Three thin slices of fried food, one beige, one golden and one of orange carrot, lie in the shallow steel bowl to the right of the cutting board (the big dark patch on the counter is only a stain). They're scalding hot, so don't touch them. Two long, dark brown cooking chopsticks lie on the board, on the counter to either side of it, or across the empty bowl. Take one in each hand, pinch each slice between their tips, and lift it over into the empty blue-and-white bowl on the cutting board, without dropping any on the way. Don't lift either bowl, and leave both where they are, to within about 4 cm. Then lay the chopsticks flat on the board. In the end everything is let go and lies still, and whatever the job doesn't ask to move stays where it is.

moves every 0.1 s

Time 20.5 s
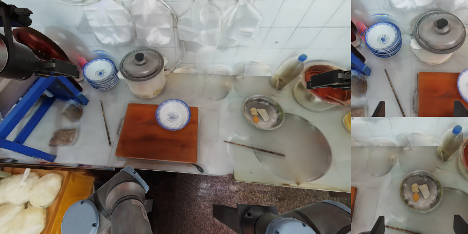C563 R592589315501588547600502494087 L414586327503587550600500493088

R501510498501495501460 L498511500500498500460
R502521496503489502460 L497522500500497500460
R503543492505478504460 L493545500500493500460
R505561488508469505490 L490564500500490500490
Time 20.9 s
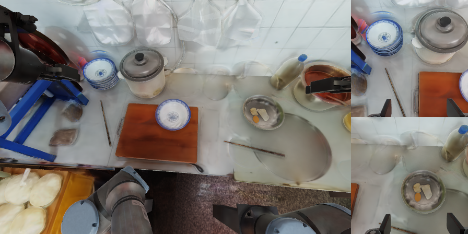C563 R592594314496587548600503503067 L413591327502587550600500496066

R507578485510460507460 L487582500500487500460
R508589482513453508460 L485595500500485500461
R509596480514449509473 L484602500500484500473
R509600479515447509473 L484606500500484500473
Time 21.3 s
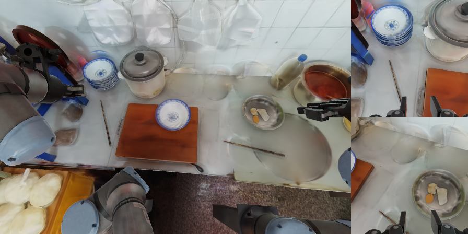C563 R594615310472583549592508539029 L409612327496587550600500508028

R509602477515448510484 L484608499500484500486
R510603476515449510500 L484609499500484500500
R511604475515451510500 L484610499500484500500
R511605474514453510500 L483610499500485500500
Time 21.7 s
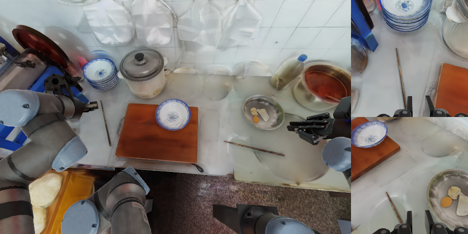C563 R596639305448575540567507574020 L405638327489587549598500521020

R512607473513457510500 L483610498500486500500
R512608472512460509500 L482610498500488500500
R509583477509470507500 L487583497500491500500
R506556484506481505500 L492556497500494500500
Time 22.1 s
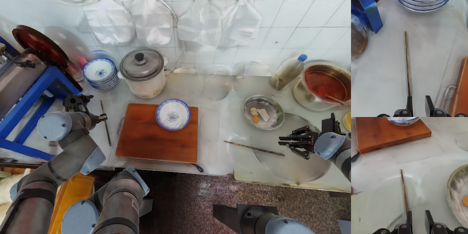C563 R599661300433569527541504591020 L401661328485587547595500530020

R503532490503489503500 L496531497500497500500
R501515495502495502500 L499515498
R501507498 L499507499
R500503499 L500503499
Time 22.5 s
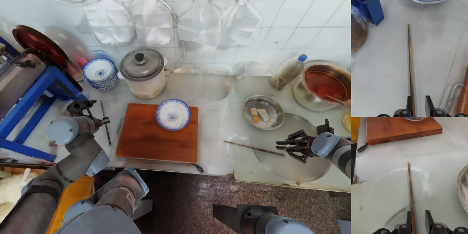C563 R600669297428566523532502595020 L400669327484587547594500533020

hold
hold
hold
hold
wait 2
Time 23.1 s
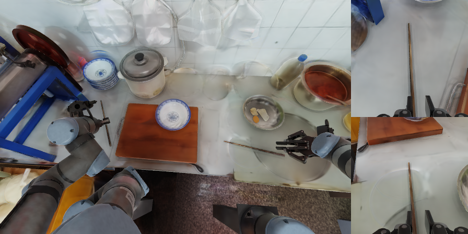C563 R600669297428566523532502595020 L400669327484587547594500533020

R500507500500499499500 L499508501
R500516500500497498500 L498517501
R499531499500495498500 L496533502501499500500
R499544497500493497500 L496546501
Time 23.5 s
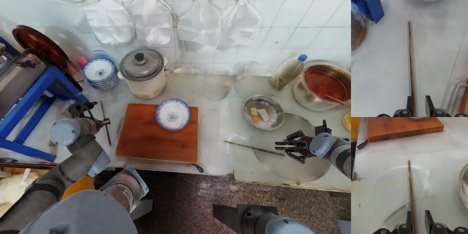C563 R600671298429566523531501595020 L400671327483587547594500533020

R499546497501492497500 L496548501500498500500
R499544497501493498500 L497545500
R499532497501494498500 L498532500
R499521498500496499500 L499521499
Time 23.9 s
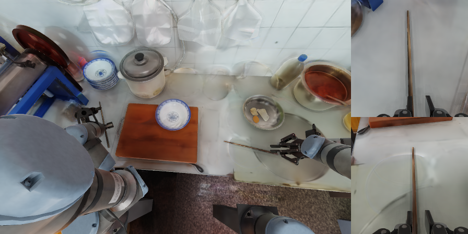C563 R600681297429568519526500597020 L398682327483587547594500534020

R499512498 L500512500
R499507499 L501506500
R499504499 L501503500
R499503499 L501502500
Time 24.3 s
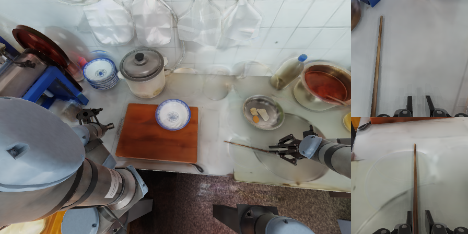C563 R599684297429568517524500597020 L398685327483587547594500535020

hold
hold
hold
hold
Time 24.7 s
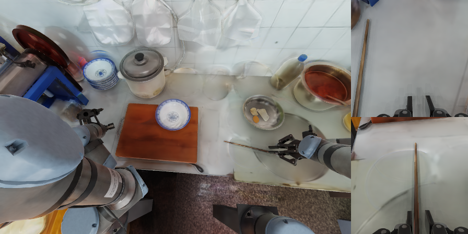C563 R599685297429568517523500597020 L399685327483587547594500535020

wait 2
L494496493499500500500
L488493487497500499500
L477489475494500498500
L467487465492500496500
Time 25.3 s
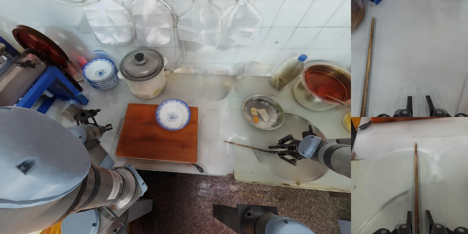C563 R599685297429568517523500597020 L396684324483588544594500535020

L460494457490500496500
L455501453489499495500
L460507458490499496500
L466510464491499496500
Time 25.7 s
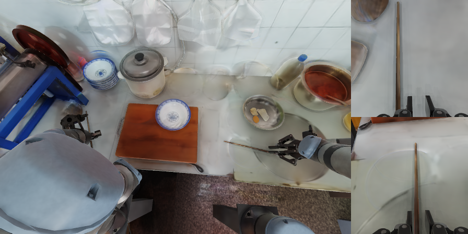C563 R599685297429568517523500597020 L386684314486592536594500535020

L477508475494500497500
L485505485496500498500
L492503492
L495501497
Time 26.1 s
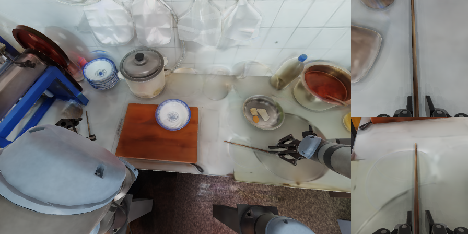C563 R599685297429568517523500597020 L382686309488594532594500535020

L497500499
L498500499
hold
hold
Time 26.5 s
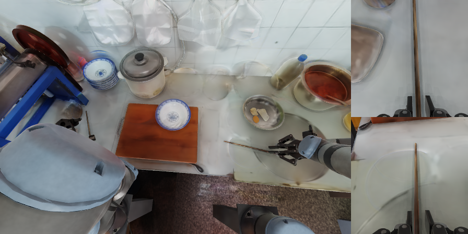C563 R599685297429568517523500597020 L381686309488594532594500535020

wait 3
L501501501
R500502500
R500503500 L501503501
R500504500 L501504500
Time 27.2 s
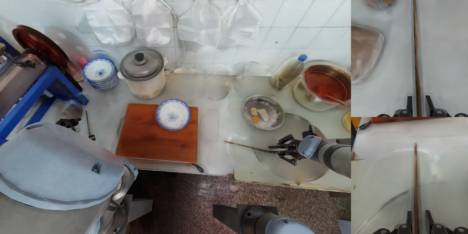C563 R599685297429568517523500597020 L381686309488594532594500535020

R500503500 L501504500
R499504500 L501504500
R499504499 L501504500
R499504499 L501504500
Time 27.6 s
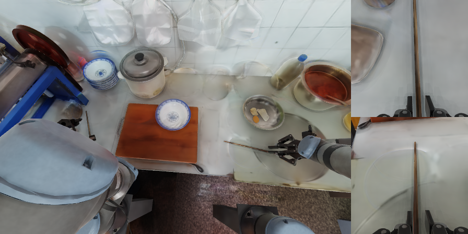C563 R599685297429568517524500597020 L381687309488594532594500535020

R499505499 L501504500
R499504499 L501504499
R499504499 L501504499
R499504499 L501504499
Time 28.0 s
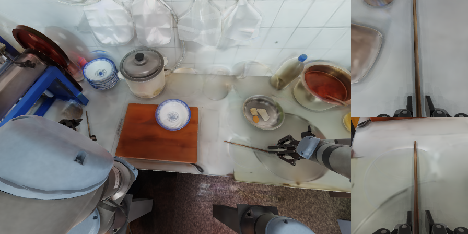C563 R599686297429568517524500597020 L381688309488594532594500535020

R499504499 L501504499
R499505499 L501504499
R499504500 L501504500
R499504500 L501504500
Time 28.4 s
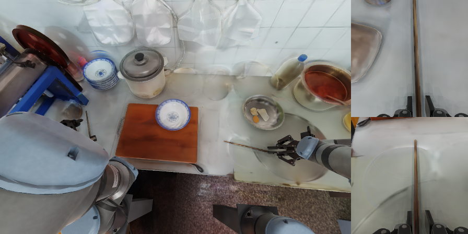C563 R599687297429568517524500597020 L381688309488594532594500535020

R499504500 L501504500
R499504499 L501504499
R499504499 L501504499
R499504499 L501504499
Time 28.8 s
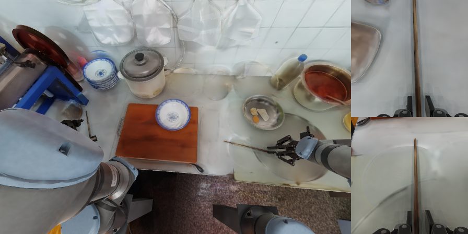C563 R599688297429568517524500597020 L381689309488594532594500535020

R499504499 L500504499
R499504499 L500504499
R499504499 L500504499
R499504499 L500504499
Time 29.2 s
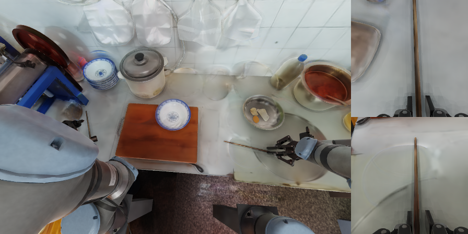C563 R599689297429568517524500597020 L381690309488594532594500535020

R499504499 L501504499
R499505500 L501504499
R500500500 L500500500
R500500500
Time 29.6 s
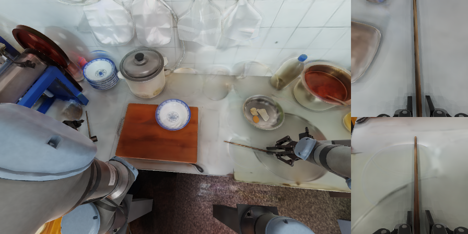C563 R599689297429568517524500597020 L381690309488594532594500535020

L501499500
L501498499
L501498499
L500498500
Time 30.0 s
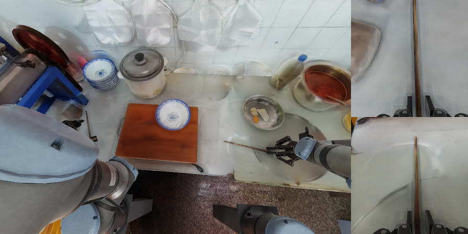C563 R599689297429568517524500597020 L382690309488594532594500535020

hold
hold
hold
hold
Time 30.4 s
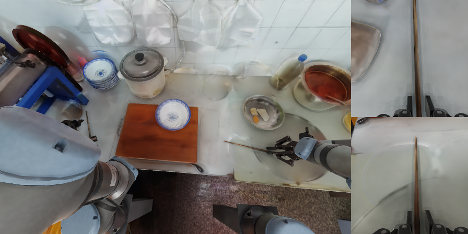C563 R599689297429568517523500597020 L381689309488594532594500535020

R499501500
R499502500
R499502500
R499503499
R499504499
R499504499
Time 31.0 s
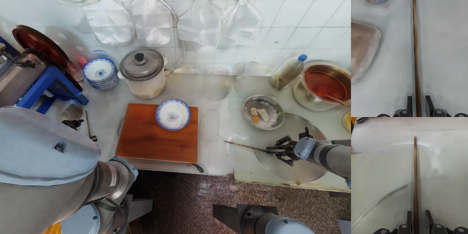C563 R599689297429568517523500597020 L381689309488594532594500535020

R499504499
R499504499
R500500500
hold
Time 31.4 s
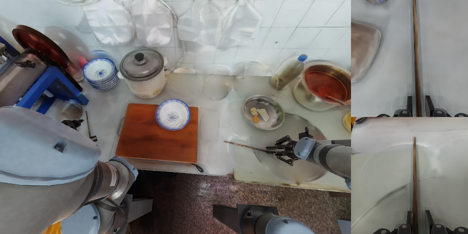C563 R599690297429568518524499597020 L381689309488594532594500535020

R500499500
hold
hold
hold
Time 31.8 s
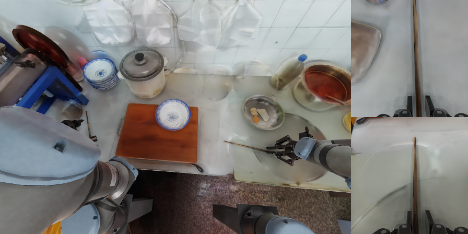C563 R599689297429568517524500597020 L381689309488594532594500535020

hold
hold
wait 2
R500500499501500500480 L500501499500500500480
R500499499501500500480 L500502499500500500480
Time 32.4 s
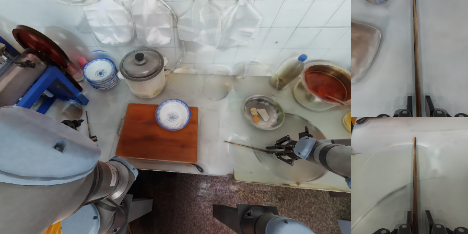C563 R599689297429568517523500597020 L381690309488594532594500535020

R500499499501500500480 L500501500500500500480
hold
R500499500500500500493 L500500500500500500494
R500500500500500500494 L500500500500500500495
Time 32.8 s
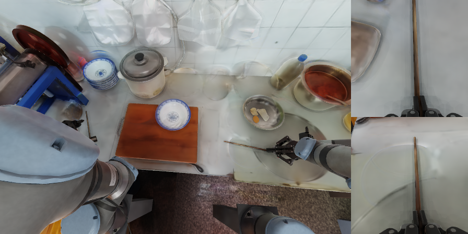C563 R599689297429568518523499597006 L381690309488594532594500535005

R500493500500500500494 L500488500500500500495
R500487500 L500477500500500500495
R500479500 L500454500
R500472501 L499435501
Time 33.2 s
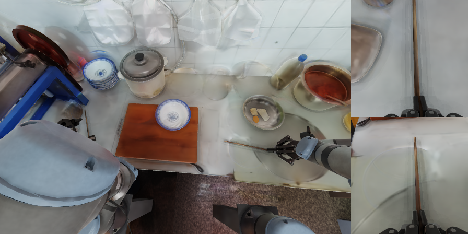C563 R599686297429568518523499597006 L382685309488594532594500535005

R500462501 L510425495501508500495
R500454501 L521420490502517500495
R502448503498502499494 L540438482503531500495
R503445505496503498494 L556457475504542500495
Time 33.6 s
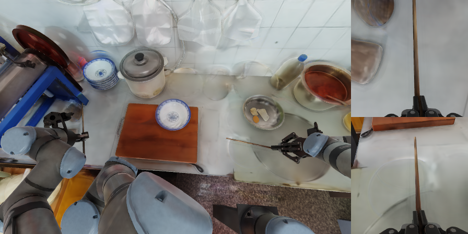C563 R599676297429568518524500597006 L386668307493594534597499523005

R506443509493506496494 L571476480504551500495
R508443512491508494494 L580489487505556500495
R511447518487511491494 L584498510505554499495
R514450522483514488494 L585503529505550499495
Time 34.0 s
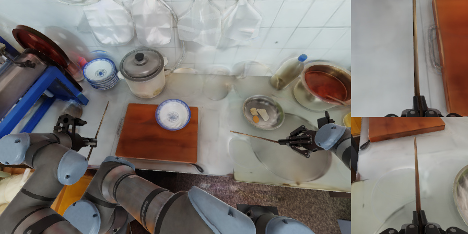C563 R601663300433573517530506595006 L404664304509593537598499479005

R517455527480516486494 L582507548504543499495
R520459530478518484494 L579509561503538499495
R526461531477520483494 L577511570503534500495
R531462532476520483494 L576512575502531500495
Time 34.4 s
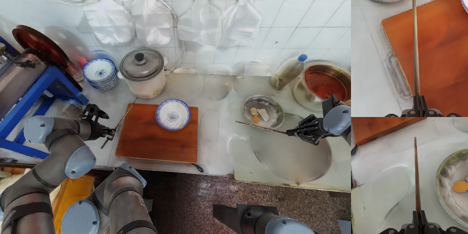C563 R605654306443581512542516589006 L420666315521592534587499451005

R536463532477520483494 L575514577502530500495
R540464532477520484494 L574516577502529500495
R544466531478518485494 L560529563502523500495
R547468529480517486494 L547541548502517500495
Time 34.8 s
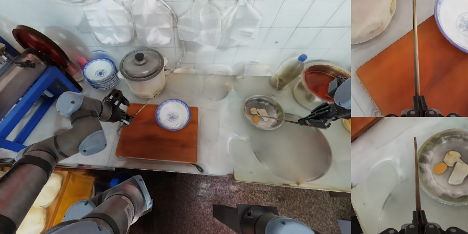C563 R615644314458591503561526575006 L439670335529591529571500429005

R550469527481516487494 L530545531505511496495
R551470526482515487494 L518544517508506492495
R551472524483514488494 L509532509513503485495
R552473523484513488494 L504520503518502480495
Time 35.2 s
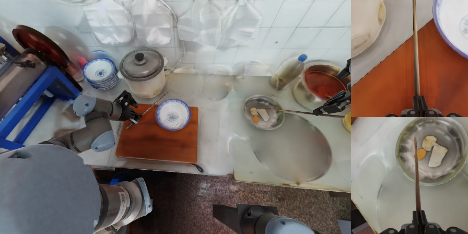C563 R627637321467594494573529562006 L444680341537587532566500425005

R546476521486512490494 L501510501521501476495
R541479518487510491494 L500503500524500473495
R534482515489509493494 L500499499522500475495
R530485513491507494494 L499497499521499477495
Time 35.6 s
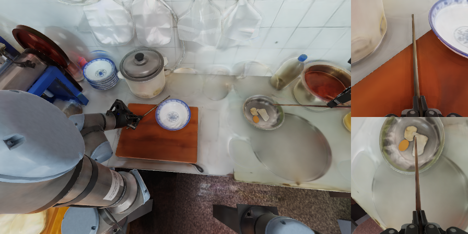C563 R636632325473595487580530553006 L445682341552573544565499424006

R521490509494505496494 L499496500515499484495
R514494506496503497494 L499497500510499489495
R508497504498502498494 L499497500506499494495
R504499502 L499498500503500497495
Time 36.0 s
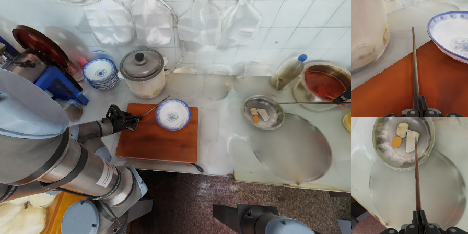C563 R641630327476596483583529548006 L445682341561559553566500425005

R502499501
hold
hold
hold
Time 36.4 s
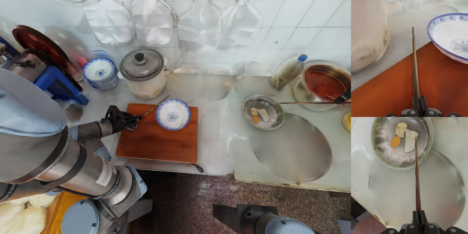C563 R642629327476596483583529547006 L444681341562558553565500424005

hold
hold
R494500499 L500488500
R489499497 L500476501
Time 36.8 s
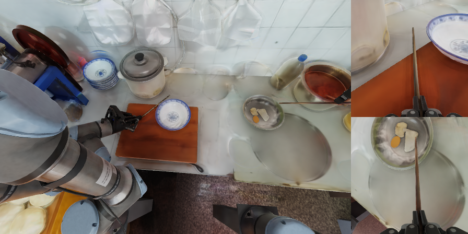C563 R641629327476596483583529547006 L444681340562558553565500424005

R483498494 L504453500499499500495
R479497492 L509434498498499500495
R470496489 L532431492494496501495
R463496486 L553434487490493502495
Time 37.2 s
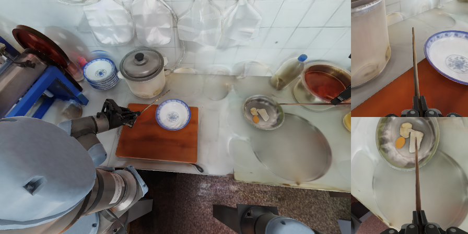C563 R637629325476596482583529547006 L447668340561559553566498425005

R456496484 L575445481486490502495
R452497482 L589455478483487502495
R449497481 L597461476482486502495
R447497481 L601465475481485502495
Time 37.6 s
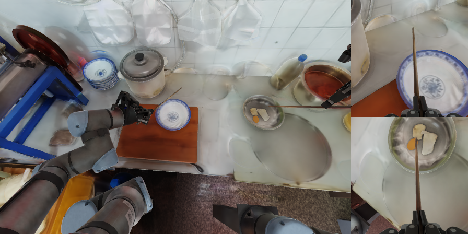C563 R626628321477596483583529547006 L467657335555568549573490432005

R453497483 L603466475481485502495
R459498485 L604466475481485502495
R477500491 L605467475481485502495
R492501496 L606468476481485502495
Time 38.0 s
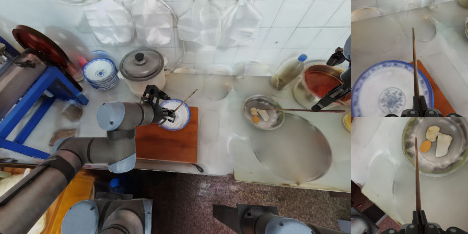C563 R616628318477596483583529547006 L491649329548577543581481444005

R509502502 L607471476481485502495
R521503507 L608472477481485503495
R533504512499500501494 L609475477481485503495
R542504515 L609477478480485503495
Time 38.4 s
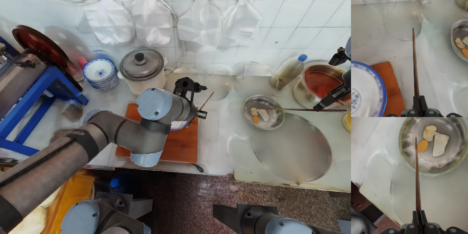C563 R620628319476596482583529547006 L517642324541584535587474459005

R547506517 L610479479480485503495
R549508517 L610480480480485503495
R549510517 L611482481480485503495
R549512517 L611483481480486502495
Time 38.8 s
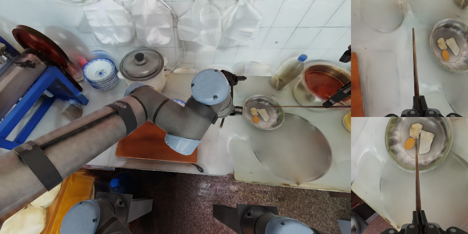C563 R631630323476595482583530547006 L543637320536590525592471475005

R541516514 L611483481480486502495
R533520511 L611484481480486502495
R523525508 L609487482480486503495
R516528506 L608490482480486503495
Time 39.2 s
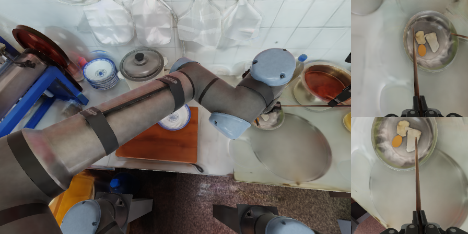C563 R640634326476595482583530547006 L570633316532594513595469491005

R510528504 L586509485484489502495
R506528501 L564527488488491502495
R503526500 L540538492493495501495
R502524500 L523544495496497500495
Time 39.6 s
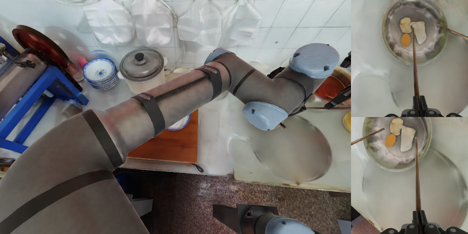C563 R642640327476595482583530547006 L586636313529595505596471501005

R501518499 L513534497
R501512499 L507524498
R500507499 L503515498
R500504499 L502508499
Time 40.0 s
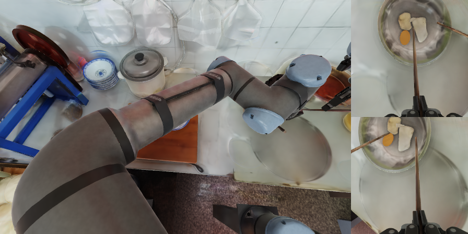C563 R642644327476595482583530547006 L589643313530595504595470503005

R500503499 L501505499
R500502499 L501503499
hold
hold
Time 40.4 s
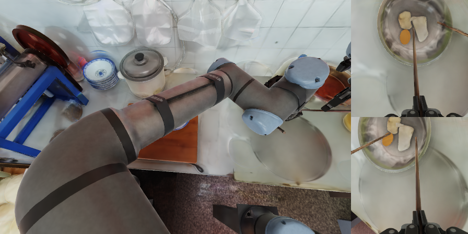C563 R642645327476595482583530547006 L589645312530595504595470503005

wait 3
R497505500 L501506501
R494511500 L503512502501499501495
R492516500 L505518503
R489519500 L505523504502499501495
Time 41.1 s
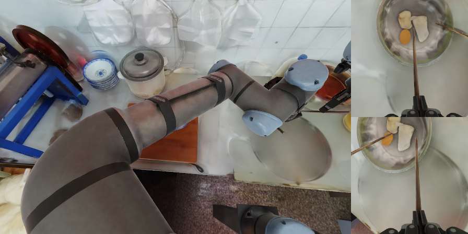C563 R641647327476595482583530547006 L590647313529595504595470503005

R491518500 L504522503
R493517500 L503520503
R495514500 L502517502
R497512500 L501514501
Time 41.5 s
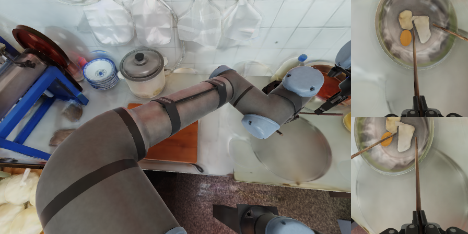C563 R639651327476595482583530547006 L591652313529596506596471503005

R497510500 L502510501
R496509499 L503508501
R495507499 L504506502
R495506499 L504504502
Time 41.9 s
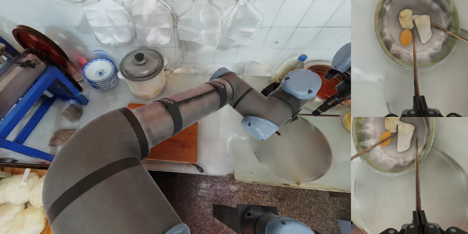C563 R639653326476595482583530547006 L591654313529596506596471503005

R494504499 L505503502
R494502499 L505501502
R494500499 L505501502
R495499500 L505500502
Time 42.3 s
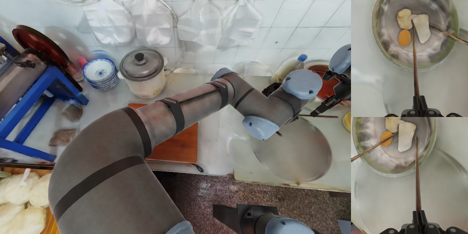C563 R637654326476595482583530547006 L592654314529596506596471503005

R495497500 L504498502
R496496500 L504497502
R496493500 L503494502
R497491500 L503492501
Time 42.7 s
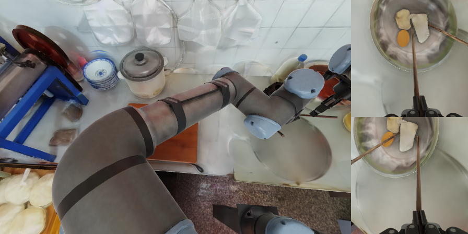C563 R637654326476595482583530547006 L593654314529596506596471504005

R497488500 L502489501
R498485500 L501486501
R498484501 L501484501
R498483501 L501482501
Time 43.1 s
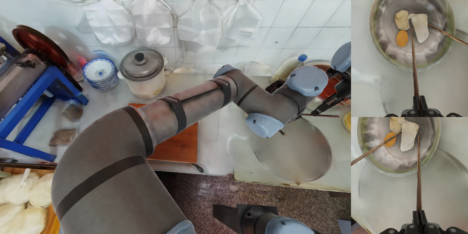C563 R636651326476595481583530547006 L593652314528596505596471504005

R499487501 L501485501
R499490501 L501489501
R499493501 L501493501
R499495501 L501495501
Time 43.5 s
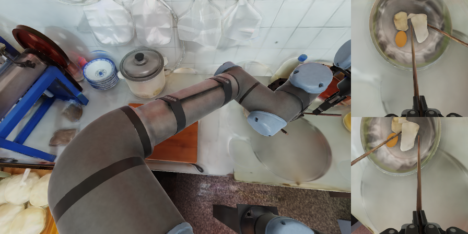C563 R636649326476595481583530547006 L594649314529596505596471504005

R499497501 L500496501
R499498501 L500498501
hold
hold
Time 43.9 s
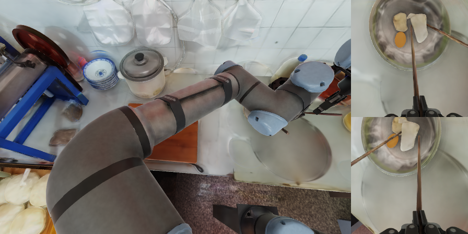C563 R636648326476595482583530547006 L594648314529596506596471503005

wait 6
R498492499 L499493499
R496483499 L498484499
R493468499 L495469499
R490456499 L493454500
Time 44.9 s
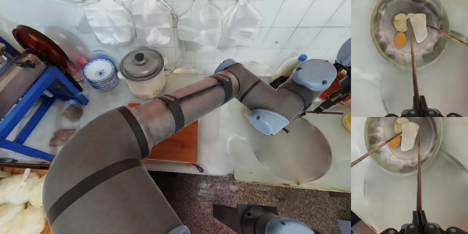C563 R635645326476595482583530547006 L593645314529596506596471503005

R481449499 L484447500
R473445498 L475443500
R457454498 L460452499
R444464497 L446463498
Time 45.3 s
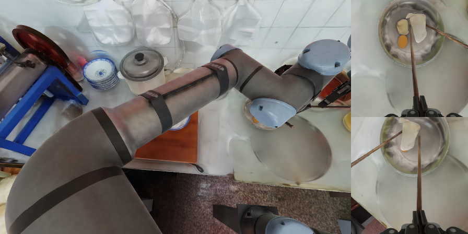C563 R629633326476595482583530547006 L587633314529596506596471503005

R433477496 L434476497
R425487496 L427487496
R421494495 L422493496
R419498495 L421496496
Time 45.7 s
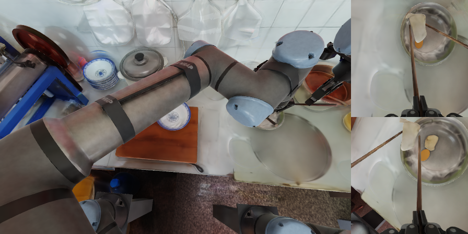C563 R612628325476595482583530547006 L570629314529596506596471503005

R418499495 L420498495
R418500495 L419499495
R418500495 L419499495
R418500495 L419499496
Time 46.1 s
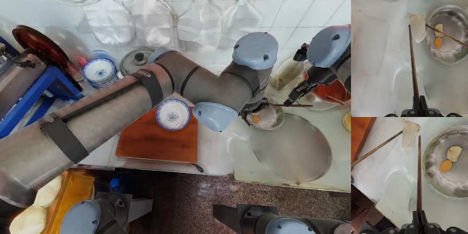C563 R592628324476595482583530547006 L551629313529596506596471503006

R418500495 L419499496
R418500495 L419500495
R418500495 L419500495
R418500495 L420500495
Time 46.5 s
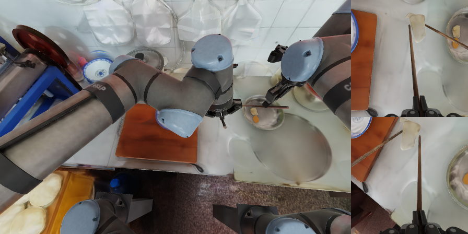C563 R572628323476595482583530547006 L531628312529596506596471503006

R417500495 L420500495
R417500495 L420500495
R417500495 L420500495
R417500495 L420500495
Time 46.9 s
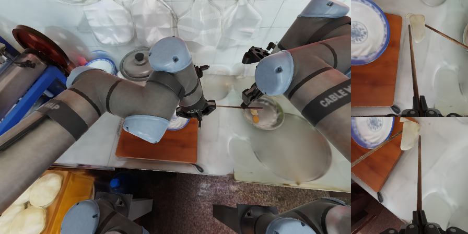C563 R552628323476595482583530547006 L511628311529596506596471503006

R417500496 L420500495
R417500496 L420500495
R419504496 L421503496
R421507496 L423506496
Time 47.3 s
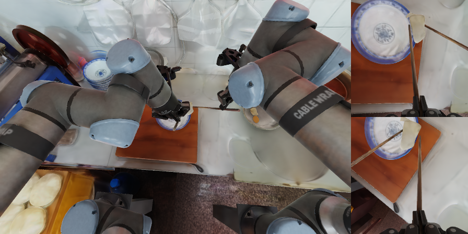C563 R533628322476595482583530547006 L492628311529596506596471503006

R432517497 L435517496
R443527497 L446527496
R458537497 L461536497
R470543497 L473542498
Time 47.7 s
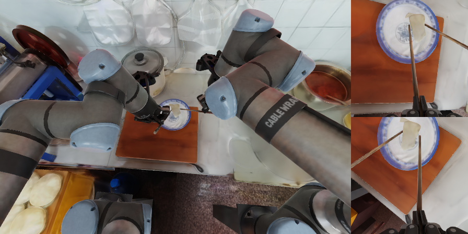C563 R518634321476595482583530547006 L478634310529596506596471504006

R480542498 L482541499
R486539498 L488538499
R494530500 L491528499
R500521501 L491519498
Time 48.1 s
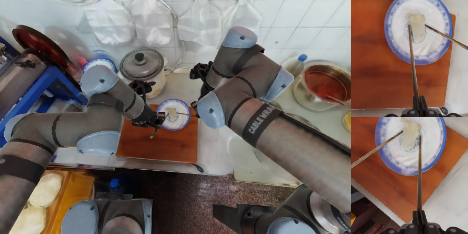C563 R514643321476595482583530547006 L474643310529596506596471503006

R506514502 L490512497
R510509503 L488507496
R512503503 L488501496
R512498503 L488497496
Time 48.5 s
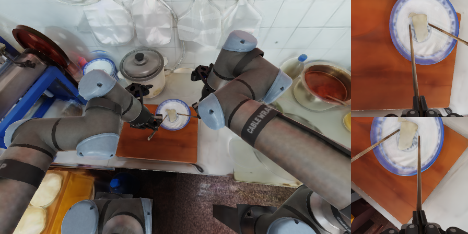C563 R516645322476595482583530547006 L471645309529596506596471503006

R509497502 L491496497
R507497501 L494497498
R504497501 L497498499
R502498501 L499498500
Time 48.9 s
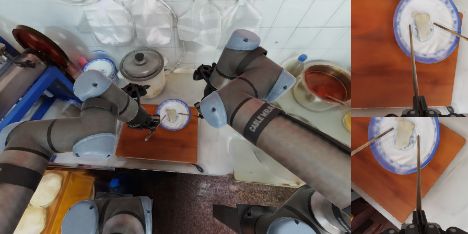C563 R518645322476595482583530547006 L470645308529596506596471503005

hold
hold
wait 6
R500489500 L500489500
R500477500 L500478500
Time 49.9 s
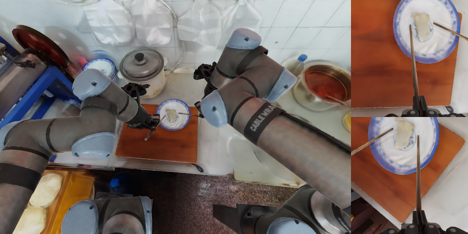C563 R518644322476595482583530547006 L470644308529596506596471503005

R519468501 L516467501
R538463502500501499494 L532460503500501500495
R562470503 L556468505
R579479504 L573478506500502500495
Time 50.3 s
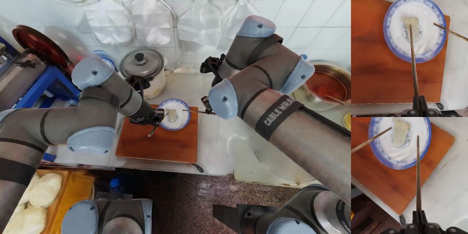C563 R526636323476595482583530547006 L476635309529595506596471503005

R591487505500502499494 L586487507499503500495
R597493505 L594494508499503500495
R600496505499502500494 L598497508499503500495
R602497504 L600499508499503500495
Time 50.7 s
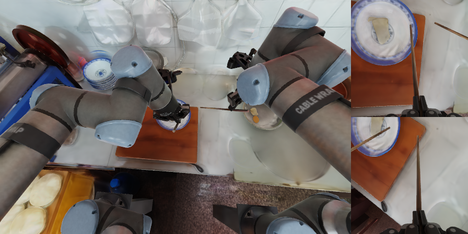C563 R548634324476596482584529546006 L498633311529596504596471501005

R603498504499502500494 L600500508
R603498504 L601500508499503500495
R603499504499503499494 L601500508
R603499504 L601500509499503500495
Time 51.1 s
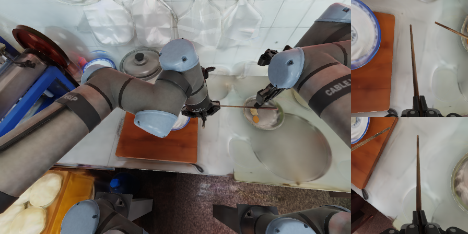C563 R573633326476595482585529544006 L522632314529596503596471499005

R603499504 L601501509
R603499504499502500494 L600501509500503500495
R603499504 L600501508
R603499504499502500494 L600501508500503500495
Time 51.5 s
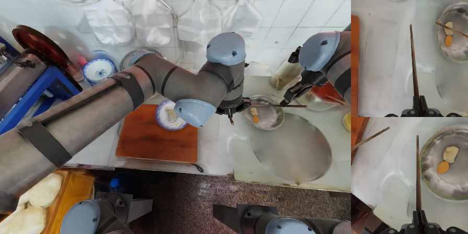C563 R597633327476596482586529542006 L546632316530595502595470497005

R601503504 L597505508
R598507504499502500494 L594510508499503500495
R577522503 L573524505
R557535502 L553537503
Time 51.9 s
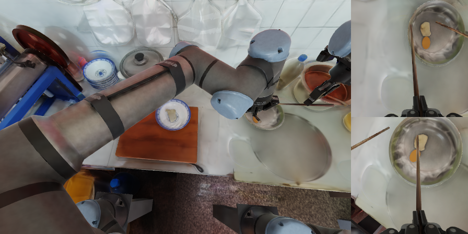C563 R620635328476595482586529541006 L567634318530595501595470495005

R535542500 L532544502
R520545500 L518546501
R510536499 L509535500
R505525499 L504525499
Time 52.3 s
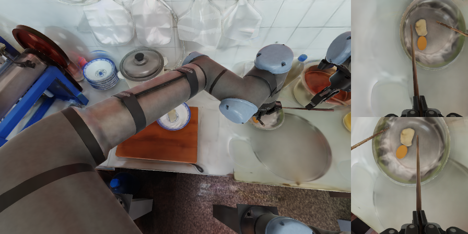C563 R626644329476595482587529541006 L573644319530595500595470495005

R502514499 L501515499
R501508499 L500509499
R501504499 L500505499
L500504499
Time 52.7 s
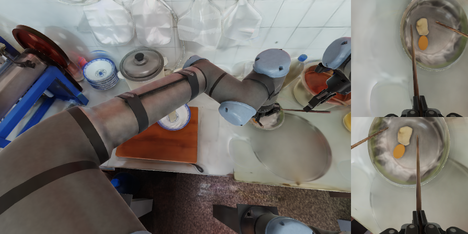C563 R627648328476595482587529541006 L574646319530595500595470495005

L500503499
R500497499
R500497500
R499497500
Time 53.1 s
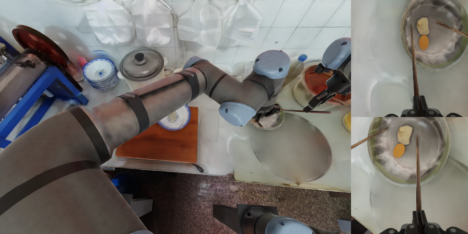C563 R627648328476595481587530540006 L574647318530595500595470495005

R500497500
R500497501
R500498501
hold
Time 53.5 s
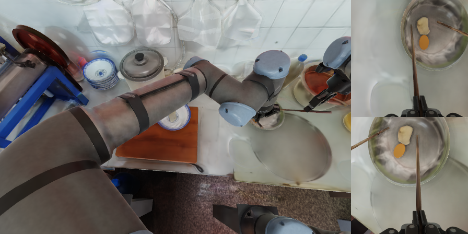C563 R627647328476595481587530540006 L574647318530596500595470495005

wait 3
R498505501 L505502500500499500495
R496509502500498500494 L510505500499497500495
R495513502500496500494 L515507499499496500495
R494516502500495500494 L519510499499495500495
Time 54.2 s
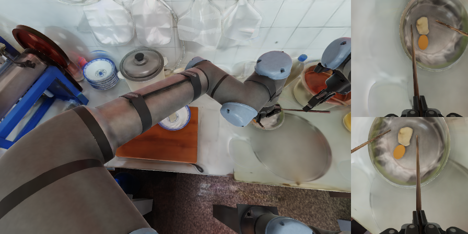C563 R626648329476595482586529542006 L575648318530596500595470497005

R494517501500496500494 L516511499499496500495
R495517500 L512513500
R497515499 L507512500
R498514499 L504511501
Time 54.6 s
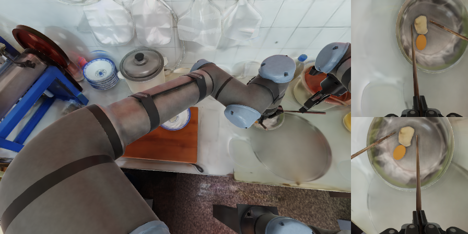C563 R625651329477596481585529544006 L578650318529596500596471500005

R498511499 L504510501
R497509498 L504509501
R496507498 L504508501
R495506498 L504507501
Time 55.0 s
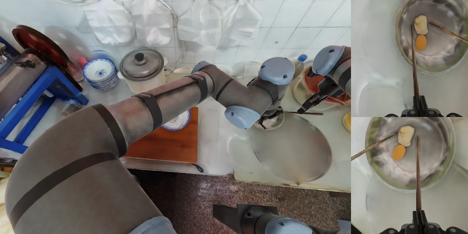C563 R624653329477596481585529544006 L579652318530596500596470500005

R495505498 L505505501
R495504498 L505503501
R496502498 L504502501
R496501498 L504501501
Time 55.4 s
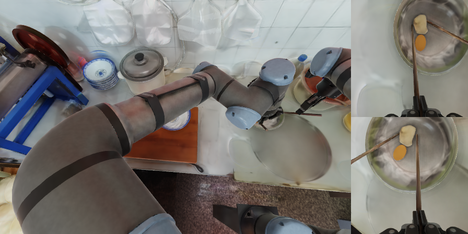C563 R623654329477596481585529544006 L580653318529596500596471500005

R496500498 L504499501
R497498498 L503497501
R497496498 L503495500
R498493498 L502493500
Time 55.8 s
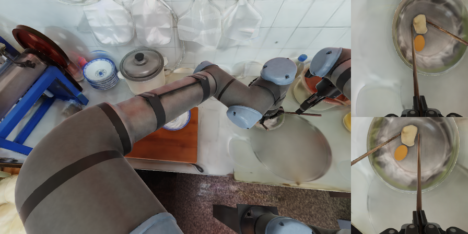C563 R623654329477596481585529544006 L581653319529596500596471500005

R498490499 L502490500
R499487499 L501487500
R499486500 L501485500
R499485500 L501483500
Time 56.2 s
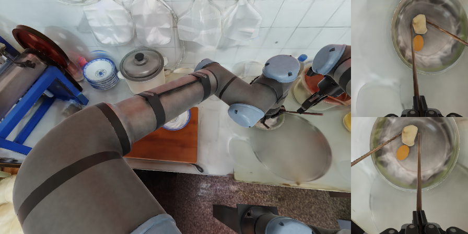C563 R623651328477596481585529544006 L581651319529596500596471500005

R499489500 L501486500
R499492500 L501490500
R499496499 L501493500
R499498499 L501496500
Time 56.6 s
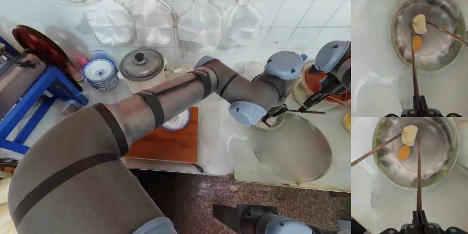C563 R623649329477596481585529544006 L581648319529596500596471500005

L501497500
hold
hold
hold
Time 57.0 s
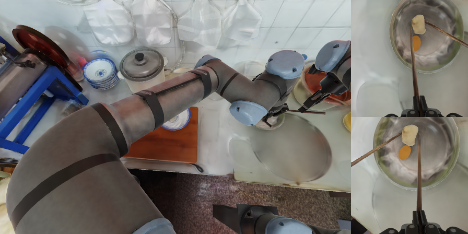C563 R622649328477595481585529544006 L581647319530596500596470500005

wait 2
R498492500 L498493500
R497484500 L497485500
R494470500 L494470500
R492458499 L492458500
R484450498 L484450499
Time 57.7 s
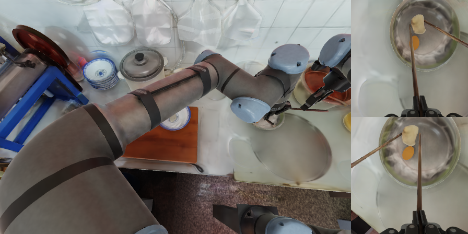C563 R621642328477595481585529544006 L580641318529596500596471500005

R476446497 L476446498
R461454496 L461454496
R448463494 L448463495
R436476493 L436476494
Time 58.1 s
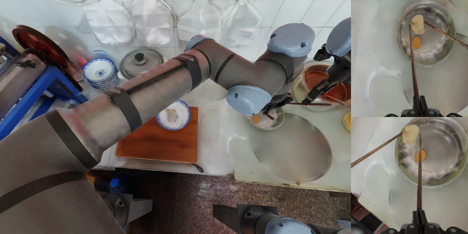C563 R615632328477595481585529544006 L574630318530596501596470500006

R429486492 L428487492
R424493491 L423495491
R422497490 L421499491
R421499490 L420501491
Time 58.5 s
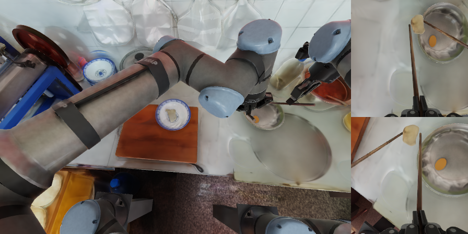C563 R595628326477595481585529544006 L555627316530596501596470500006

R420500490 L419501491
R420501490 L419502490
R420501490 L419502490
R420501490 L419502490
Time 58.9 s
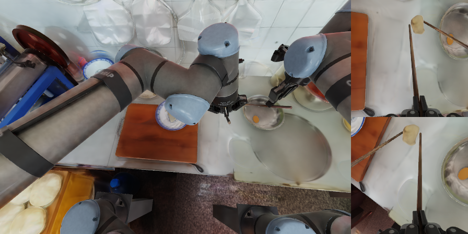C563 R575628324477595481585529544006 L535627314530596501596470500006

R420501491 L420502490
R420501491 L420502490
R420501491 L420502490
R420501490 L420502490
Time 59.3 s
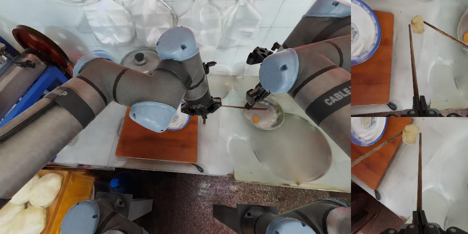C563 R556628322477595481585529544006 L516627312530596501596470500006

R420501490 L420502490
R420501490 L420502490
R420501490 L420502490
R420502491 L421503489
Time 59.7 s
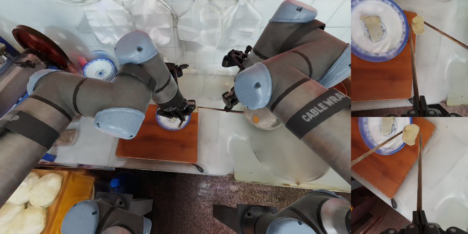C563 R537628320477595481585529544006 L496627310529596501596471500006

R421503491 L421505489
R430514492 L431515490
R439523493 L440524491
R454533495 L456534493
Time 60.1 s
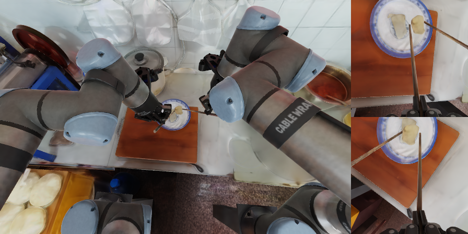C563 R519630318477595481585529544006 L479629308529596501596471500006

R467541496 L468541495
R478541497 L479540496
R485538498 L485538498
R493529499 L489529498
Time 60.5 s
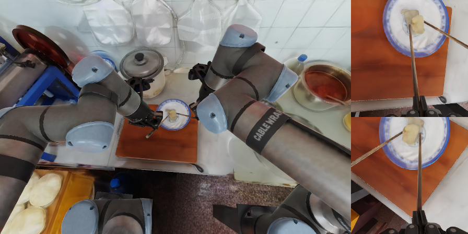C563 R513639317477595481585529544006 L473638307529596501596471500006

R499521500 L490520498
R506514502 L489513497
R510509503 L487508496
R512504504 L487503496
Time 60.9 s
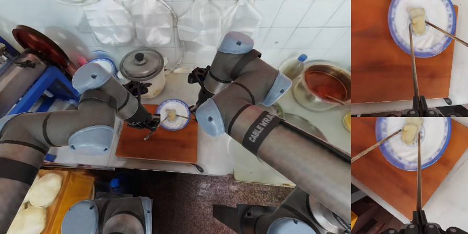C563 R513643317477595481585529544006 L470642307529596501596471500006

R513499504 L487499496
R510498503 L491498496
R507498502 L494498497
R504498501 L497499498
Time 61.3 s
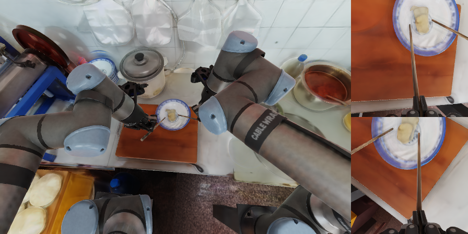C563 R516643318477595481585529544006 L468642306529596501596471500006

R502499501 L498500499
hold
hold
hold
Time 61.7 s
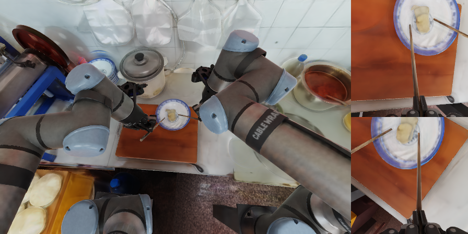C563 R516643318477595481585529544006 L467642306530596500596470500006

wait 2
R500488500 L501488500
R500476500 L501476500
R520469497500503500494 L522470503500503500495
R541466495499505500494 L543468506500506500495
R564474492499509500494 L566476509499510500495
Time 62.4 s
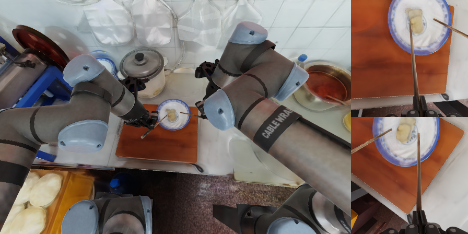C563 R520636318477595481586529543006 L471635307530596500596470498005

R581482491498511500494 L583484511499512500495
R592489489498513500494 L594490512499514500495
R598495487498514500494 L600495513499514500495
R600497486498514500494 L603497513499515500495
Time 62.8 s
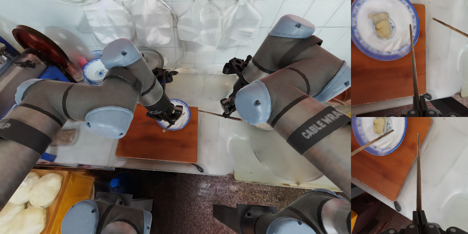C563 R541633316475595483590530533006 L492632310529596496595470488005

R601499486498514500494 L604499513498515500495
R602499486498514500494 L604499512498515500495
R602500486498514500494 L604499512498515500495
R603500486498514500494 L604500512498515500495
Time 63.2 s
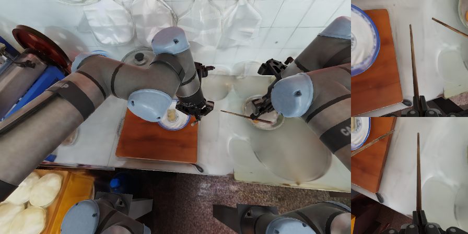C563 R566632313473595485593530522006 L517631313528595490593470477005

R603500486498515500494 L604500512498515500495
R602499486498515500494 L604500512499515500495
R602498487498515500494 L604500512499515500495
R600502487498514500494 L602503512499514501495
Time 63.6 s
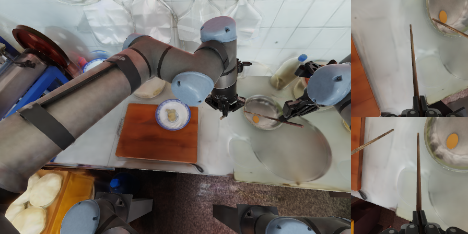C563 R591632310471595487595530510006 L541631317527595486589470466005

R598506487498514500494 L600507511498514501495
R577521489498511500494 L579522508498511501495
R557535492499508500494 L558536505499508500495
R535542494499505500494 L536544502499505500495
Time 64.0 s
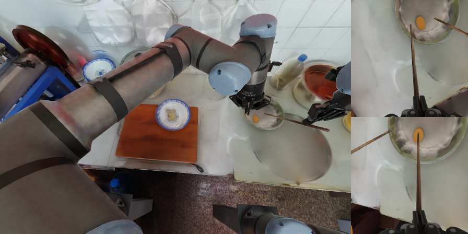C563 R610636308470595489595530500006 L561635319525595482586470458005

R520546496 L521546501500503500495
R510536497 L511536500
R504525498 L505525499
R502515499 L502515499
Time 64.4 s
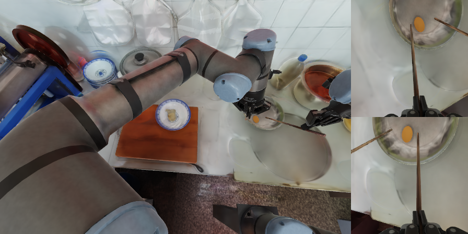C563 R614644307470595489595530499006 L565644320524595482585470456005

R500508499 L501508499
R500505499 L501505499
R500503499 L500503499
R500502499 L500503499
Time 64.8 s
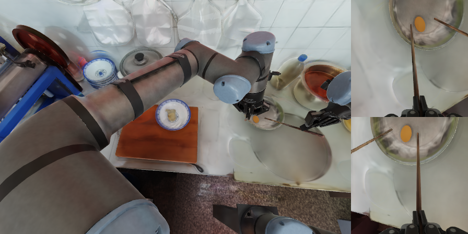C563 R614646307470595489595530498006 L565645320524595482585470456005

hold
hold
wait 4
R497504502 L502502500
R494509503 L505505500
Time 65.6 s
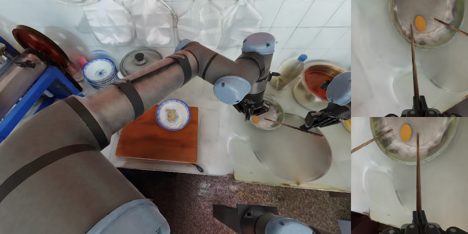C563 R614646307470595489595530498006 L565646319524595482585470456005

R492513504 L507508500501500499495
R490516505499499500494 L508509500
R492516504 L507511500
R494516503 L505513500
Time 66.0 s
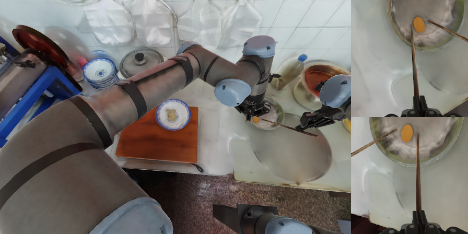C563 R612650308470595488595530499006 L567648319525595482584470456005

R496514502 L504512500
R497512501 L502511500
R497509501 L503510499
R496507501 L504508499
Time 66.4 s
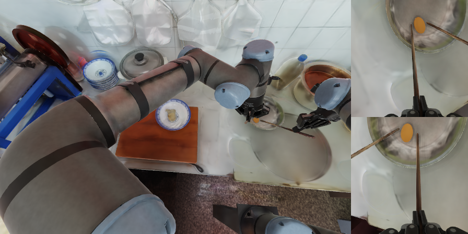C563 R611652308470595487595530499006 L567651319525595483584470456005

R496505502 L504507499
R495504502 L505505499
R495503502 L504504499
R495503502 L504503499
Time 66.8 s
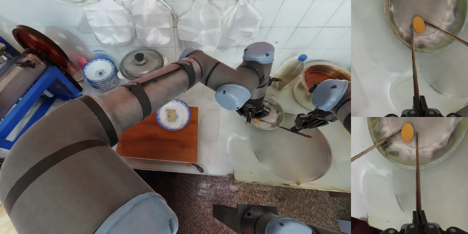C563 R611653308470595487595530499006 L568652319525595482584470456005

R496502501 L504501499
R496501501 L504500499
R496499501 L504498499
R497497501 L504496500
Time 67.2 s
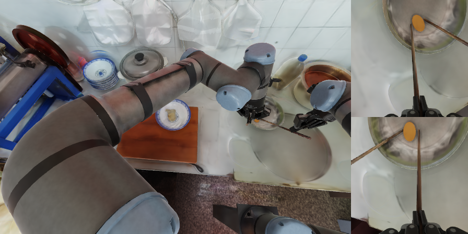C563 R610654309470595487595530499006 L569652319525595482584470456005

R497494501 L503494500
R498492501 L502491500
R498488501 L502488500
R498485501 L502486500
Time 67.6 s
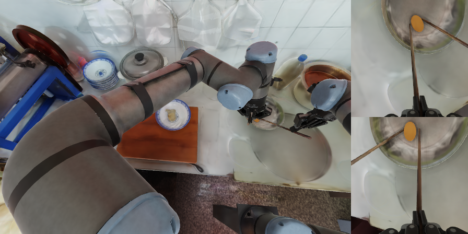C563 R609652308470595487595530499006 L569651319525595482584470456005

R498484501 L502483500
R499484501 L501482500
R499487501 L501486500
R499491501 L501489500
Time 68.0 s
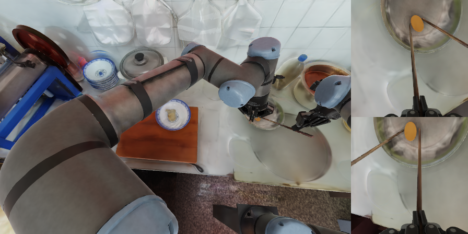C563 R609649308470595487595530499006 L570648319525595482585470456006

R499494501 L501493500
R499496501 L501495500
R499497502 L501496500
R499498501 L501496500
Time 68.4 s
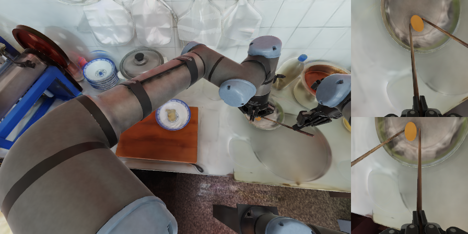C563 R609648309470595487595530499006 L570647319525595482585470456006

L501497500
L501497500
hold
hold
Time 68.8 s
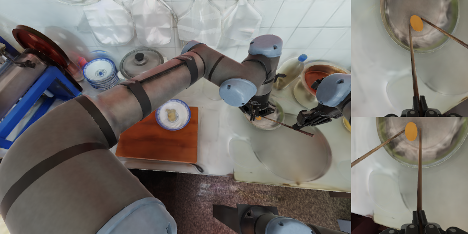C563 R609648309470595487595530499006 L570646319525595483584470456006

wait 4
R498492500 L498493500
R497484500 L497484500
R493469500 L494469500
R491456501 L491456501
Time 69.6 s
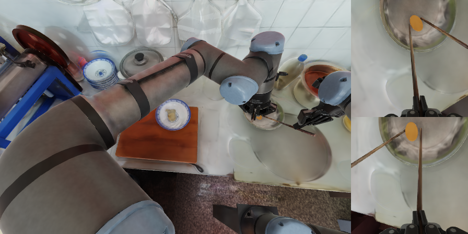C563 R608644309470595487595530499006 L569643318525595482584470456006

R481448500 L481449501
R472445500 L472446501
R456455499 L456456500
R443465499 L442467500
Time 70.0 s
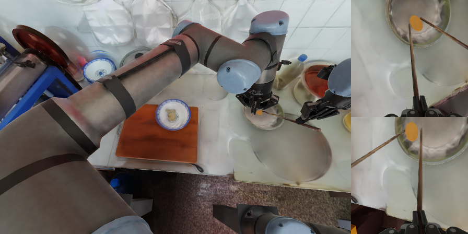C563 R602633309470595487595530499006 L563631319525595483584470456006

R432478499 L431479500
R424487499 L423490499
R420494498 L420495499
R418497498 L418499498
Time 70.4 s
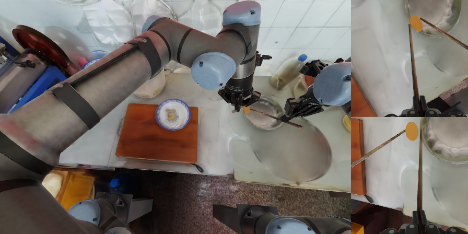C563 R584628309470595487595530499006 L546626319525595483584470456006

R417499498 L417500498
R417499498 L416501498
R417500498 L416502498
R417500498 L416502498
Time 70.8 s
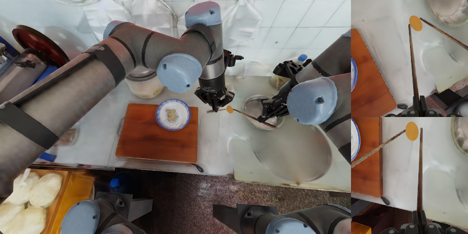C563 R564628309470595487595530499006 L526626318525595483584470456006

R417500498 L416502498
R417500498 L416502498
R416500498 L416502498
R416499498 L416502498
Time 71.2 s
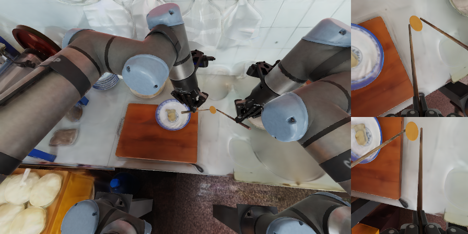C563 R544628309470595488595530499006 L506626318525595483584470456006

R416500498 L416502498
R416500498 L416502498
R417501498 L417502498
R417501499 L417503497
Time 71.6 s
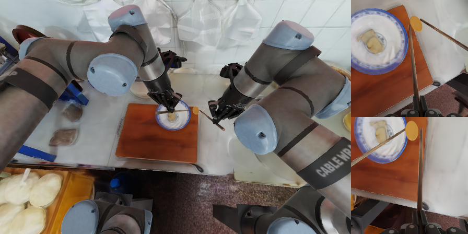C563 R524628308470595487595530499006 L486626318525595483584470456006

R426511499 L426513497
R434520499 L434523497
R450531499 L450534498
R463539500 L463541498
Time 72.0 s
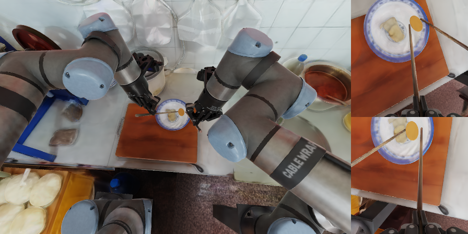C563 R509631308470595487595530499006 L471629318525595483584470456006

R475540500 L475541499
R483538500 L483539499
R492529499 L487530499
R499520499 L488522500
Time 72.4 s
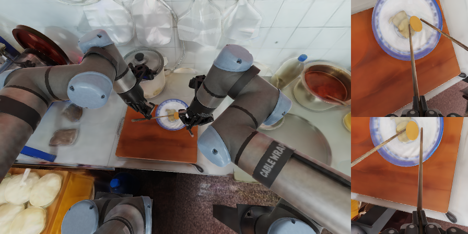C563 R503641308470595487595530499006 L465639318525595483584470455006

R506513498 L487514501
R511508497 L486509502
R512502497 L486504502
R513497498 L486499502
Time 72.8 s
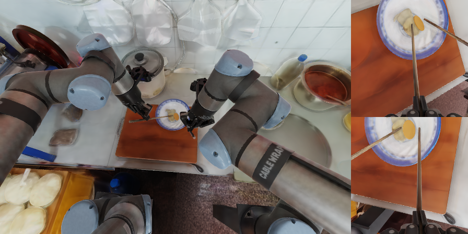C563 R505644307470595487595530499006 L463641318525595483584470455005

R510496498 L489499502
R507497499 L492498501
R504498499 L495499501
R502499500 L497500500
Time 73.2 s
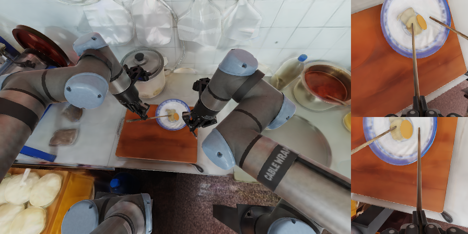C563 R507643307470595487595530499006 L461641319525595483584470456005

L498500500
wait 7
R500489500 L500490500
R500478500 L500480500
R497471493505493502494 L498478501505506496495
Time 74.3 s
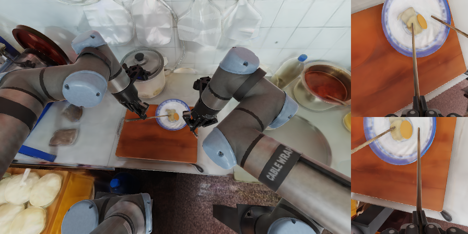C563 R507641307470595487595530499006 L460640319525595482584470456005

R494467486510486505494 L495478502509512492495
R489483474518475508494 L491492504515520486495
R485501465524466511494 L488506506520527482495
R482518458529460513494 L486523505523532478495
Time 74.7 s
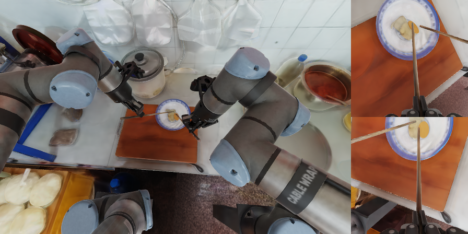C563 R505635303467594493593533515006 L458636319531594487576468444005

R481529454531456514494 L485534505526535476495
R480537457533454514494 L485542501527537475495
R480541460533453514494 L485547497528537475495
R479547471533453514494 L485553488528537475495
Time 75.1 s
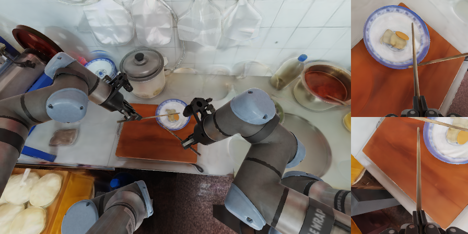C563 R500644292456590504572533561006 L454646320549587495545470416005

R479552480533454514494 L485556481528537475495
R478558493532454514494 L486560473527536476495
R478563503532455514494 L487563468526534476495
R480567509530458513494 L490563468523530479495
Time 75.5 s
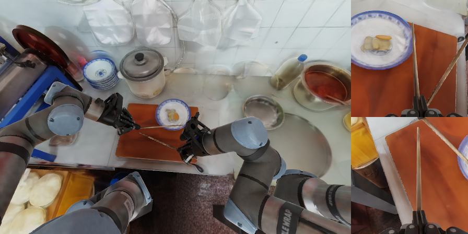C563 R494657290443582508539519590006 L450660314564577496511485402005

R482569513528461512494 L492562470520525482495
R488566510521471509494 L495556477514518487495
R493562507514480506494 L497551484510512491495
R498551503508489503494 L499541491505507495495
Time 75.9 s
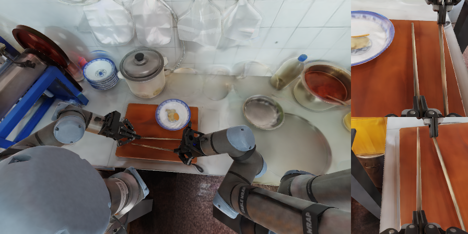C563 R490672293434575507513503599006 L448674309572569494493498400005

R500542501504494502494 L500534495503503497495
R501531499502497501494 L501526497
R501524499 L501520498
R501516499 L501513499
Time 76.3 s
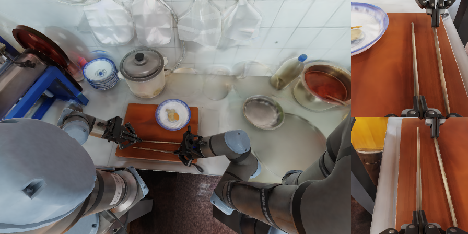C563 R490680293433574506510500600006 L448681308573568493491500400005

R501510499 L501508499
R501506499 L501504499
R501503499 L501502499
R501502499
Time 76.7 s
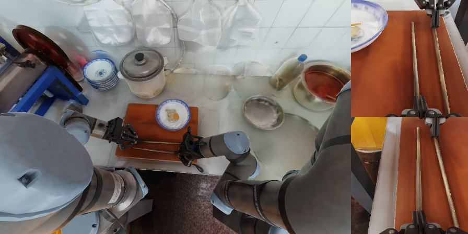C563 R490682293433574506509500600006 L448682308573568494491500400005

R501502498
R501501499
hold
hold
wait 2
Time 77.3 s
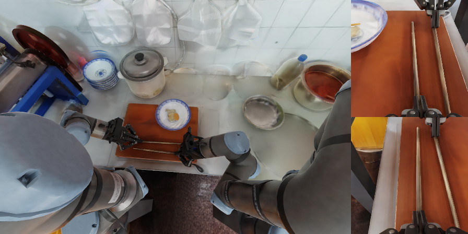C563 R490683293433574506509500600006 L449683308573568494491500400005

R500500500500500500516 L500500501500500500517
R500500500500500500516 L500500501500500500517
R500500500500500500516 L500500501500500500517
R500500500500500500516 L500500501500500500517
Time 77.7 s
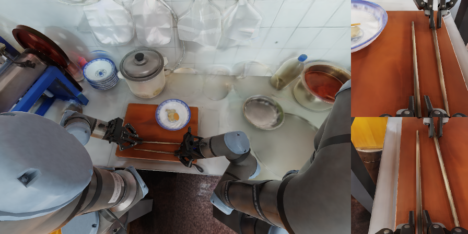C563 R490683293433574506509500600018 L449683308574567494491500400019

R500500500500500500507 L500500500500500500506
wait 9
R500492500 L500492500
R500484500 L500484500
R501470500 L497470500
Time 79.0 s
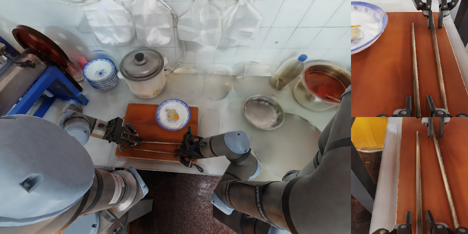C563 R490681293433574506509500600022 L449681308574567494491500400022

R503458500 L495459501
R506441500500500500528 L491442501500500501528
R510427499500500500528 L488429502500500501528
R512422499500500500528 L486423502500500501528
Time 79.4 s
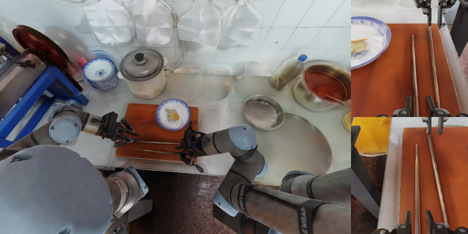C563 R491669293433574506509500600028 L447669308573568494491500400029

R513420498500500500528 L486422501500500500528
R512431498500500500515 L488433501500500500514
R510442498 L490444500
R507460499 L493462500
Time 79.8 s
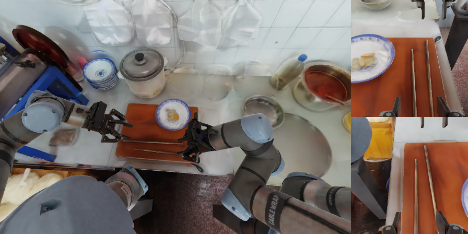C563 R494652292433574506509500600049 L444652308573568493491500400050

R505475499 L496476500
R502486500 L497487500
R501493500 L499493500
R500496500 L499497501
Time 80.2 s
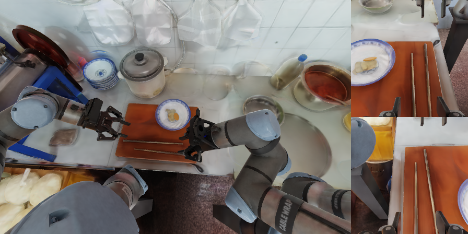C563 R495648292433574506509500600049 L443648308573568493491500400050

R500498500
hold
hold
hold
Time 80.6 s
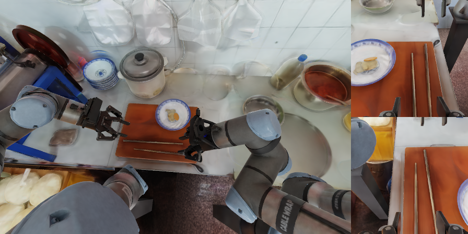C563 R495647292433574506509500600049 L443647308573568494491500400050

hold
hold
hold
hold
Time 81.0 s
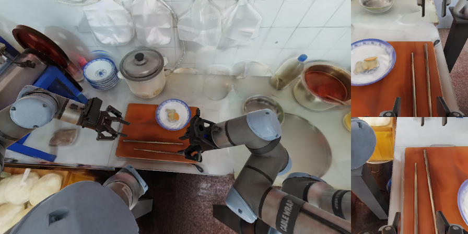C563 R495647292433574506509500600049 L443647308573568494491500400050

hold
hold
hold
hold
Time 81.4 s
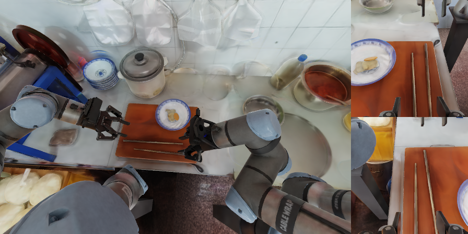C563 R495647292433574506509500600049 L443647308573568494491500400050

hold
hold
hold
hold
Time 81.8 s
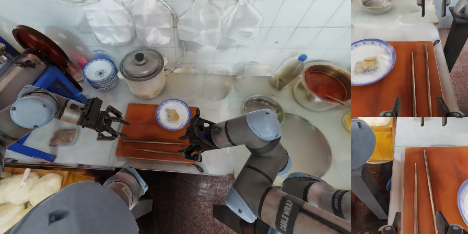C563 R495647292433574506509500600049 L443647308573568494491500400050

done
